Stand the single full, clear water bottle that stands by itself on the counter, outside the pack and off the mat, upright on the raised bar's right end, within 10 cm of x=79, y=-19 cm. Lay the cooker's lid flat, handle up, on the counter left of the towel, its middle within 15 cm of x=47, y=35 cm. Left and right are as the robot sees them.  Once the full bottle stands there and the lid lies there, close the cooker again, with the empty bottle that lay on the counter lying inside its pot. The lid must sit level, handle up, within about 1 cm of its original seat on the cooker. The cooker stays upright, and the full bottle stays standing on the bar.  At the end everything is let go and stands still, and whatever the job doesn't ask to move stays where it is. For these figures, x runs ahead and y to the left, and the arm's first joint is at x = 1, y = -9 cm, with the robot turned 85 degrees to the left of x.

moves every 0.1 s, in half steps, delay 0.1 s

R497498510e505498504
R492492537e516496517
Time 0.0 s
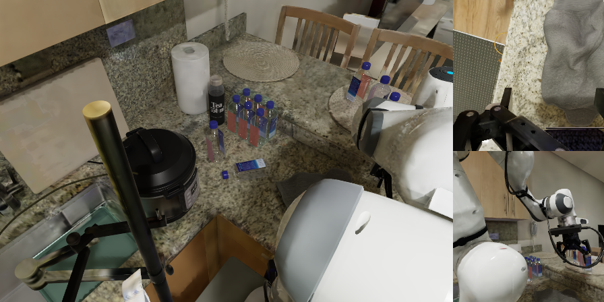C547 R609664365513599500409512541088e538561270

R480486580501500496500e532492536
R462478630504500495500e550488566
R439478682504500495500e566488599
R411482722504500493500e573492634
R380490753504502493500e570500665
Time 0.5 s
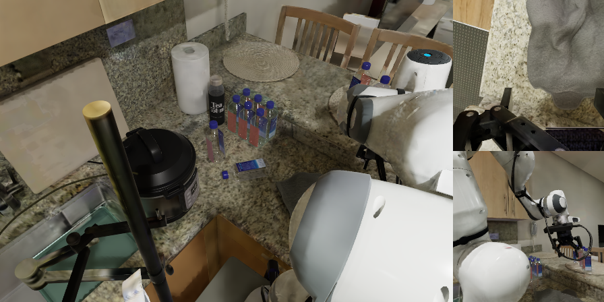C547 R599659386515599505409512540088e543560277

R411500693e553504639
R381510704503502497500e540516654
R345518712505504497500e524532669
R377512667505504497500e515528633
R325522680506504500500e500542648
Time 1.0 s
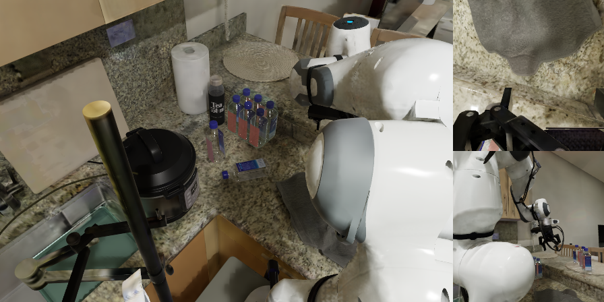C547 R572659422517598511409511540088e549562299

R286534679508504500500e479558658
R335526639506504500500e477550627
R300538637506504500500e459564634
R280546626508506502500e443576631
R247552618510508503500e426590631
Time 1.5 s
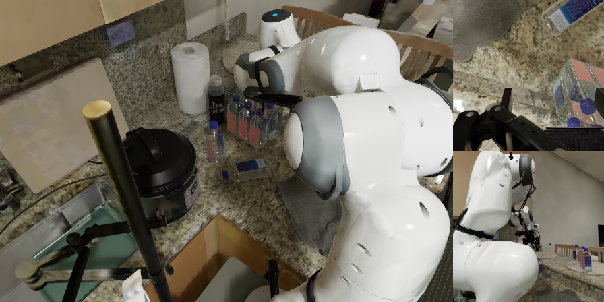C547 R537664444514598516409506540088e545568318

R312542587506506502500e440574602
R319546570504506501500e435576590
R341542555504508501500e439574576
R354536547504508501500e442570565
R385528534502506501500e453558549
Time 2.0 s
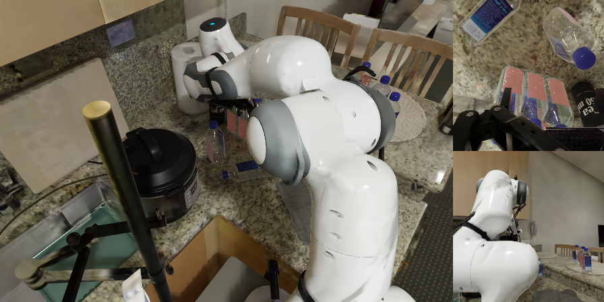C547 R494674456510597521409500542088e534580333

R435516525501506498500e469542535
R478504521501506496500
R503498519499504496500
R508494515499504496500
R507496512
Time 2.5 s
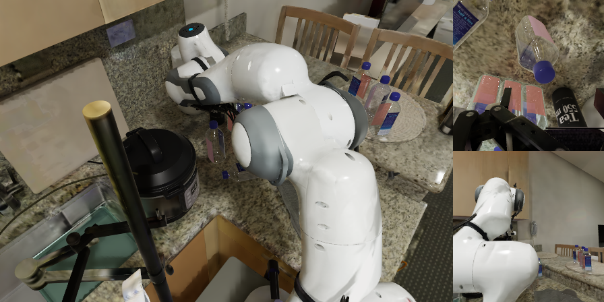C547 R485676457509597522410498543088e530584337

R507498510
R504500509
R502502507
R499502504
hold
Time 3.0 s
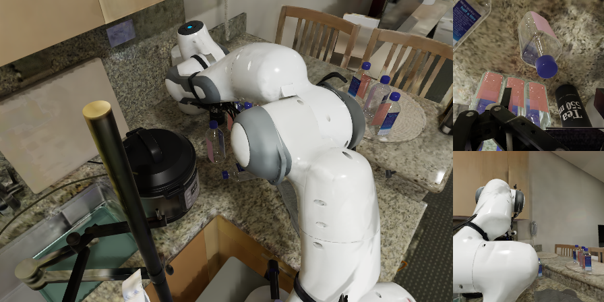C547 R486676459511597521411500545088e529586338

hold
R497498497
hold
hold
hold
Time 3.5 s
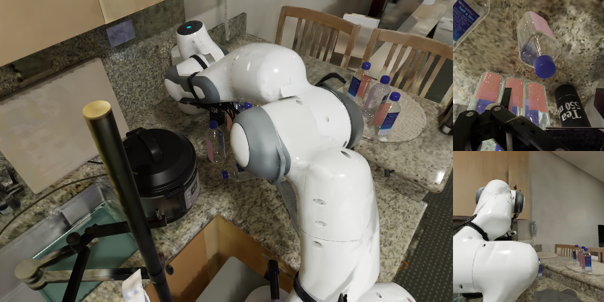C547 R486676459511597521411500545088e529586339

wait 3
R503526503500500500469
R504546507500500500469
R504556509500500500473
R501562511502500501483
R499556512504500501493
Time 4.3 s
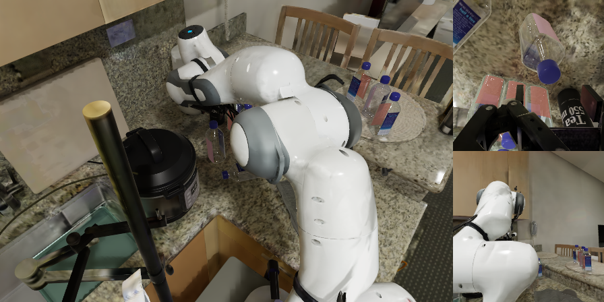C547 R487682459512597520411502545058e529588340

R499546510
R500538508
R500530508
R500526506
R500522506
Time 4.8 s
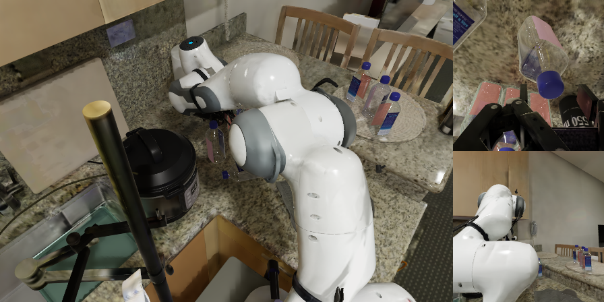C547 R486688460512597520411502545058e529591343

R500522506
R502524507
R503522505
R503518505
R503512505
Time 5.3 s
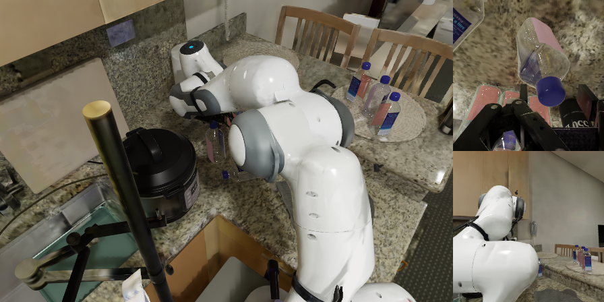C547 R486691460512597520411502545058e528592343

R503508505
R503506505
R503504503
hold
hold
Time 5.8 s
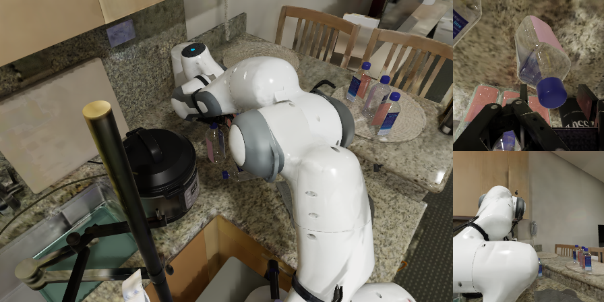C547 R487692461511597521411500545058e528592344

hold
R497496497
R499496498
R501496498
R502496499
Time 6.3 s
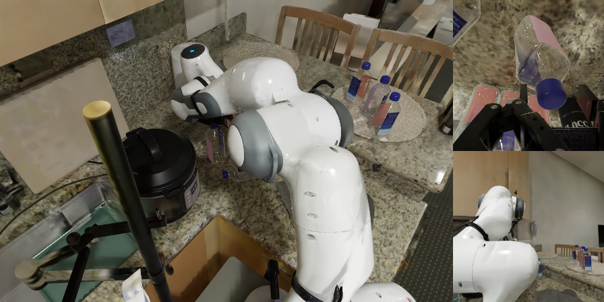C547 R486693461511597522411500545058e528592343

R502496499
hold
hold
hold
hold
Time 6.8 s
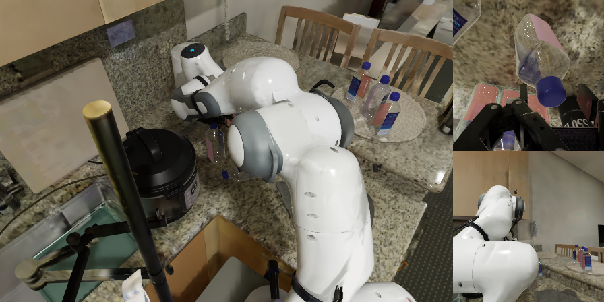C547 R487692461511597522411500545058e528592343

R501502498498500499460
R501500498498500499460
R501500498498500499460
R501500498498500499460
R501500498498500499465
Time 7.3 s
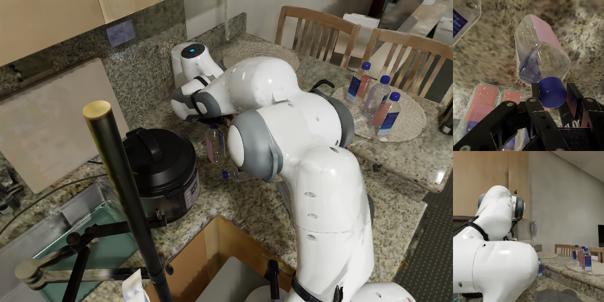C547 R487692461511597522411500545033e528591343

R501500498498500501469
R501456498498500501469
R498412499498500501469
R498412501
R490422506
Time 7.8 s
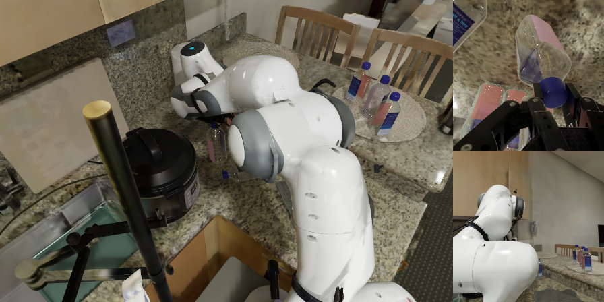C547 R488689460513597520411502546031e528591343

R488448505501496504490
R488472505501496504490
R488482507501494504490
R488484507501494504490
R488484507501496504490
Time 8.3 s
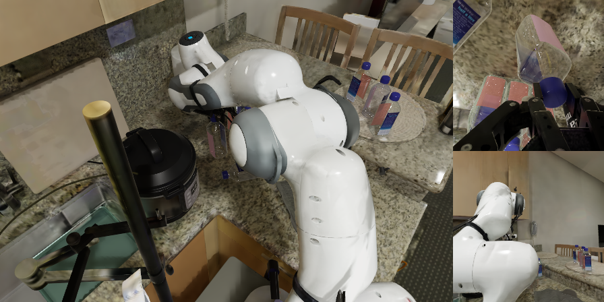C547 R488683460513597521411502546031e529588341

R492486508
R496488507
R499494504
hold
hold
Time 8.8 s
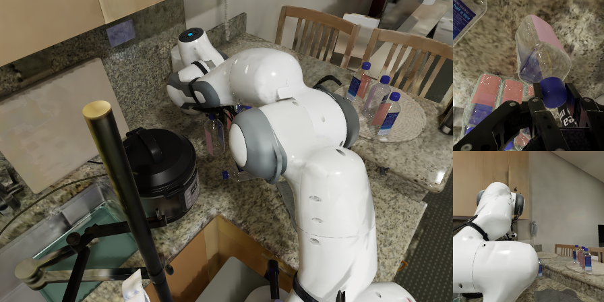C547 R486681461511597522410500544031e529588341

hold
hold
hold
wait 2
R505458495
R510414493500504500490
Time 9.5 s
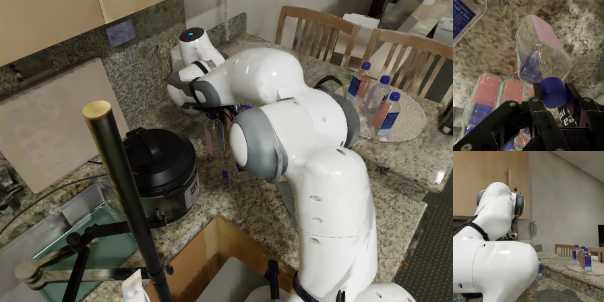C547 R486681461511597522410500545031e529587340

R530378481500508500490
R548360470500512500490
R576374453500514500490
R594398437500516500490
R600436430498516499490
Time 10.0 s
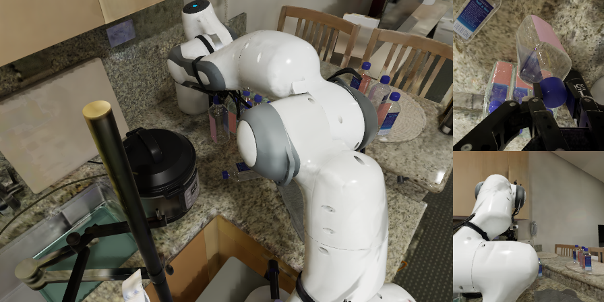C547 R495658457512597522414499551031e533580333

R601466427498514499490
R595482427498512499490
R592494430499512498490
R591496434502512499490
R589498440504512501490
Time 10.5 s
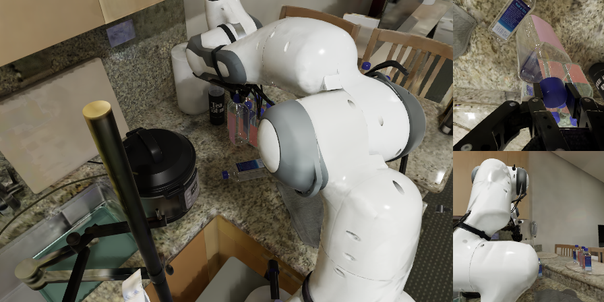C547 R512653446515597518418502557031e539570321

R594500447504512501490
R596500452504512501490
R599500459506512502490
R599498465506512502490
R599498472506512502490
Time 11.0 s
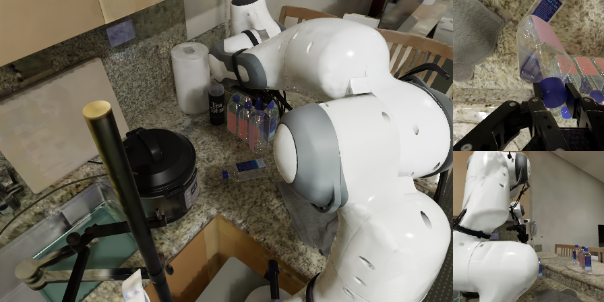C547 R529653438517597516423502564031e543566312

R598498475506512502490
R599498480505510504490
R600500484505510504490
R599498488504510501490
R600498492504512501490
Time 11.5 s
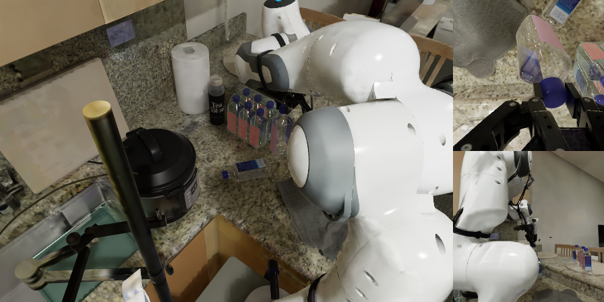C547 R548653434517597515428502569031e547564307

R599498494506512502490
R598498498506512502490
R600498499506512502490
R600498499506512502490
R598498500506510502490
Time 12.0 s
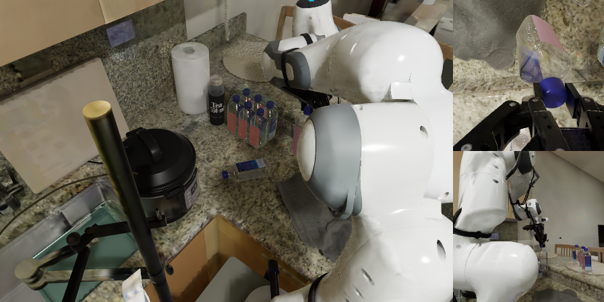C547 R566653433519597514433502574031e549563306

R599500501504510501490
R599500501504512501490
R600500505504512501490
R601500510504512499490
R602500514504512499490
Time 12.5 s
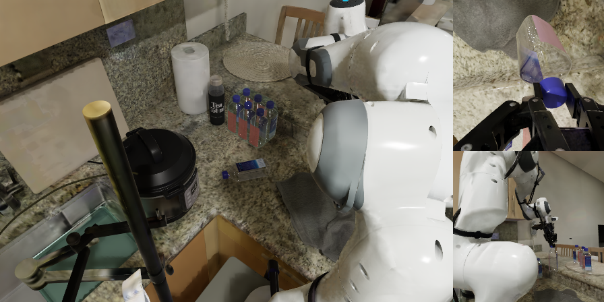C547 R582652430519597513438502578031e552563306

R603500518504512499490
R604502521504512499490
R608502522504512499490
R608502522504512499490
R610500522504512499490
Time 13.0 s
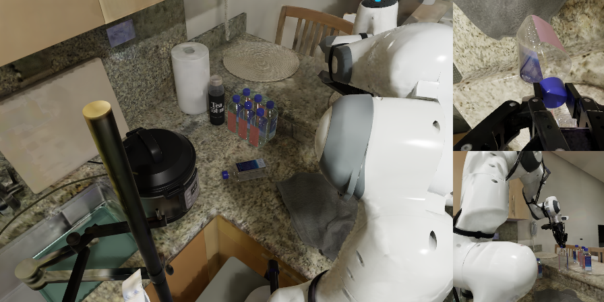C547 R600652429520597511444502583031e555564308

R610500522504512499490
R610500522504512499490
R610500522502512499490
R612502521503512497490
R612502521503512497490
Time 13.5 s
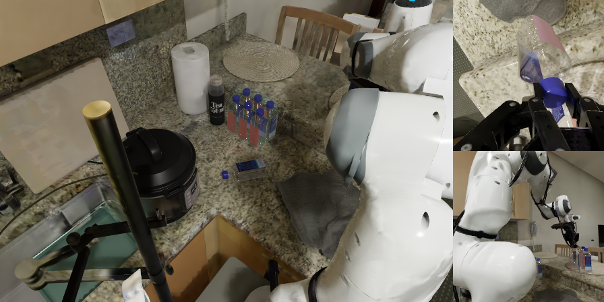C547 R618652429520597511450500586031e559566312

R613502519501512498490
R614500517501512498490
R614500517501512498490
R614500515501512498490
R614500515499512498490
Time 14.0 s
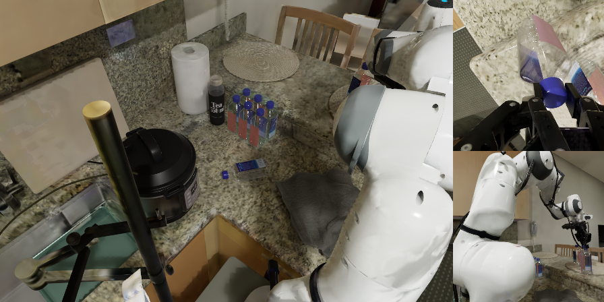C547 R636653429521597511456500590031e564570318

R615500513499512498490
R617504514499512498490
R614508515499512498490
R608510516499512498490
R587510516499510498490
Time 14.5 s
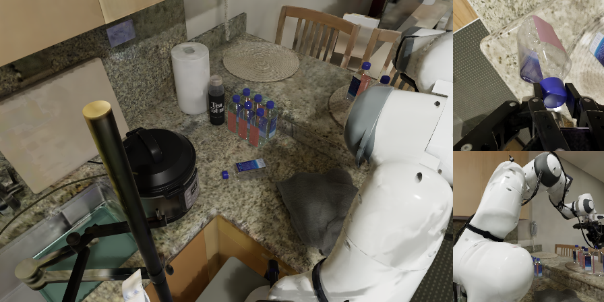C547 R654653428521597509462499592031e570575325

R568520517499506496490
R553526517
R544528514
R540526513
R540520513
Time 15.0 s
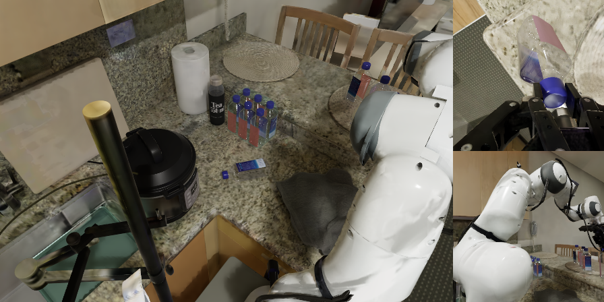C547 R663659429521598507464501593031e575580329

R538516513
R538514513504502495490
R538512513504502495490
R538514513504502495490
R536510512504502495490
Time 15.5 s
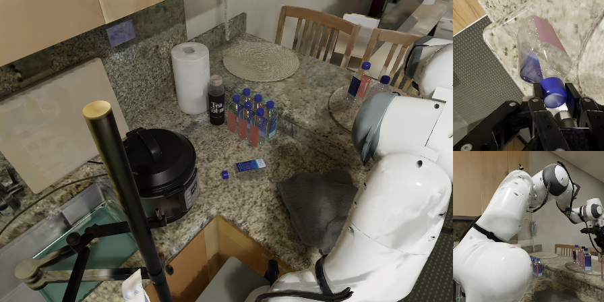C547 R665661429520598507464501593031e576582331

R532506513504502495490
R530502512504500495490
R525500513502500494490
R525500513502502494490
R522500510
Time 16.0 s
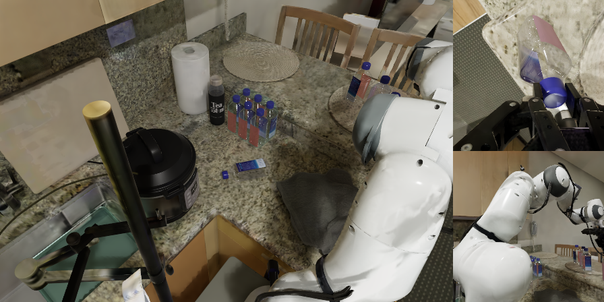C547 R666662429521598508464500593031e577583331

R517500507
R509500505
hold
hold
hold
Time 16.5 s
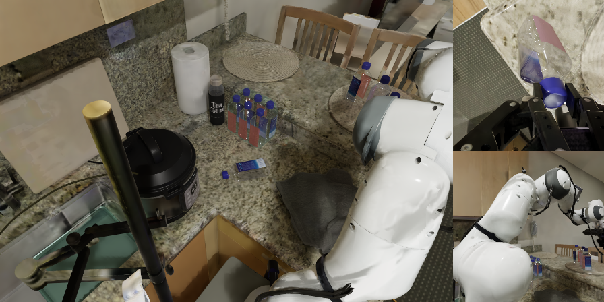C547 R669663430523597508465501594031e578585333

R496500499
R497500497
R497500497
R497500497
R497500497
R497500497
R497500497
R497500497
R497500497
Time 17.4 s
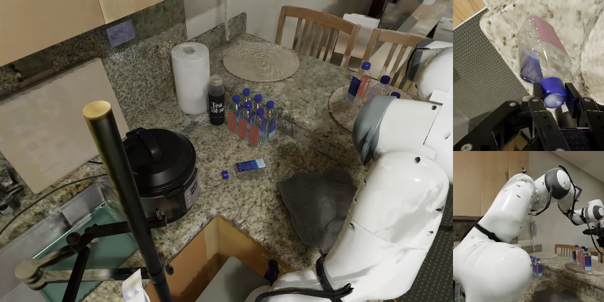C547 R669663431523597508465501594031e578585333

R497500497500500500540
R497500497500500500540
R497500495500500500540
R497502495500500500540
R497510495499500502539
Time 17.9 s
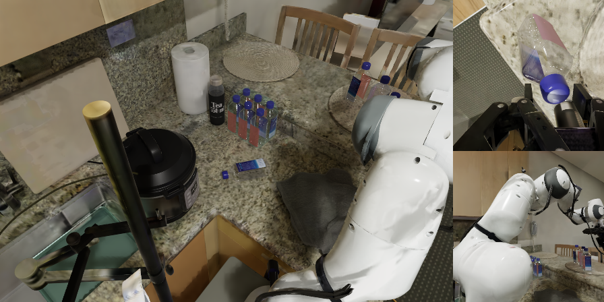C547 R669661431523597509465500594058e577584333

R497514495498500501530
R495484495498500501521
R495452496499498502511
R485424487
R475408477
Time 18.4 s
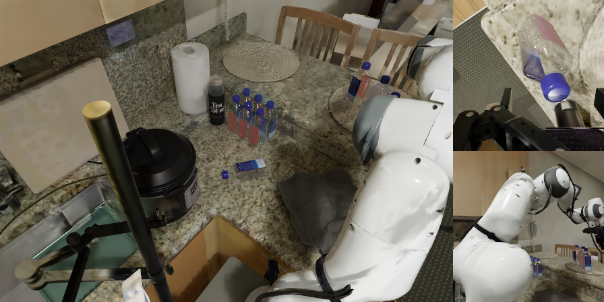C547 R669659430523597509465500594089e577583332

R462410465
R454418456
R463448461
R478476469494498498500
R490496476494500498500
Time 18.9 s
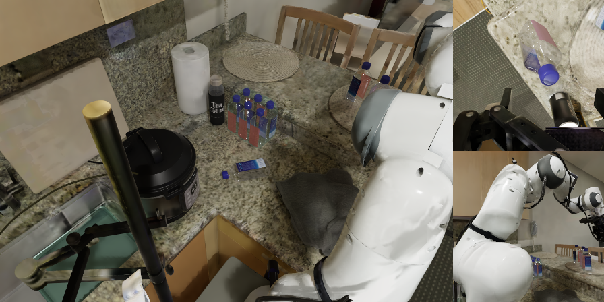C547 R662643426521597511465497594089e573577325

R499506483493500496500
R502506486493500496500
R503502490495500496500
R502498494
R502496494
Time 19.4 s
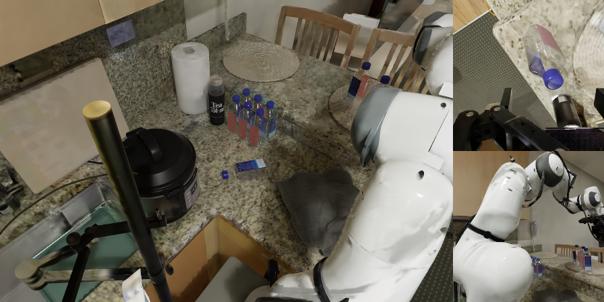C547 R662644425522597509465500594089e572576324

R501496496
hold
hold
hold
hold
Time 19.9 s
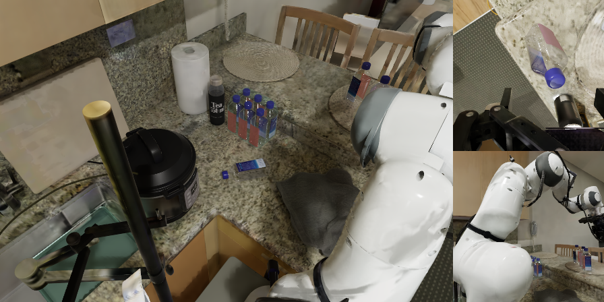C547 R662644424522597508465500594089e572576324

hold
R492510506e499502502
R470532519499502502500e498504506
R433564539498504506500e496508513
R392600561497504510500e496512522
R349634580496506513500e496518530
R313660591496508513500e496524536
R278676590496508515500e497528539
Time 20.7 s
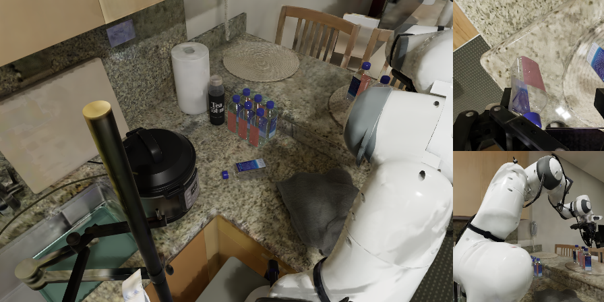C547 R643658431517599504468502595089e570576326

R344628562499506512500e503522528
R323626553500506515500e503522526
R295622543501508517500e504520524
R237630535500508521500e502520523
R296598524502506515500e503516518
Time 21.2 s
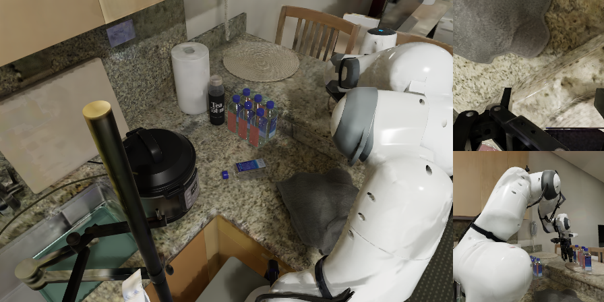C547 R597687442507600498472504596089e568580333

R281590512501506517500e503516519
R270576498503508519500e504516516
R236570485502508521500e506516516
R226558471502506521500e504516516
R245540462502506521500e506514514
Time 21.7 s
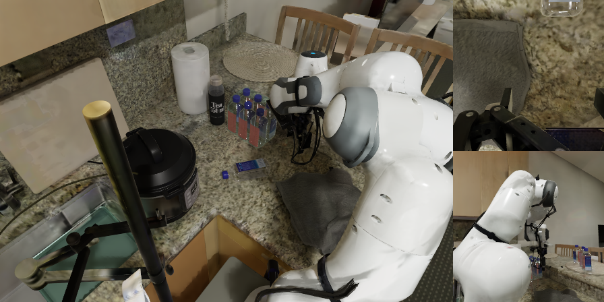C547 R548702439497600495474504596089e565582336

R287524461504506522500e509512511
R340510470505506520500e515510506
R399504484504506516500e517510505
R449500498504504514500e520508503
R478500511505504512500
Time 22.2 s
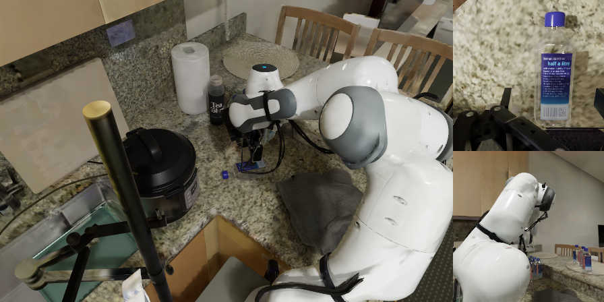C547 R517705431491599494475503597089e564583337

R492500514506504510500
R494500515504504509500
R490498514504502509500
R487498515504502509500
R490498512502502507500
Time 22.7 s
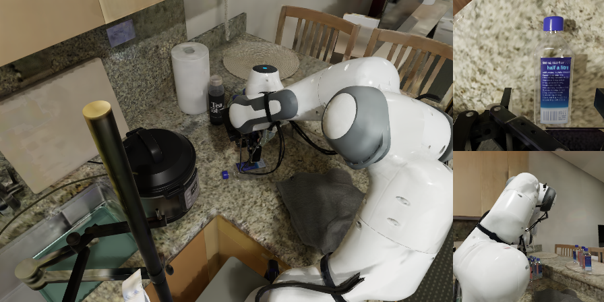C547 R516705431489599496476502597089e565583337

R493500509
R496500507
R496500505
R499498504
R499498504
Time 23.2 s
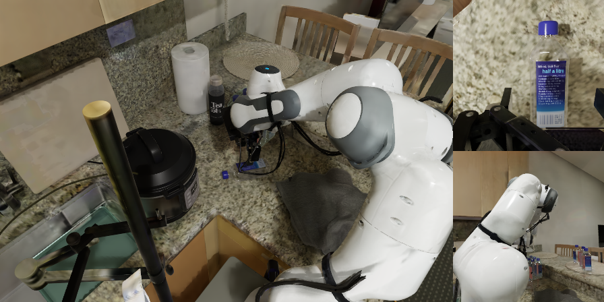C547 R516705432486599496476500597089e566584337

hold
hold
hold
hold
hold
R501530502500498500489
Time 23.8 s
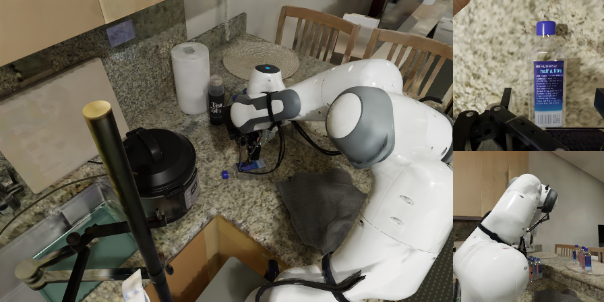C547 R516705433486599496476500597089e566585338

R502558509501498498489
R501582511500498500492
R501592513
R499580512
R499566512
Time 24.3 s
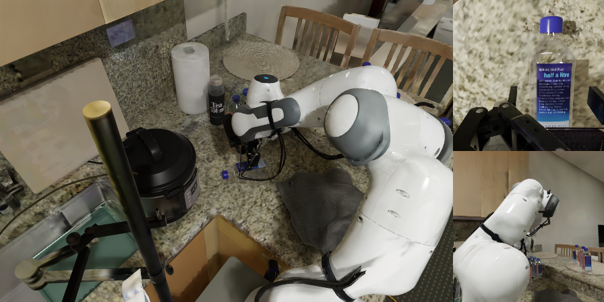C547 R516715432486599495475501597077e567589342

R501550513
R501540513
R503532511
R503528511
R504524509
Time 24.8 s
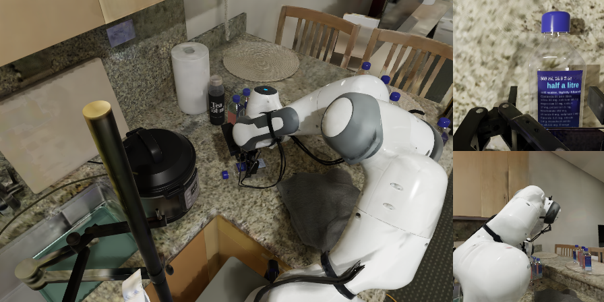C547 R516724433485599495475502597077e568595346

R504520509
R504520509
R504520509
R504518509
R504514509
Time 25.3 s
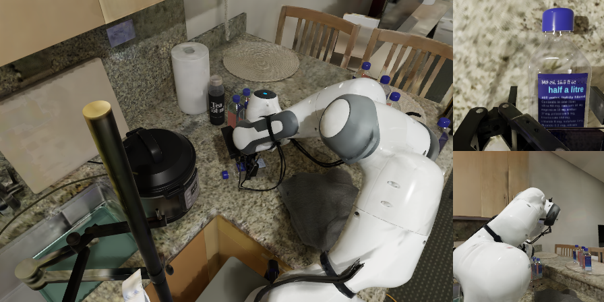C547 R515727433485599495475502597077e568597347

R504508509
R504504509
R504502509
R504502507
R503500503
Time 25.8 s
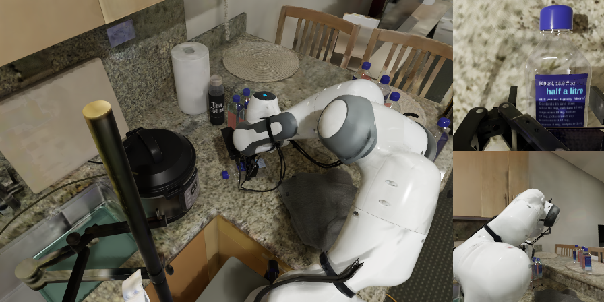C547 R516729434486599496475501597077e568598348

hold
R502498499
R502496499
R502496499
R502496499
R503496497
R503496497
R501498496
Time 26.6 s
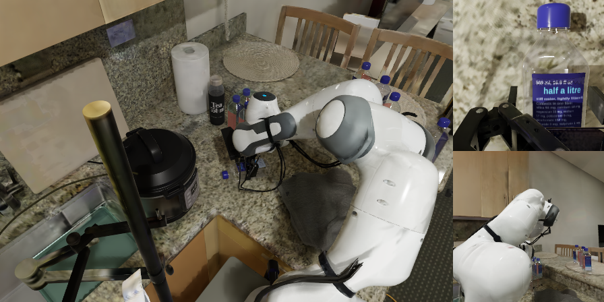C547 R516729435486599496475500597077e567598348

R501498496
R502500494
R502500494
R500500494
R500500494500498500460
R501500496500498500460
R501500498500498500460
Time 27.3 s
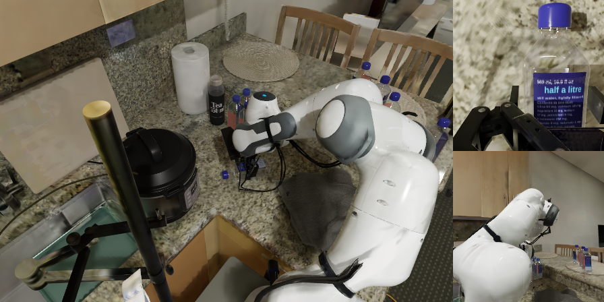C547 R516729434486599496475500597064e567597348

R500500500500500500460
R500500500500500500460
R500500500500500500460
R500456500500500500460
R500412500
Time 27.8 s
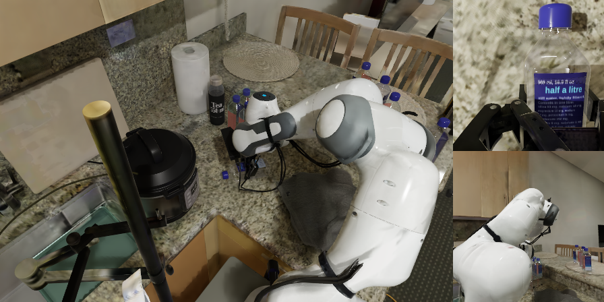C547 R516728434487599497475500597059e567596347

R501416498
R498434491
R498464485
R494488484495500505490
R494496486494500507490
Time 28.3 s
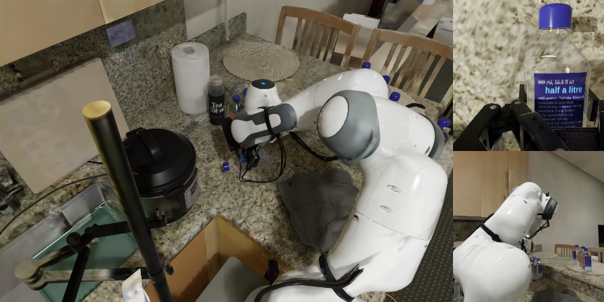C547 R517718436489599499474498597059e566591344

R493498488494500507490
R494496492494500507490
R494496498496498505490
R496498501
R495500503
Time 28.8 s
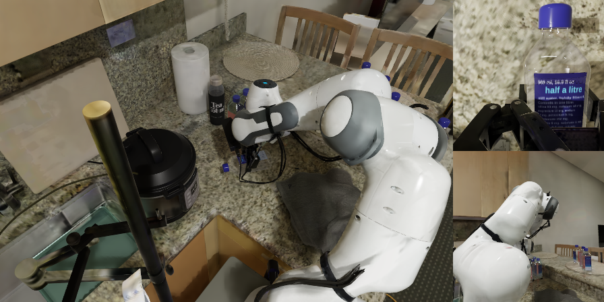C547 R516717434487599496475500597059e567591343

R497502503
R497504503
R497504503
R498502506
R498502506
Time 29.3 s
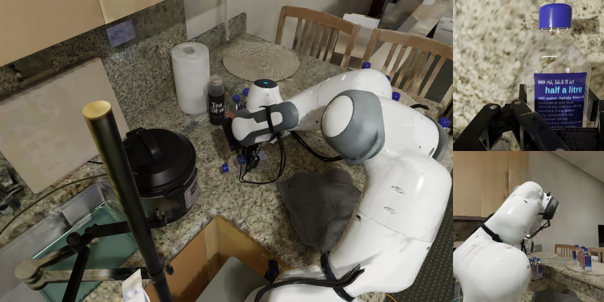C547 R516718433487599496474501597059e567591343

R500500506
R499500504
hold
hold
hold
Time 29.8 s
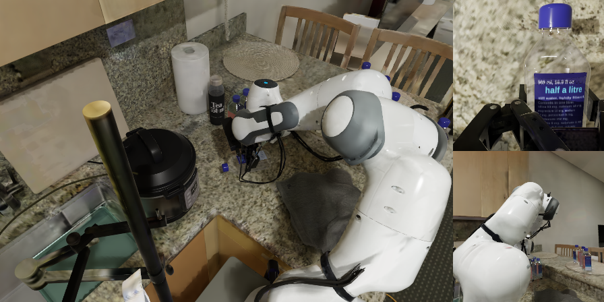C547 R516718434486599496474500597059e567592344

hold
R529502508
R558502516
R585504524
R601508526
R605510527500502500490
R601510526
R596510527
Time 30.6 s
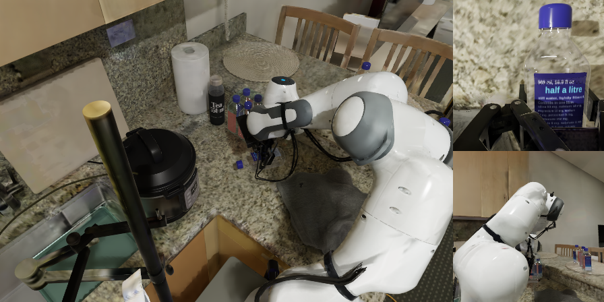C547 R531718438486599496475500597059e572593343

R592510528
R592508528
R592508528500502500490
R594510528
R590512527
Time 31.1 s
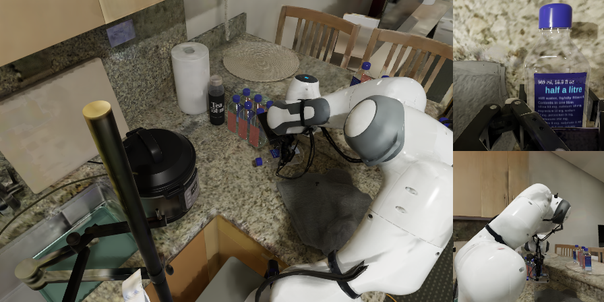C547 R549719443486599496475500597059e578596343

R567510521
R553518517
R543522516
R541524516
R540524513
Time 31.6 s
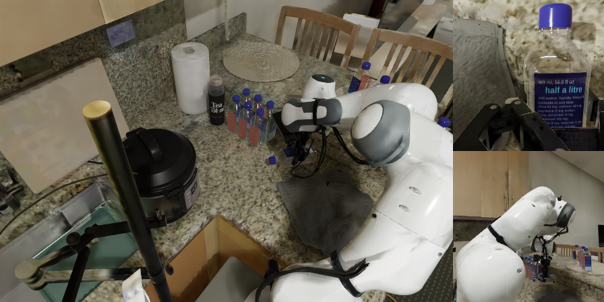C547 R561722446486599496476500597059e582600343

R530516511
R523518508
R515518506
R513520504
R515522504
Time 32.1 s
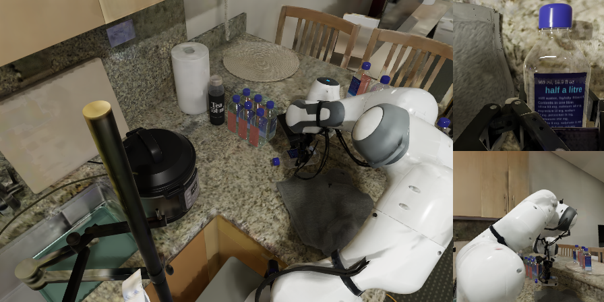C547 R564725447485599496476500597059e584603345

R515522506
R516522509
R514518510504500495490
R514514510504500495490
R512508510504500493490
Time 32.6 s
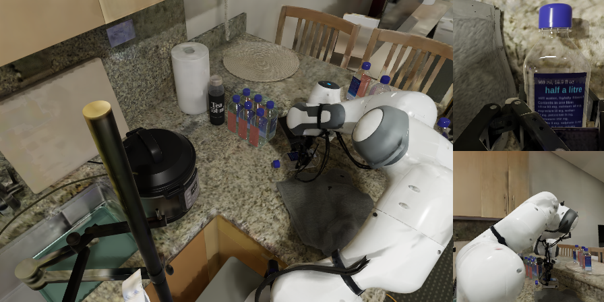C547 R565728446484599495476501597059e584605345

R511506511504500493490
R511506511504500493490
R511506511504500493490
R510504509504500493490
R507504506
R504502501
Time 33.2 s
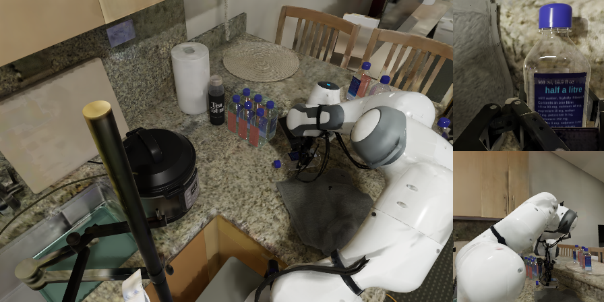C547 R566729448486599496476500597059e584605346

hold
hold
hold
R501500496
R501500496
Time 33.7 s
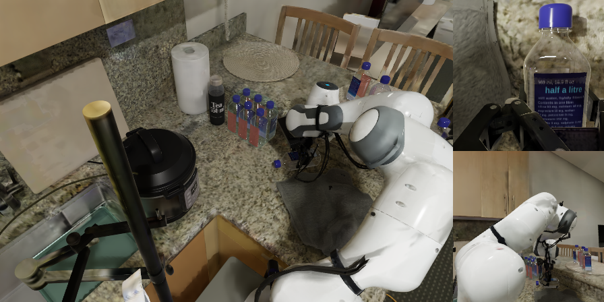C547 R566729448486599497476500597059e584606346

R501500496
R501500496
R501500496
R501500496
R501500496500498500515
R501500496500498500515
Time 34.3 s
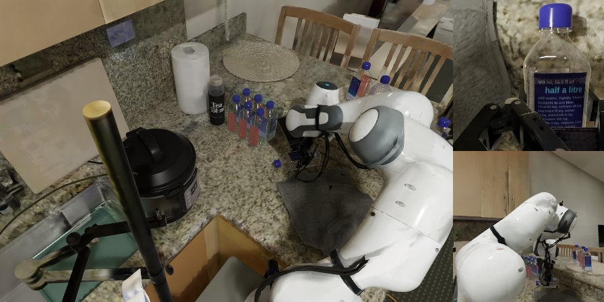C547 R566729448487599497477500597059e583605346

R499498496500498500515
R499496498499500502508
R498448501
R497404503
R494364500499490502500
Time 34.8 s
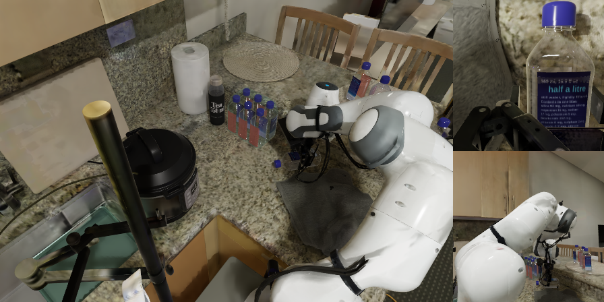C547 R567728448488599497476500597074e583604345

R486340490499482504500
R478334481498468506500
R473338476498460506500
R466346472498454506500
R459352470498452506500
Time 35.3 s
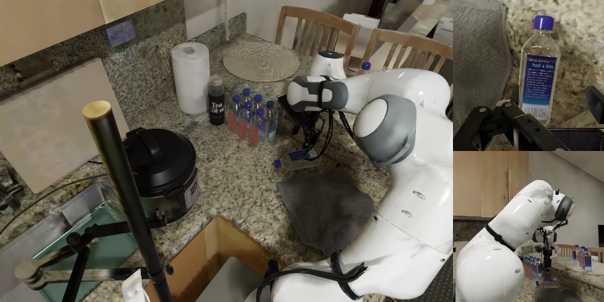C547 R565700450491600498463498593073e580592339

R449358467498450508500
R441360467498450508500
R429364466498450508500
R420368465498450508500
R409376462498448508500
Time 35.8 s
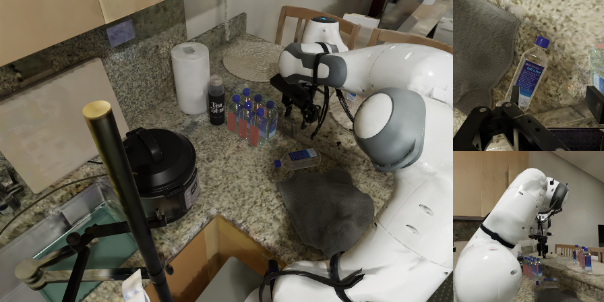C547 R554673446494600497435498576073e574582331

R401382462498448508500
R391394459498448506500
R385402458498450506500
R391422459498454508500
R399438461496458507500
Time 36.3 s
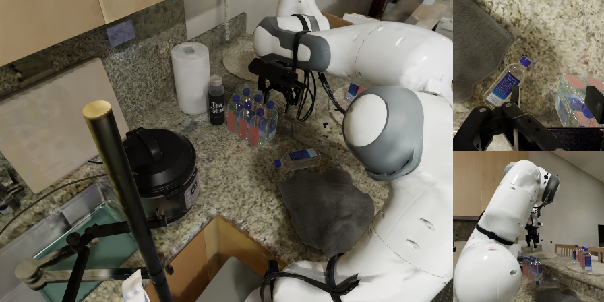C547 R534655440496600497416498554073e567575326

R406450464496460507500
R408460464496462507500
R406462465496464507500
R406464464496464507500
R404468463496464505500
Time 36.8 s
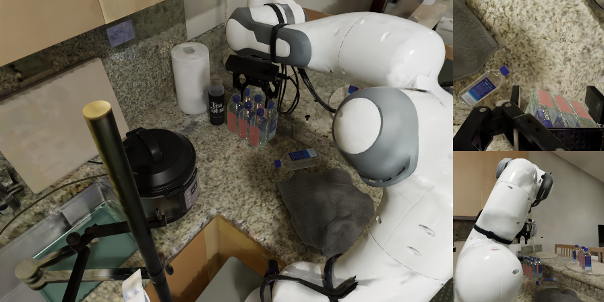C547 R519649436497600497407499537073e562573325

R404472463496462505500
R406474464496462505500
R408478464497462503500
R410482467497464503500
R411484469498464501500
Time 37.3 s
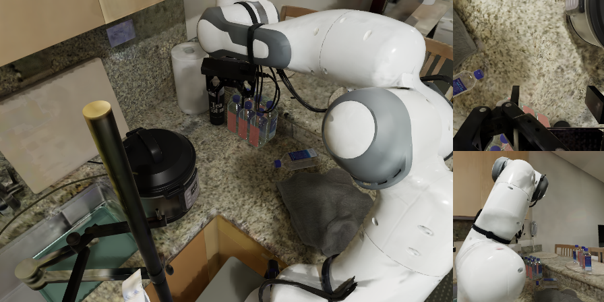C547 R500647430497600497402498517073e558573325

R411486471498462501500
R410488473498462501500
R409488475497462503500
R407488476497462503500
R406486480496462505500
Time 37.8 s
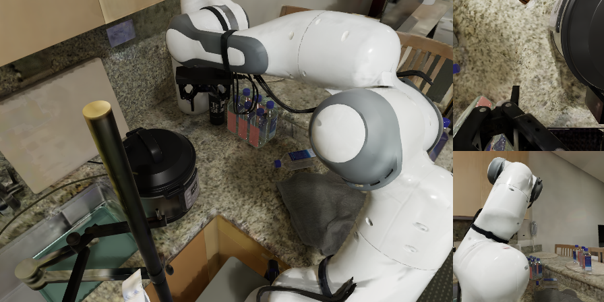C547 R483646424500600499400500497073e552573326

R406486480496462505500
R405486482495462505500
R403488481495462505500
R403488481495464505500
R403490483495464505500
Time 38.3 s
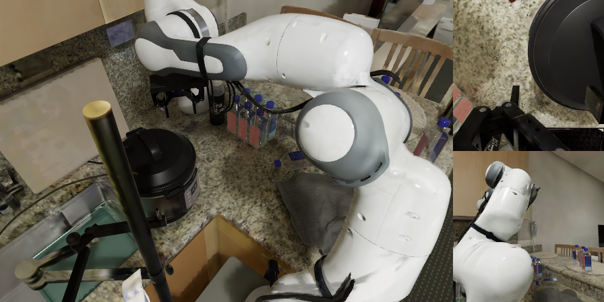C547 R465646419501600501403501477073e547576330

R409490485495464505500
R416490487495466505500
R435490494493472502500
R449492498493476502500
R456492502493480502500
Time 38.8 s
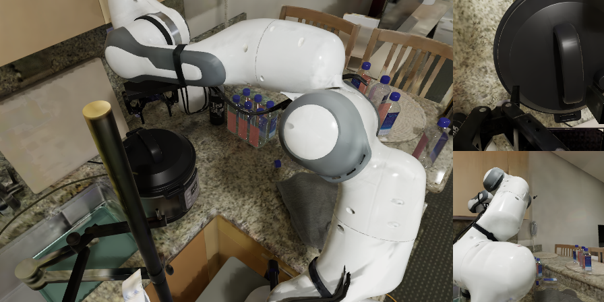C547 R449646414501600502409502460073e541579334

R462492502493482502500
R468492504493484502500
R472492505493486502500
R478492504493488502500
R480492505493488502500
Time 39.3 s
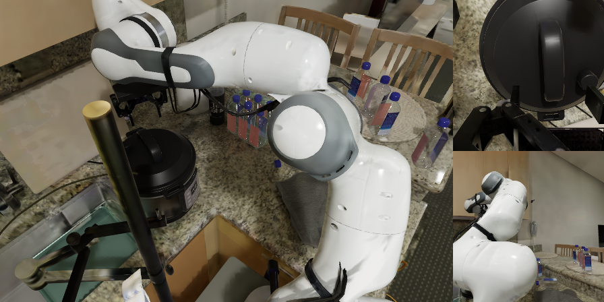C547 R443646412502600503412503453073e537582337

R480492505493488502500
R480492505493488502500
R484492506493490502500
R490492507493492502500
R495494509495492503500
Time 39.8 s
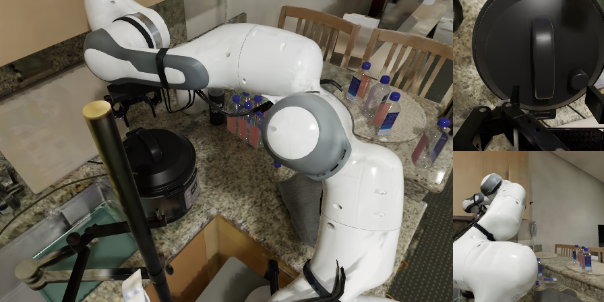C547 R439646411501600502414502449073e534583338

R499494510495494503500
R500494508495494503500
R500492508495494503500
R500494508495496503500
R497494503495498503500
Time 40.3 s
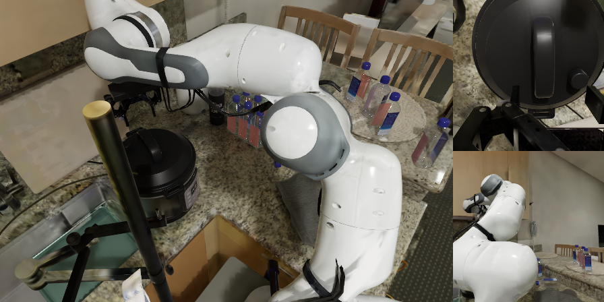C547 R440645413501600502415502448073e534584338

R496496501
R495498496
R495498495
R497498495
R501496498
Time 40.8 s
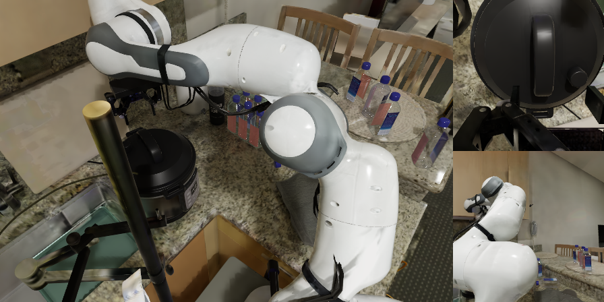C547 R439645413500600500415500447073e534586340

R502498499
hold
hold
hold
R509528490500500500479
R516552480500500500479
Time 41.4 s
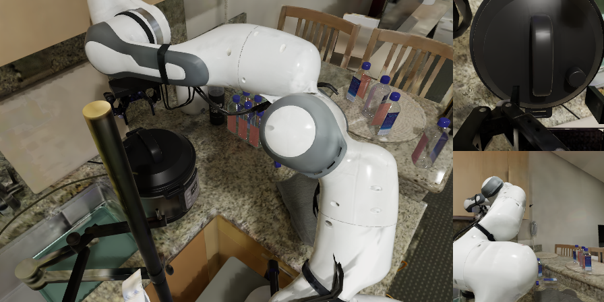C547 R439645413500600500415500447070e534585340

R516552481500500500482
R515560483502500501492
R513558485
R510556486
R510548488
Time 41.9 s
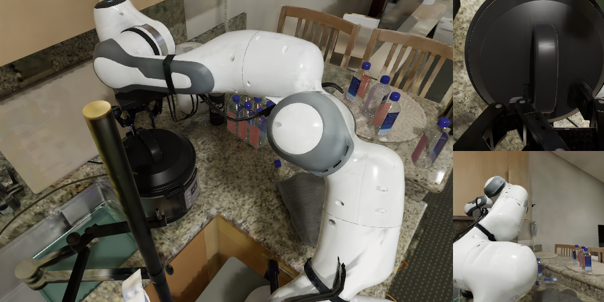C547 R440654410500600498416499445052e537585340

R508542492
R507536496506504502500
R507532498506504502500
R506528500504504501500
R506528500
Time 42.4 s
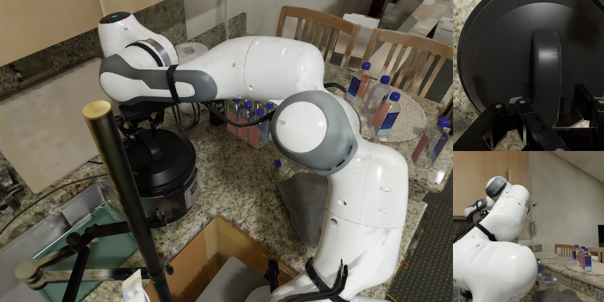C547 R441661409500600498417499445052e539585340

R506528502
R503530503504504501500
R503526503504504501500
R505522505504504501500
R505516505504504501500
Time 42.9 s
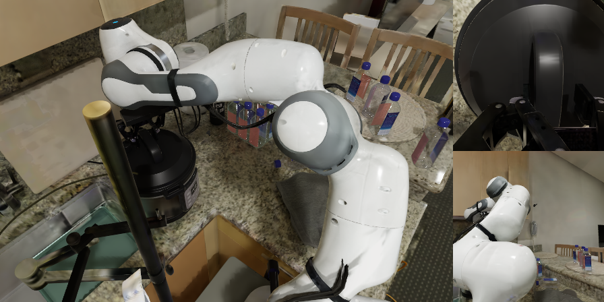C547 R441663408501600498417499444052e539586341

R505514505504504501500
R505514505506504502500
R505514505504504501500
R505512504
R506506502
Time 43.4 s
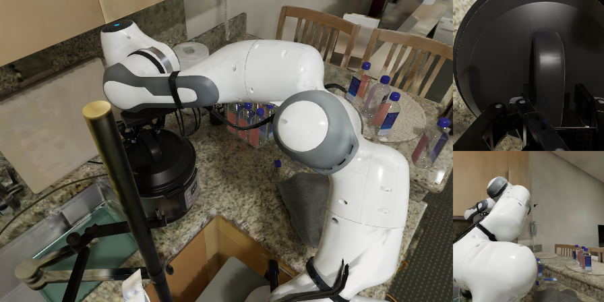C547 R441665409500600498416499445052e540586341

R504500501
R504496501
R504496501
R504496501
R502496499
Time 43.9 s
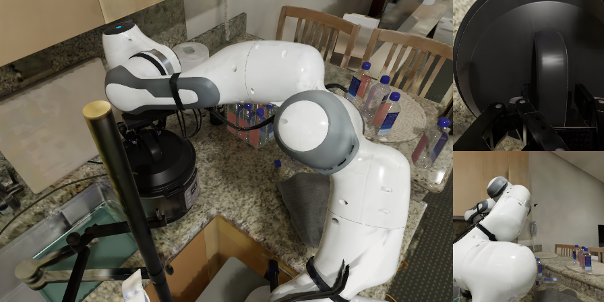C547 R441665409500600499416499446052e540585341

hold
hold
hold
hold
hold
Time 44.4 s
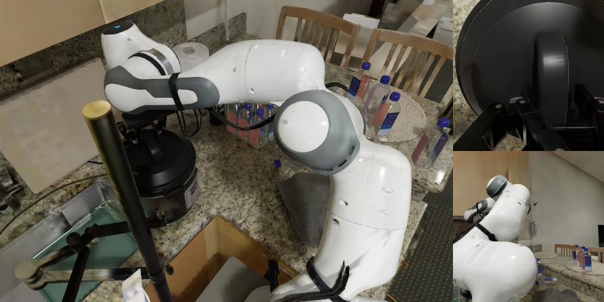C547 R442665409500600500416500446052e540585340

R498500499500500500460
R498500499500500500460
R498500499500500500460
R498500499500500500461
R496500499499500502471
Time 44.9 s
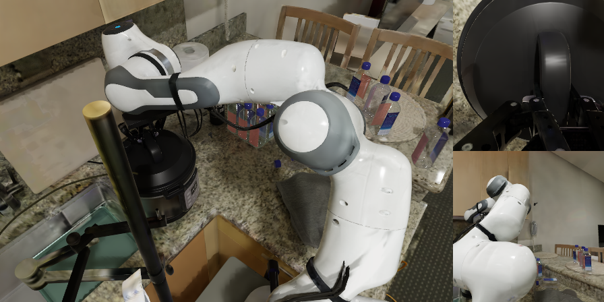C547 R442665409501600500416501446029e540585340

R495500496499500502471
R495456496499500502471
R497412497
R497412497
R496416499
R499434498
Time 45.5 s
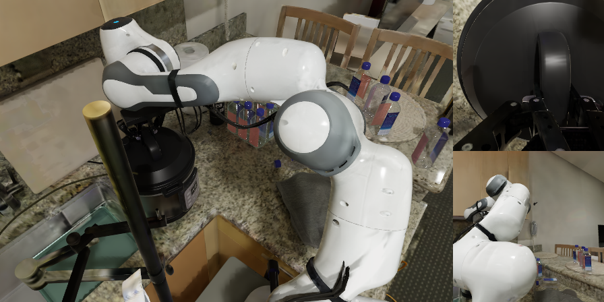C547 R442660409500600501415501447029e540584339

R501450498
R501460498
R501462498
R498464499
R498472499
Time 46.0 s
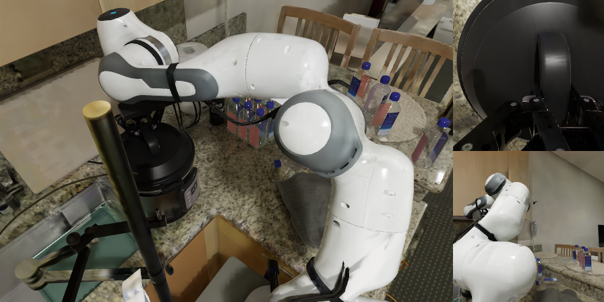C547 R442656409500600500415501447029e539583338

R499484502
R500496500
R500504500
R500506500
R498506499
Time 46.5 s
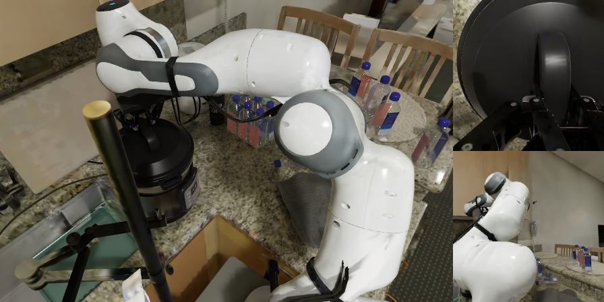C547 R442653409500600500416500446029e539583338

R498506499
R500506500
R500506500
R499506502
R499506502
R499506502
R499504502
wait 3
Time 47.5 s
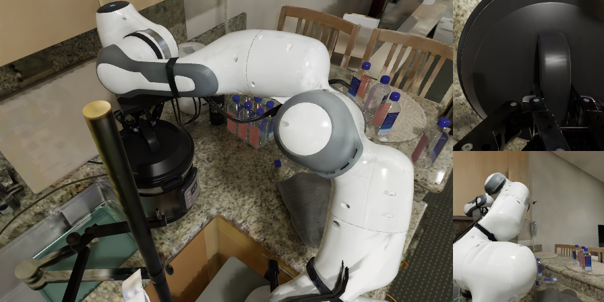C547 R442654409500600499416500446029e540583338

hold
R525500513
R553500525
R580500535
R597498539
R602494535
R600490528
R597490523
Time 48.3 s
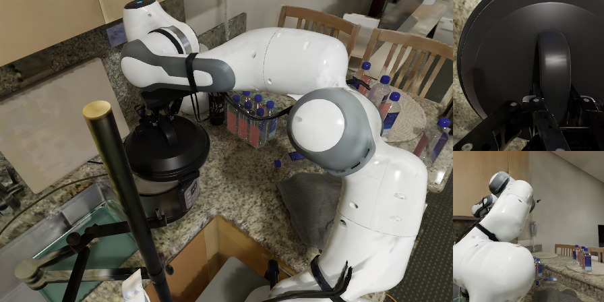C547 R455655417500600499415499447029e546582338

R594490520
R594492520
R594492522
R595492522
R594492522
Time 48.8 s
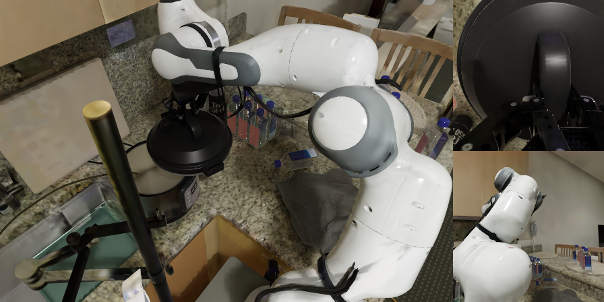C547 R473655423500600499415499447029e554580335

R593492524
R593490524
R591492523
R591492523
R581498521
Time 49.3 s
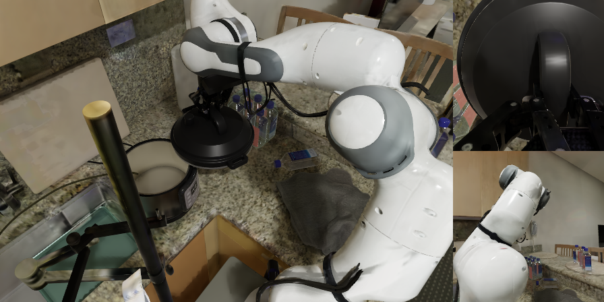C547 R492655431500600499415500447029e561579333

R574504518
R560516515
R553526513
R542540512
R537550510
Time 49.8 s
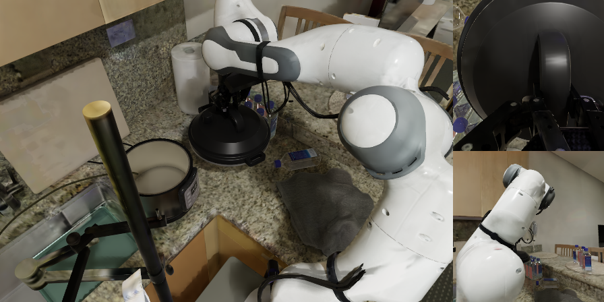C547 R504658434500600499415499447029e565579332

R526568509
R519582507
R513594506
R507600504
R503600503
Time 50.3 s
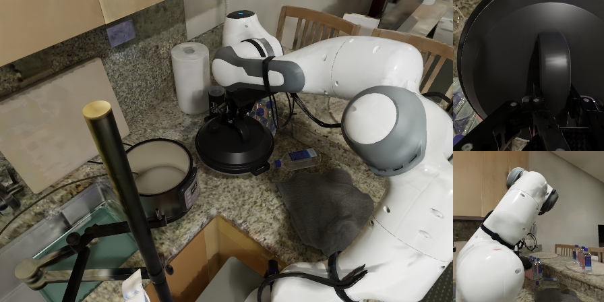C547 R508673435499600498416498446029e568582335

R499600504
R495598505
R493594504
R493568504
R493560504
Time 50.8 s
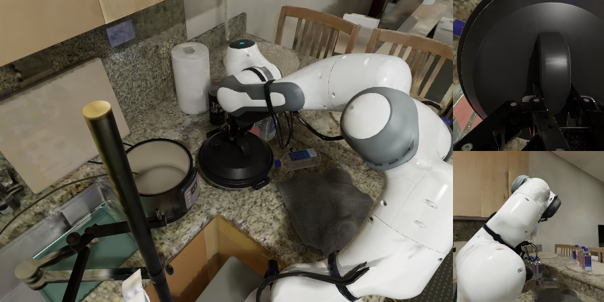C547 R508691435499600498416498445029e570588339

R493550504
R495548505
R493540502
R494536500
R492530500
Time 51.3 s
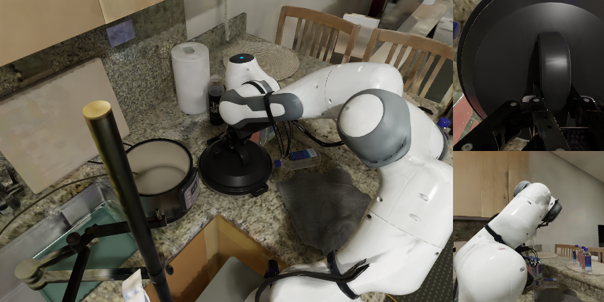C547 R509700435499600498416498446029e571591342

R494526500
R494524500
R492522500
R492522500
R492520500
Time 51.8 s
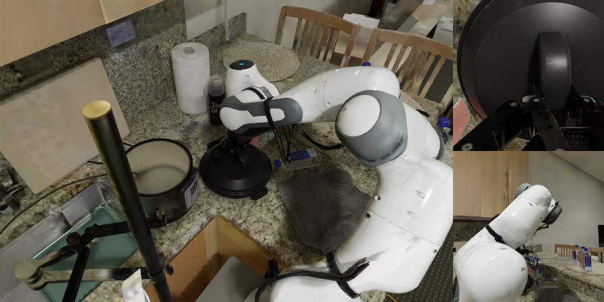C547 R509704435499600498416498446029e571593344

R492514500
R492510500
R492504500
R492504500
R492504500
R492504500
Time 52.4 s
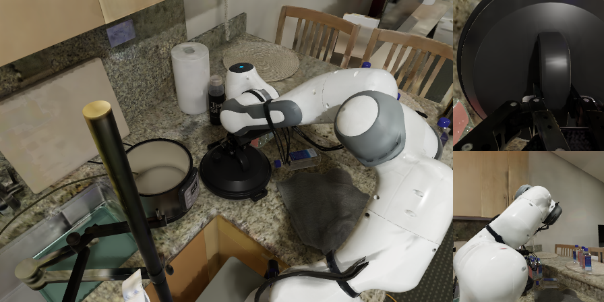C547 R508706436499600498416499446029e571594344

R492504498
R495502496
R497500497
hold
hold
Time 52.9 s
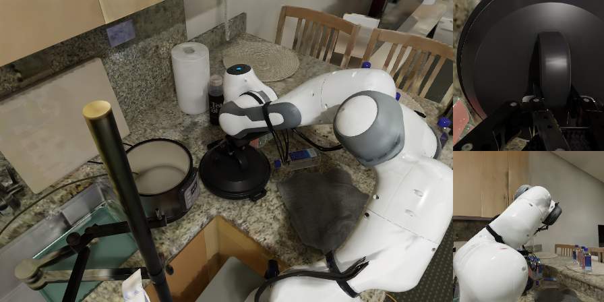C547 R507706436500600500416500446029e571594345

hold
hold
hold
hold
hold
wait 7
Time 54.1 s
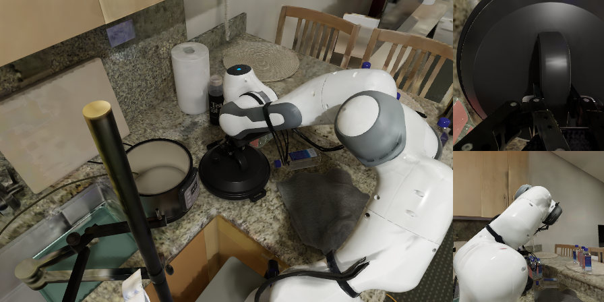C547 R508706435500600500416500446029e571594344

hold
R500500500500500500540
R500500500500500500540
R500500500500500500540
R504504499499500498540
R511480499499500498530
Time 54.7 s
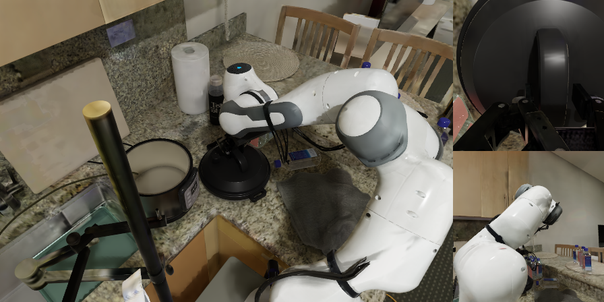C547 R507705436499600501416500446057e571593344

R517454499499500498521
R533444501496516499511
R546444500494532500500
R558460500492544500500
R561474498490552499500
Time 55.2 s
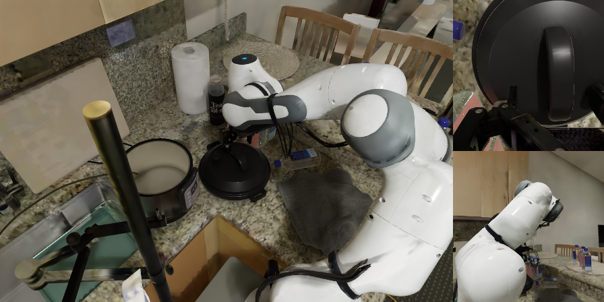C547 R511697438499600502411500454078e572591341

R561488498489554501500
R560496500489556501500
R564500501489556501500
R565502504489558501500
R565502504489558501500
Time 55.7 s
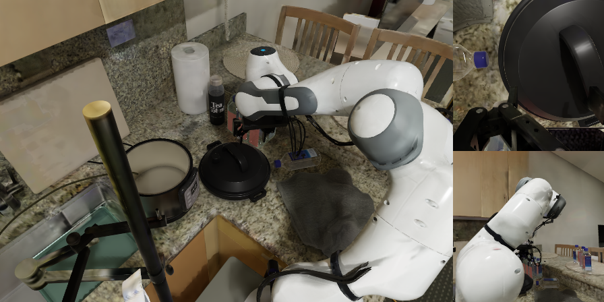C547 R524694440497600499401497490078e575588338

R563502503489558501500
R563502503489558501500
R562502503489556501500
R563502503489556501500
R562502503489558501500
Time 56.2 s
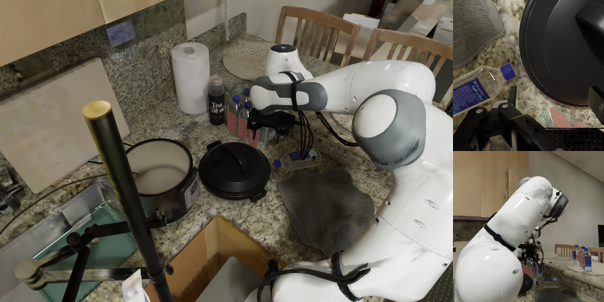C547 R536695443494600498404495526078e576588337

R562502503489558501500
R562502503489558501500
R562502503489558501500
R562504503489558503500
R562508503489558503500
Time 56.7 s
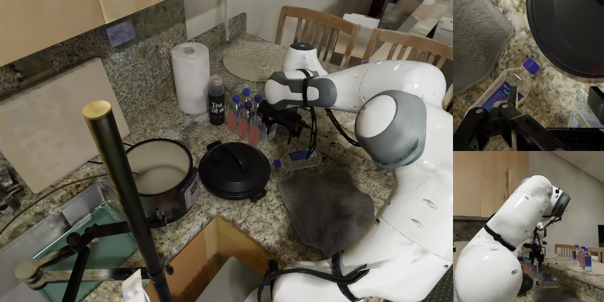C547 R546695445492600497418495557078e578588336

R560514502489558503500
R558520502489556503500
R555526503489556503500
R548530505490554506500
R538534506492548506500
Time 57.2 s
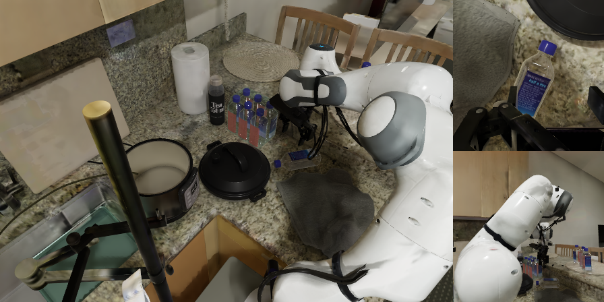C547 R560697446491600497446498584078e580589336

R526534509494542507500
R512530510495528505500
R507530510496524505500
R503528511496522505500
R505530512496522505500
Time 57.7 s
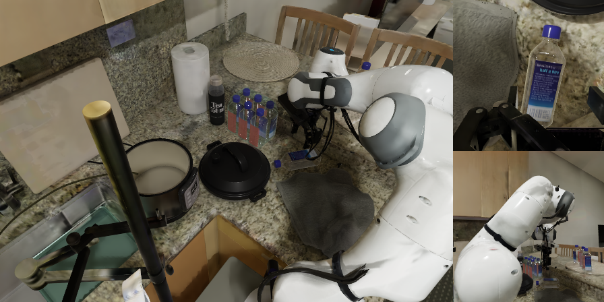C547 R565699446490599497462499592078e581590336

R506530510496520505500
R505532512496520505500
R505532512496520505500
R501528511496514505500
R495524509496510505500
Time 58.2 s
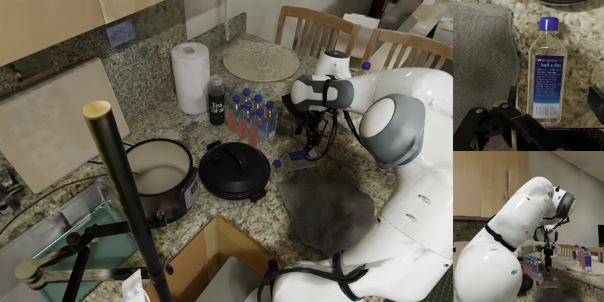C547 R568702447488599497474499596078e582591337

R493520510496506505500
R491518510497504503500
R492518508
R492518508
R492516506
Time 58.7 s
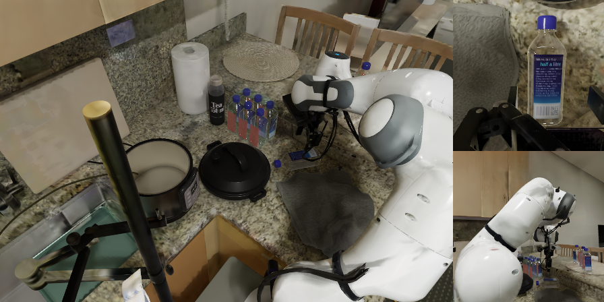C547 R567703447488599497476500597078e582592338

R496512505
R499506502
hold
R502496499
R501496496
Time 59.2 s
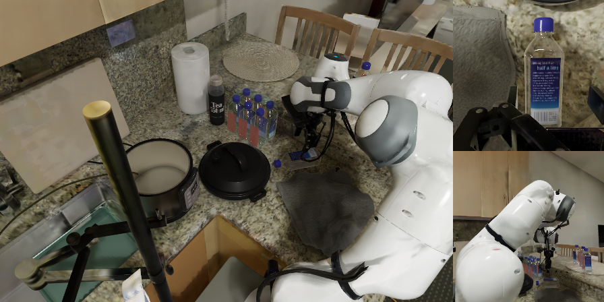C547 R567705448487599497477500597078e581594339

R499496496
R500498494
R500498494
R500498494
R499498496
R499496496
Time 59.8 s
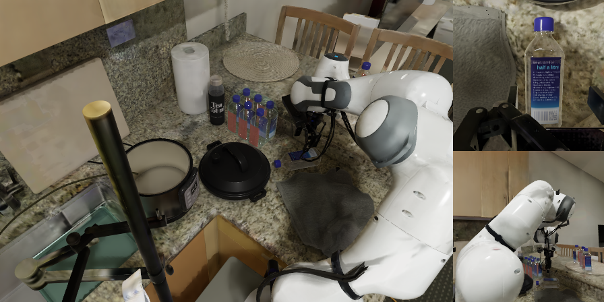C547 R567705448487599496476500597078e581594340

R499496498
R499526498
R498556499
R498582499
R499596504
R502588509
R503578511
R507564512505498497500
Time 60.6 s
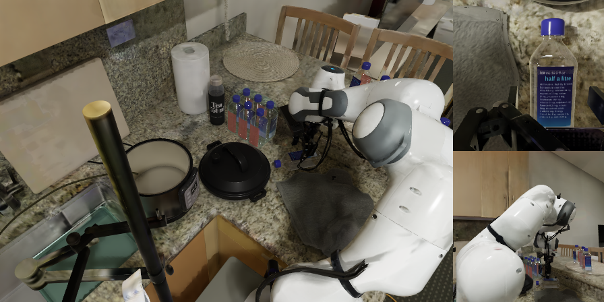C547 R565717446485599494476502597078e582599343

R508552515505500495500
R508544517505500495500
R508538517507500496500
R507536519507500496500
R507530519505500495500
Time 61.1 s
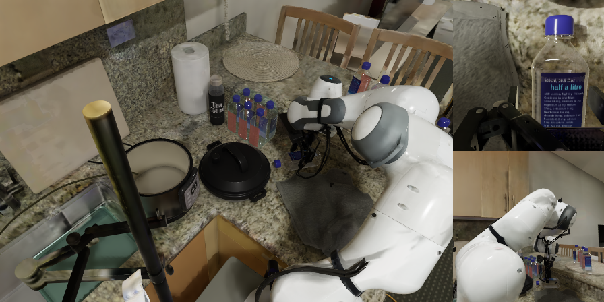C547 R565724446484599494476502597078e583602344

R508530517505500495500
R508530517505500495500
R509532519505500495500
R509528519505500495500
R507524519505500495500
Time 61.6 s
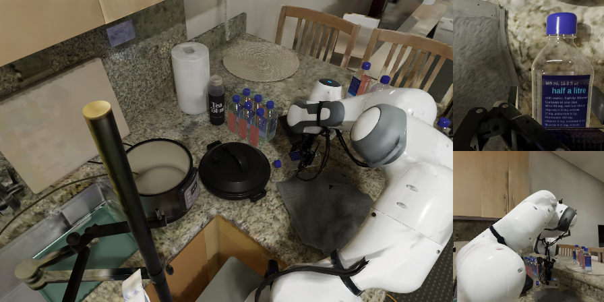C547 R565726446484599494476503597078e583604345

R507520519505500495500
R507516519507500496500
R509516519507500496500
R510516517505500495500
R507514512504500495500
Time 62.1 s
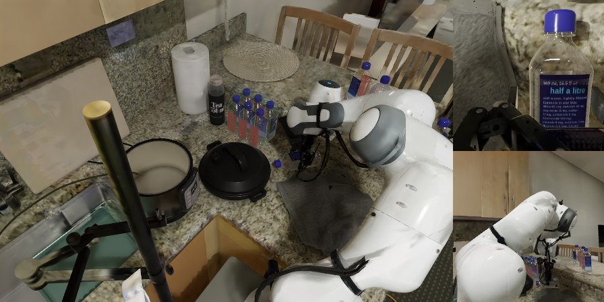C547 R566727447485599495476501597078e584604346

R504510509
R500504506
hold
hold
hold
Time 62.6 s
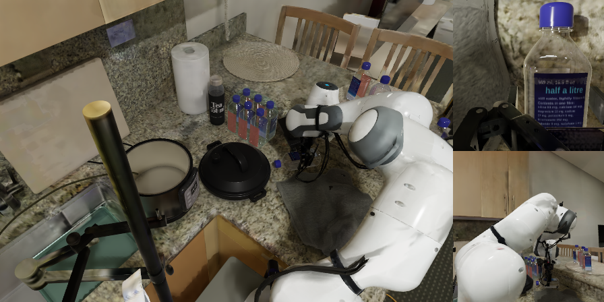C547 R566729448487599496476501597078e583606346

hold
hold
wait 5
R499498496500500500460
R499498496500500500460
R499498496500500500460
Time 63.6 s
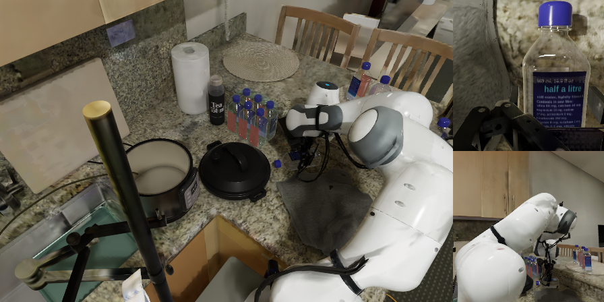C547 R566729448487599496476500597070e583606346

R499498496500500500460
R499500496500500500460
R499498496500500500460
R499454496500500500460
R499412496
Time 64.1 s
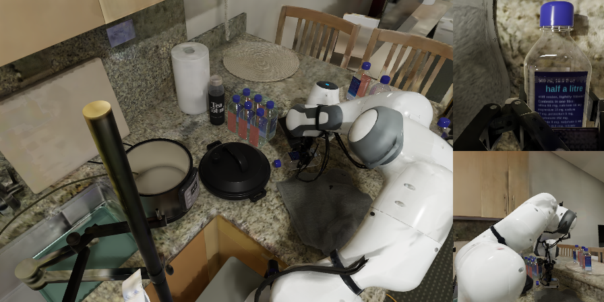C547 R566729448487599496476500597059e583605346

R499414496
R496432491
R494462486496502505490
R490486485496502507490
R489496487495502509490
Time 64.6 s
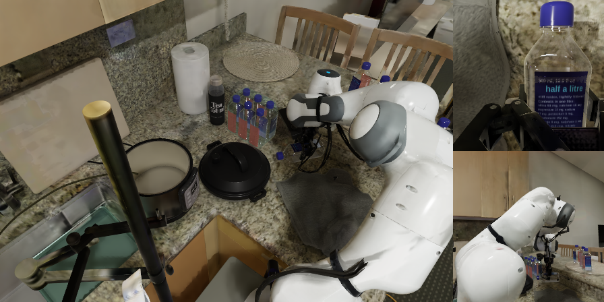C547 R567718449490599497476500597059e582600344

R492496492498502508490
R495494496
R496494501
R498496501
hold
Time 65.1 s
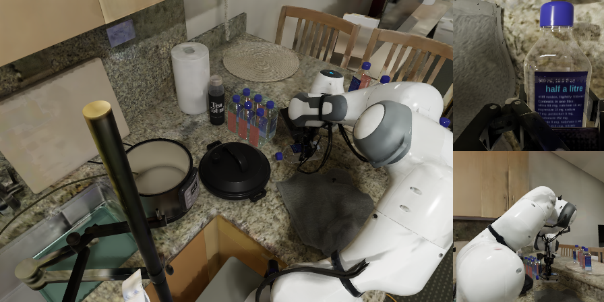C547 R566718448486599497478500597059e583599343

hold
hold
hold
R501456502
R499412502
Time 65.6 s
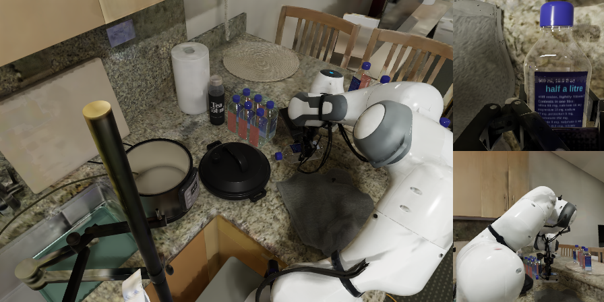C547 R566717448486599496476500597059e582598342

R494372498500496500490
R488348497501492498490
R472348488501488496490
R457356482499486496490
R435378473499486496490
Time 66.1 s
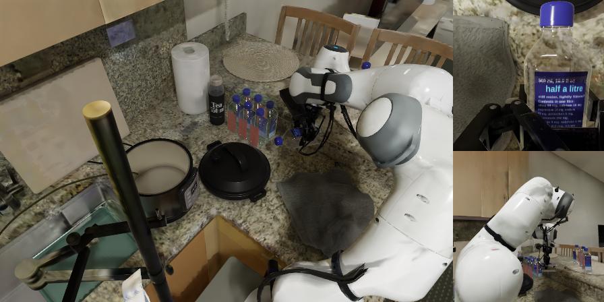C547 R562695447485599496472500596059e580590337

R417396469499486498490
R414426466501488498490
R417452464501488498490
R423468464501490496490
R425482464501492496490
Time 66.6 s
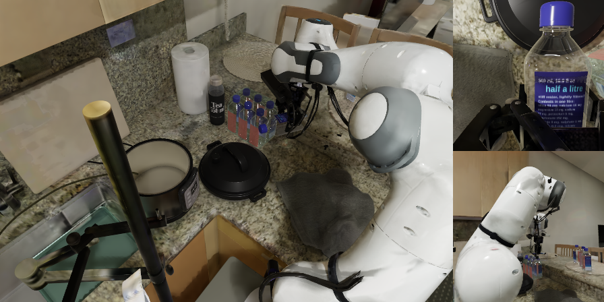C547 R544676442486599494462500593059e572580331

R422488466501492496490
R421492470501494496490
R416496473501496496490
R413498476503496497490
R413500478503498497490
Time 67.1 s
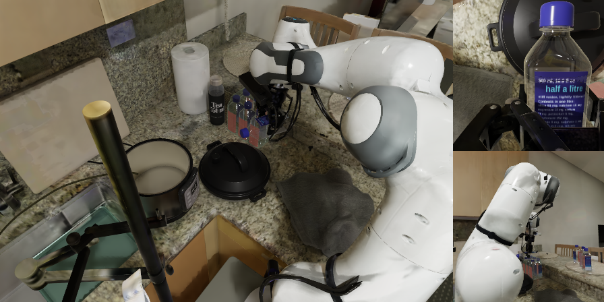C547 R527674435486599491454501589059e567577328

R412500480505498497490
R412500480505498497490
R414500482505498497490
R414500482505498497490
R411500484507498498490
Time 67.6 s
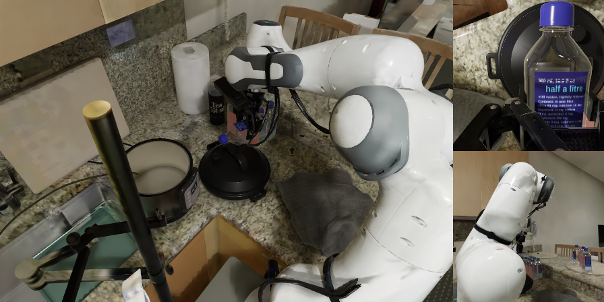C547 R510674429487599490448502585059e562576328

R411500484507498498490
R411502484507498498490
R411502484505498497490
R411502485507498498490
R410502487507498498490
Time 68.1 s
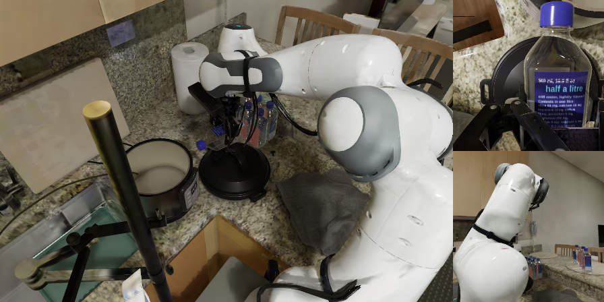C547 R492674423487599489443502582059e557575329

R410502487507498498490
R410504489507498498490
R408504493507498498490
R408506495507498498490
R405506498507496498490
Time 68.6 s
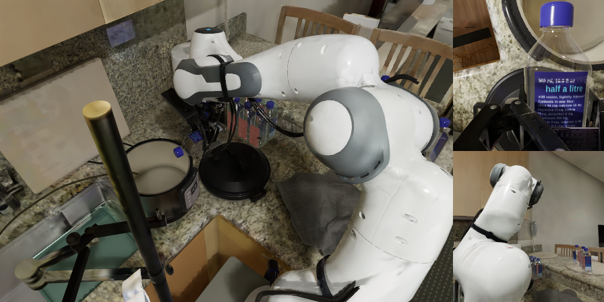C547 R475674416489599488438502579059e552576330

R402506502506496500490
R401506504506496500490
R401506504504496499490
R402510502504498499490
R402512500502498499490
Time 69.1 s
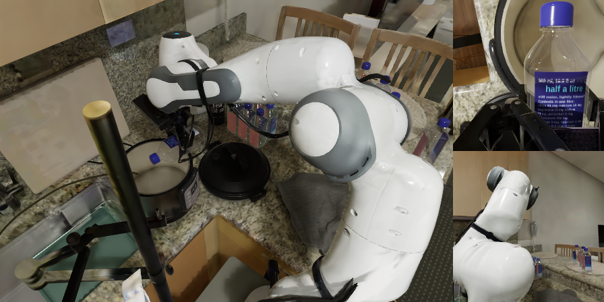C547 R459673411489599489433500575059e547578333

R429514507
R440522512503500497490
R448528517
R451542518503504497490
R454554516503504497490
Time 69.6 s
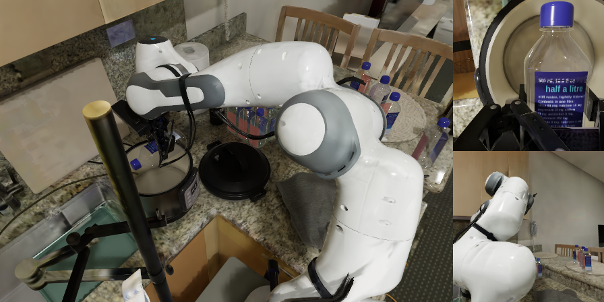C547 R447675407489599489430500572059e542581337

R464574519505506497490
R471590523505506497490
R478602527506506500490
R482610526506506500490
R485614525506506500490
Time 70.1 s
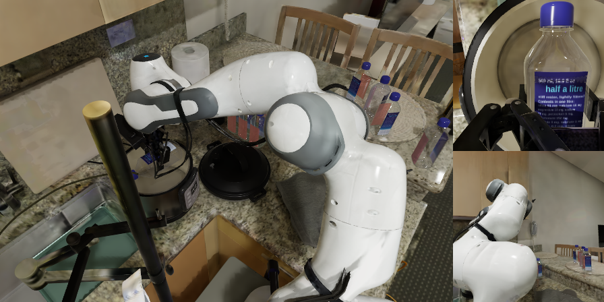C547 R443687406490599487430502571059e539587342

R486612521506506500490
R484604519506506500490
R484590519508506500490
R484576519508506500490
R484558519508506500490
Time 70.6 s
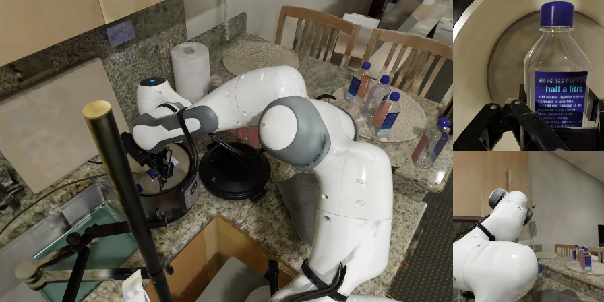C547 R443706407490599486430503572059e538595348

R486548519508506500490
R486542519509504498490
R489540518509504498490
R487538517509504498490
R486538519509506498490
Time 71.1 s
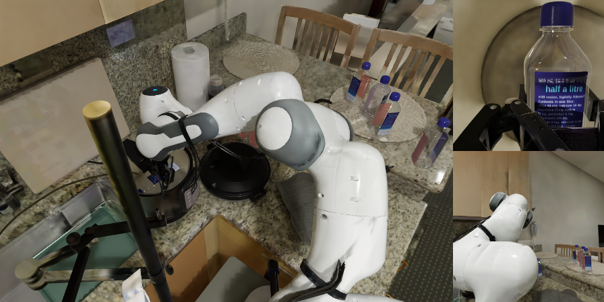C547 R443711406490599486430503572059e537598350

R486536519509506498490
R486536519509506498490
R486532519508504500490
R486526519508504500490
R486522519508504500490
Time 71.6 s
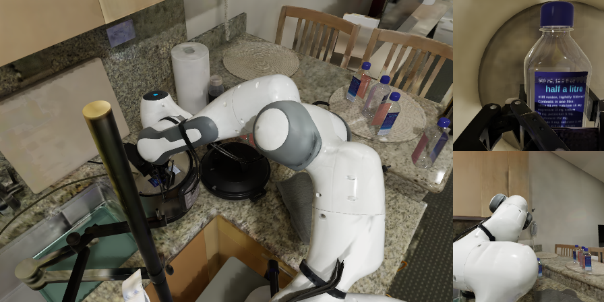C547 R443715406490599486431503572059e536599351

R486518519509504498490
R488516520509504498490
R488516522509504498490
R487514517506504500490
R489510511
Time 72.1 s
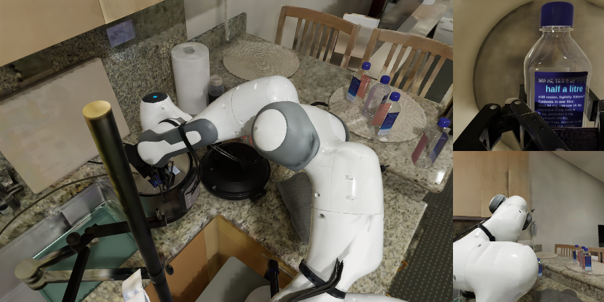C547 R442716407490599489431501572059e536600351

R493506509
R498502506
R501498504
hold
hold
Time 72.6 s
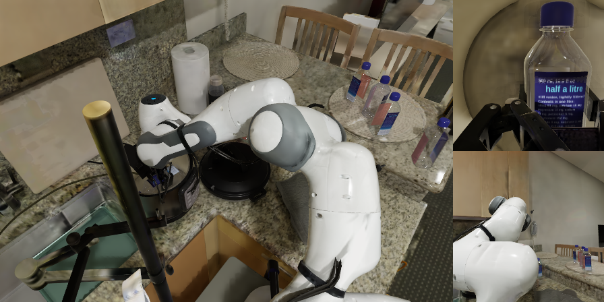C547 R441717409490599490432500573059e535601351

hold
R501500496
R501500496
R501500496
R501500496
R501500496
R501498496500500500515
R501498496500500500515
R501498496500500500515
R501498496500500500508
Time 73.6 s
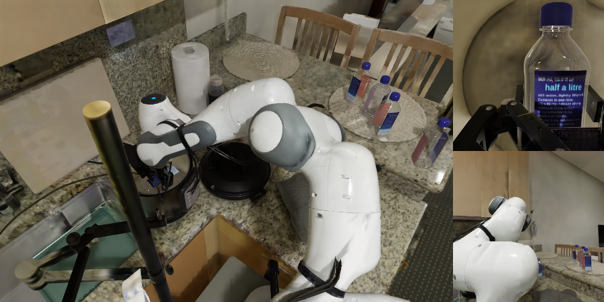C547 R441717409490599490432500573070e535601351

R501468496
R501438496
R503410497
R509392496
R514384496499498498500
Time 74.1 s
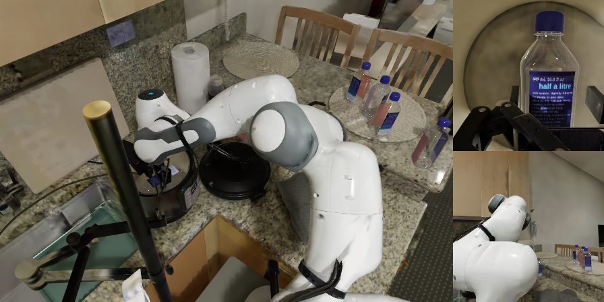C547 R439709410489599492432498573074e535598349

R514386494497496497500
R519390493496480499500
R521392493498466499500
R540406505498456499500
R561420513498452499500
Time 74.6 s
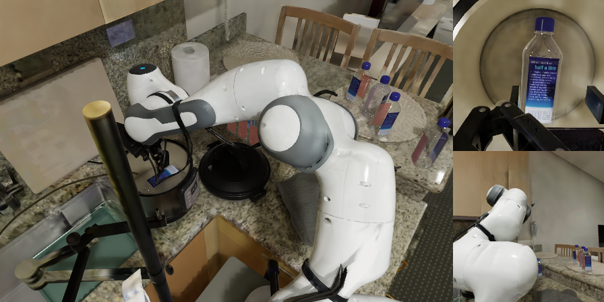C547 R441692410492599493425498567074e538591345

R579444522498450499500
R591462525498450501500
R596478527498450501500
R599488524499448502500
R600492522500448500500
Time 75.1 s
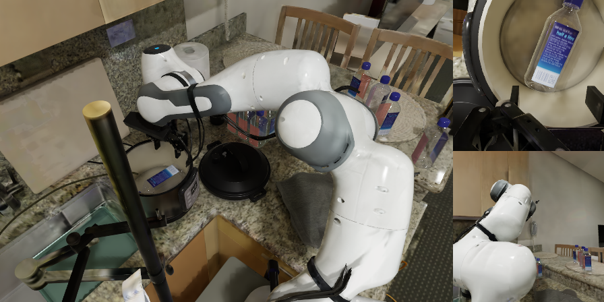C547 R456683417494600493408497539074e545587342

R600494520502446499500
R600492522503446497500
R602492522505446497500
R601492524505446497500
R603492525505446495500
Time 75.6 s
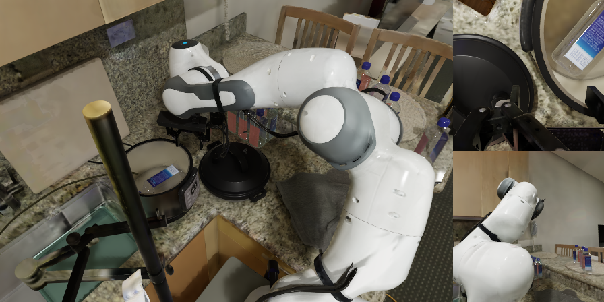C547 R471683423495600494401496512074e553586342

R603494525505446495500
R601494524505446495500
R599500524505446497500
R597506523505446497500
R569504515502460499500
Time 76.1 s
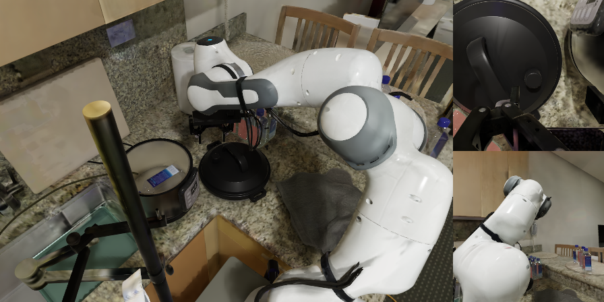C547 R489684430498600497402498481074e561586340

R557512512502464499500
R544516512504466501500
R542520514504466501500
R532518511503472503500
R528518512503476505500
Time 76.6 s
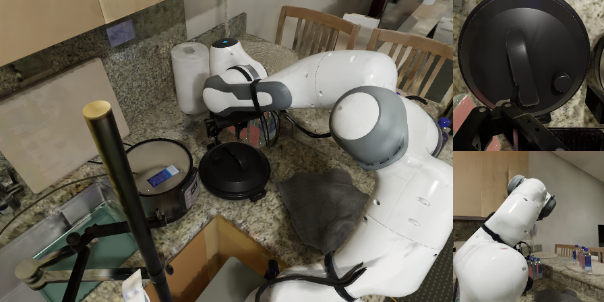C547 R501687433502600498408501460074e566586339

R522516510503480505500
R518514509503480505500
R516512509501482504500
R514512508501484504500
R514512510503484503500
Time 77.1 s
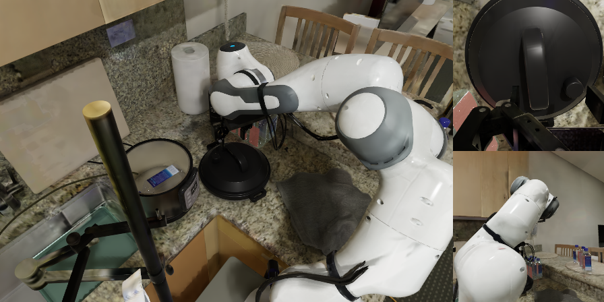C547 R505690434501600498412500453074e568587340

R514512510503484503500
R512510510503486503500
R509506507501490504500
R505504505501492504500
R505502505501494504500
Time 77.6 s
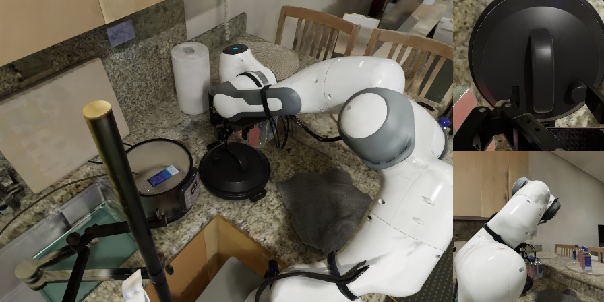C547 R506691435501600499414501449074e570588340

R503500505501494502500
R503500505503494503500
R503500505501496502500
R502500501
hold
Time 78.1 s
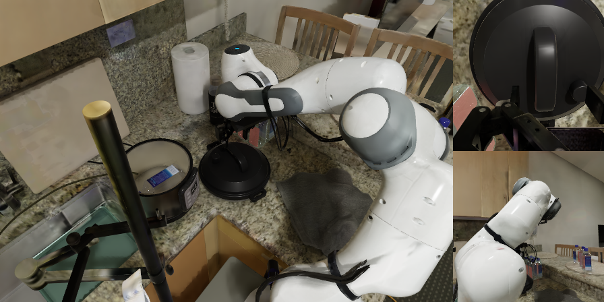C547 R507691436501600500415500447074e570589340

hold
hold
hold
hold
hold
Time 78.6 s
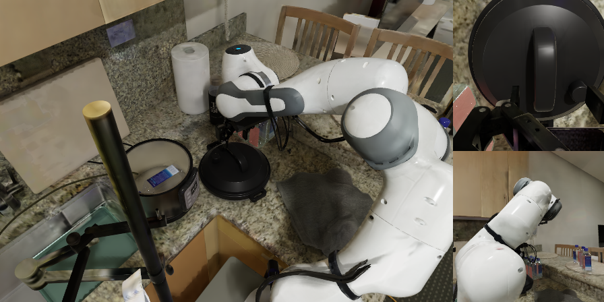C547 R507691435500600500416500446074e571589340

hold
R502524501500500500478
R502542499500500500478
R502556499500500500481
R502560499500502500492
R502554501
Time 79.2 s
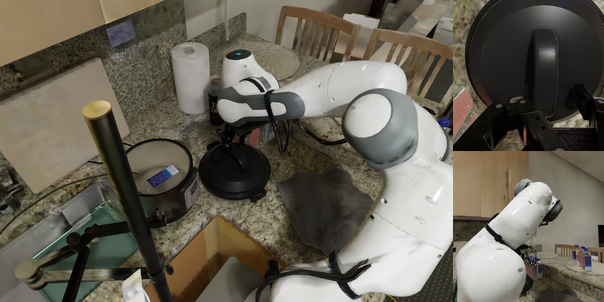C547 R507696435500600500417499445051e572590341

R499544504
R498534506
R498528506
R498526506501506496500
R498526506501506496500
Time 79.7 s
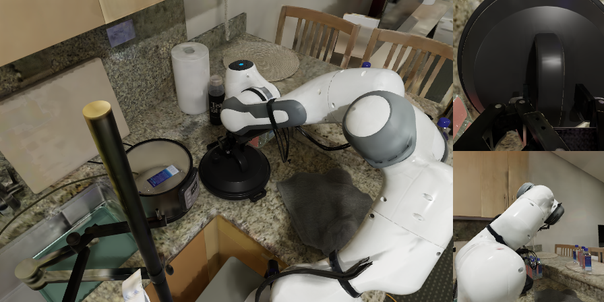C547 R507703434498600499417498444052e573593343

R498524506501504496500
R498520506
R498518506501504496500
R498512506501506496500
R498510506501506496500
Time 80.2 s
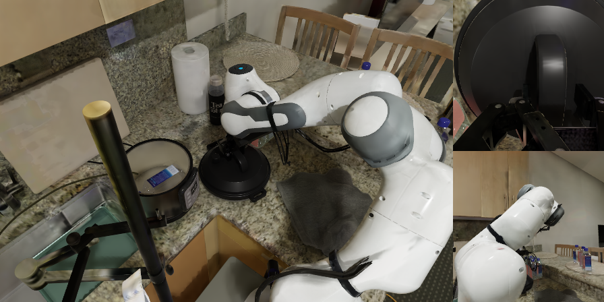C547 R507705434498600499417498444052e573595344

R498508508501506496500
R498508506501506496500
R500508506501504496500
R500506506
R502500509
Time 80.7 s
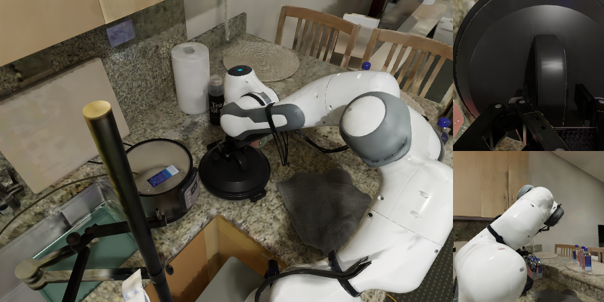C547 R507707434499600499416499445052e573595344

R502496507
R502494507
R503494503
R504496499
R505498497
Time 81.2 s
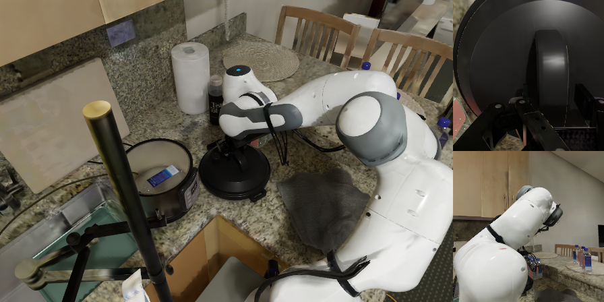C547 R507707436499600500416499446052e572595345

R503498497
R503498497
R504500495
R502500494
R502500494
R502500494
R502500494
R501500496
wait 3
R499500498500500500460
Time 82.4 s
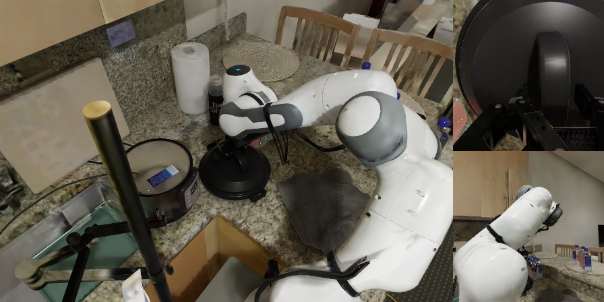C547 R507706435500600500416500446052e571595345

R499500498500500500460
R500500500500500500460
R500498500499500502461
R498500499499500502471
R498498499499500502471
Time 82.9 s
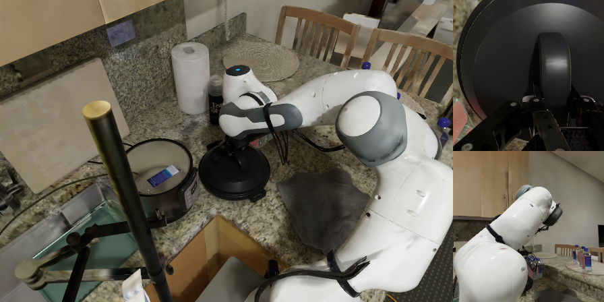C547 R507706435501600500416500446029e571594344

R498456499499500502471
R498412499
R498412499
R500418506
R502440509
R500458508
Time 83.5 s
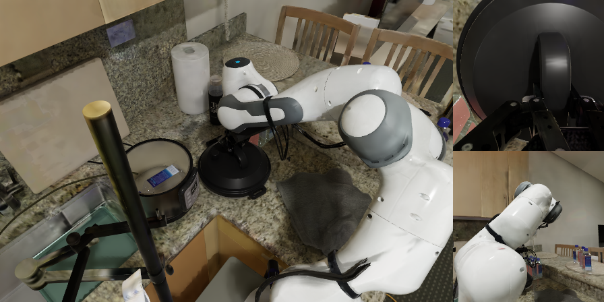C547 R507699434501600499416501446029e571592342

R498468506
R496472505
R498472508
R500478508
R500486506
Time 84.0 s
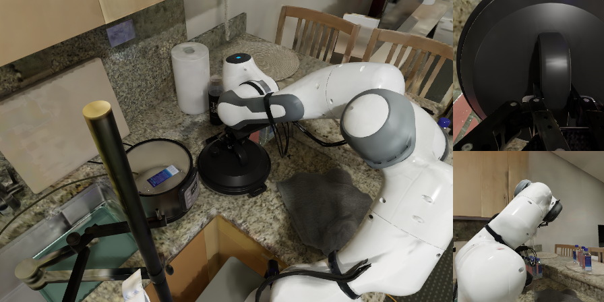C547 R507697434500600499416499446029e571590341

R501494504
hold
hold
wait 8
R499472502
R499444502
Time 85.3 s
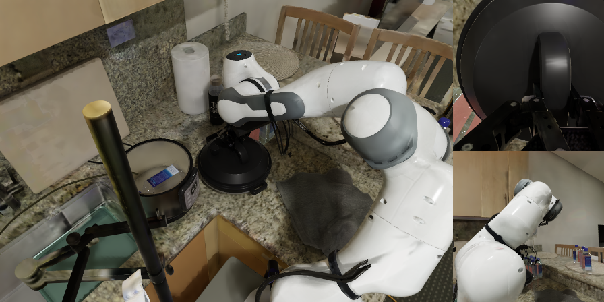C547 R507695435500600500416500446029e571589340

R499414502
R502396501
R505388497
R507388496
R507392496
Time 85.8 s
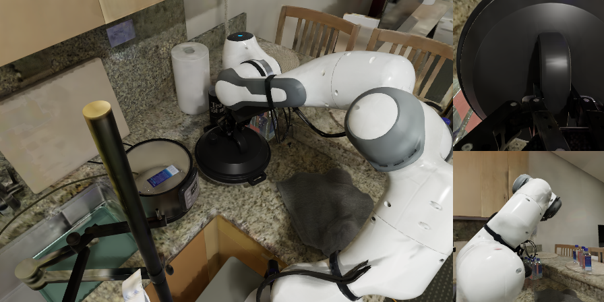C547 R506679436498600499416498446029e570586337

R507394496
R496400493
R486402490
R466418482
R449430475
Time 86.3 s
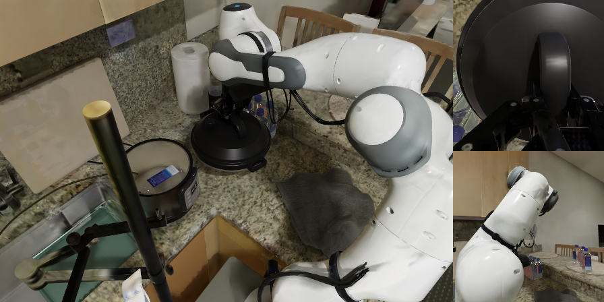C547 R503661434498600499416498445029e567581333

R435454472
R424470468501504496490
R417484469501506496490
R415490468503508497490
R417492471503508497490
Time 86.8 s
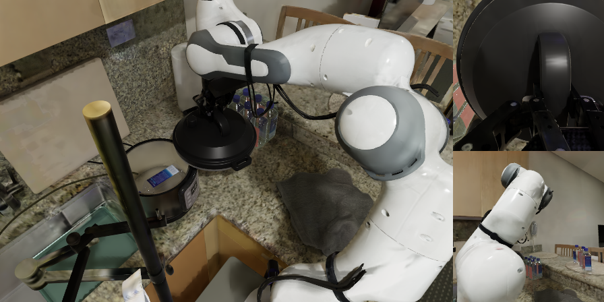C547 R489656427499600499418498443029e562578332

R420492474503508497490
R420492474503508497490
R422492476503508497490
R421494478503508497490
R420494480503510497490
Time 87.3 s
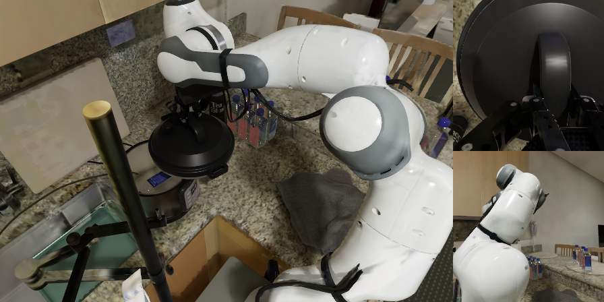C547 R472655419499600499418498443029e556579333

R420496482503510497490
R419496484503508497490
R417498483502508499490
R417502485502508499490
R442504498502508499490
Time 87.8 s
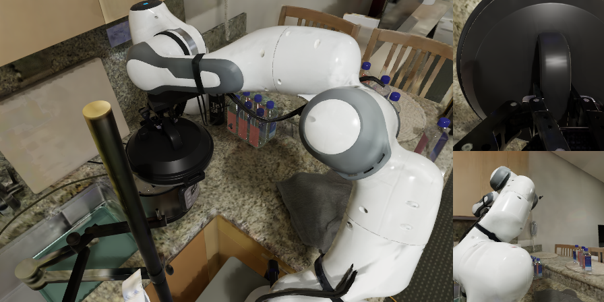C547 R454655411499600499418498443029e547579335

R449512503503508497490
R457520507503508497490
R458522509503508497490
R470520512505508497490
R479524517505508497490
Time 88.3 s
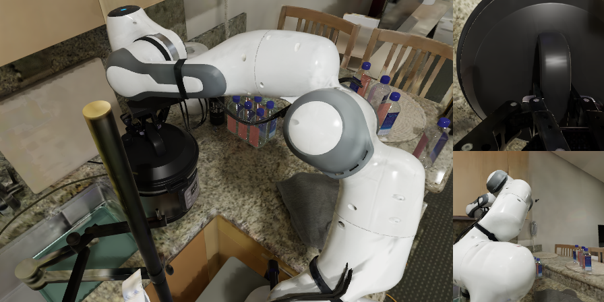C547 R445656407499600498417498444029e542581337

R490528522505508497490
R495530526507506498490
R495530526507506498490
R493530525507506498490
R490530522508506500490
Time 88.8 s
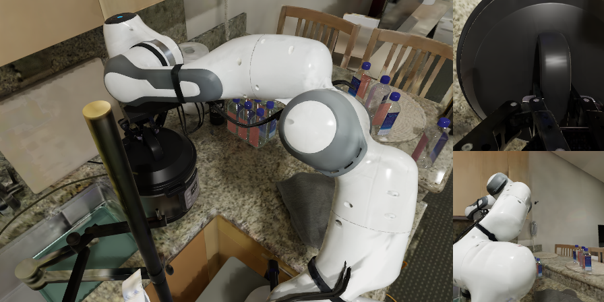C547 R444661407500600496417498444029e541583339

R488528522508506500490
R488528520508506500490
R492524521509506498490
R493520519509506498490
R495514519509506498490
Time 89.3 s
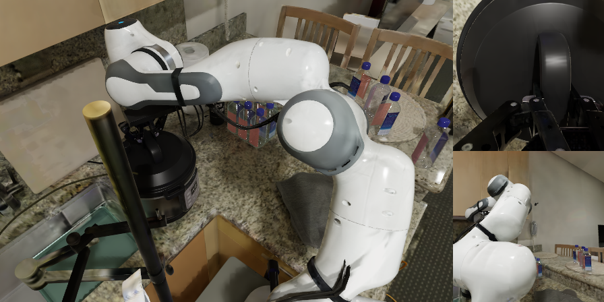C547 R443663407500600496417497444029e541585340

R495512519509506498490
R495512519509506498490
R495512519509506498490
R495512517508504500490
R497508512
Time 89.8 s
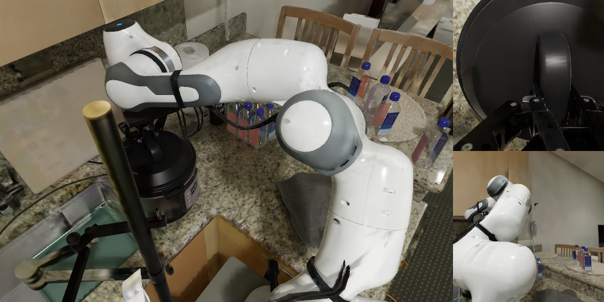C547 R442664408500600499416500445029e540585340

R498506506
hold
hold
hold
hold
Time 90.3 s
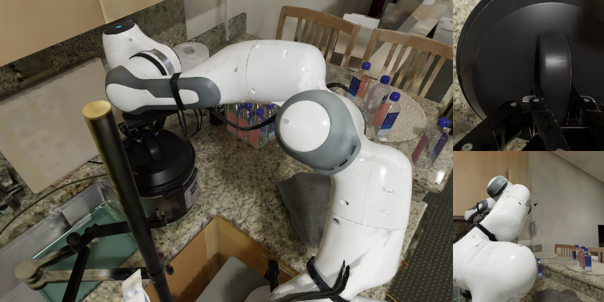C547 R442665409500600500416500446029e540585340

R502500501500500500540
R502500501500500500540
R502500501500500500540
R505502495499500498540
R508476494497500497540
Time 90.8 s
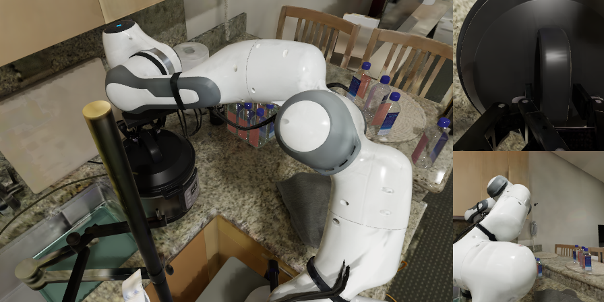C547 R441664410499600501416500446057e540585340

R508448494497500497531
R516420494497500497522
R521404491496498499512
R535402487494498498500
R547408486492496500500
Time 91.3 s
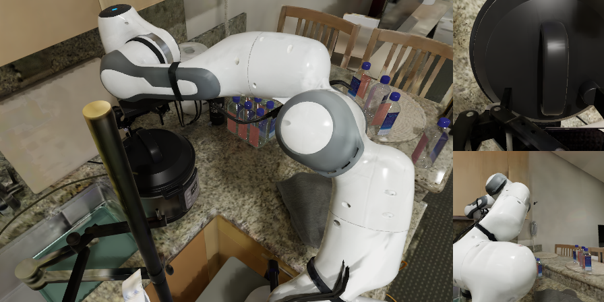C547 R443651412500600504415502448088e540582338

R549422487490496499500
R546436486490496499500
R531462484490496499500
R518482480489496501500
R508496479489496501500
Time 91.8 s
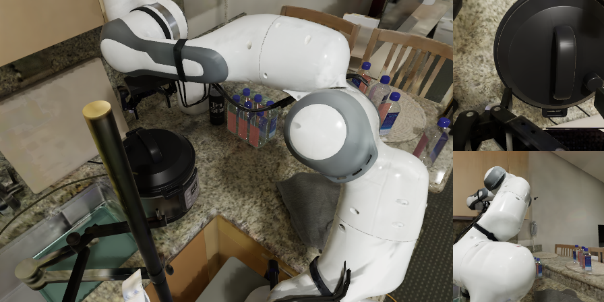C547 R449640413500600504415503448088e542579334

R506502479489494501500
R506502479489494501500
R506502479489496501500
R505502483492496500500
R505500491
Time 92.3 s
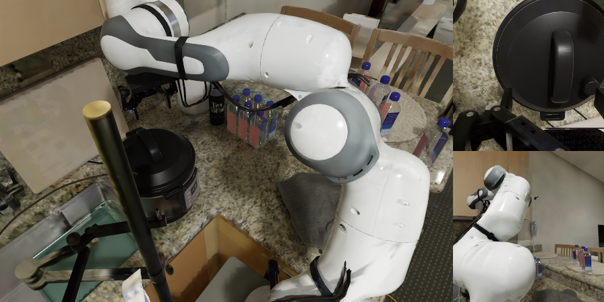C547 R450640411500600502415501447088e542578334

R502500494
hold
hold
hold
hold
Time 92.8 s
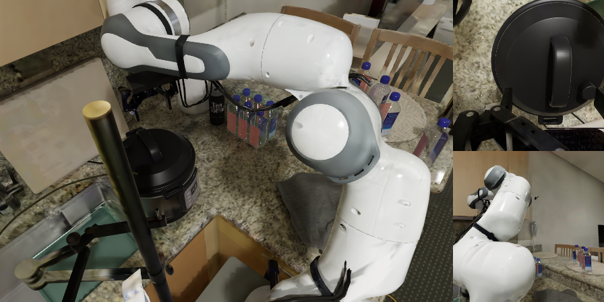C547 R450640410500600500416500446088e542578334

hold
hold
hold
hold
hold
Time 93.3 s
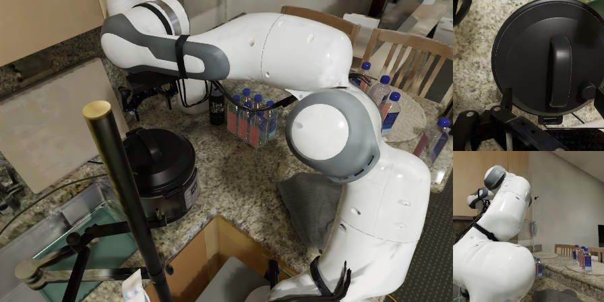C547 R450640410500600500416500446088e542578334

hold
hold
hold
hold
hold
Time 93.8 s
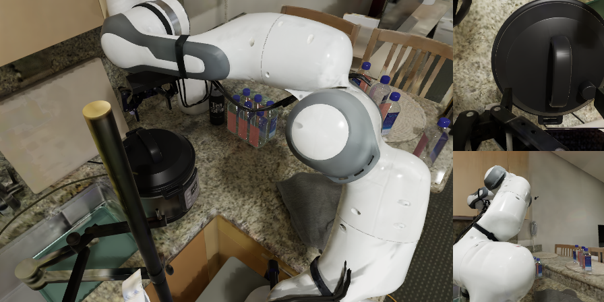C547 R450640410500600500416500446088e542578334

done
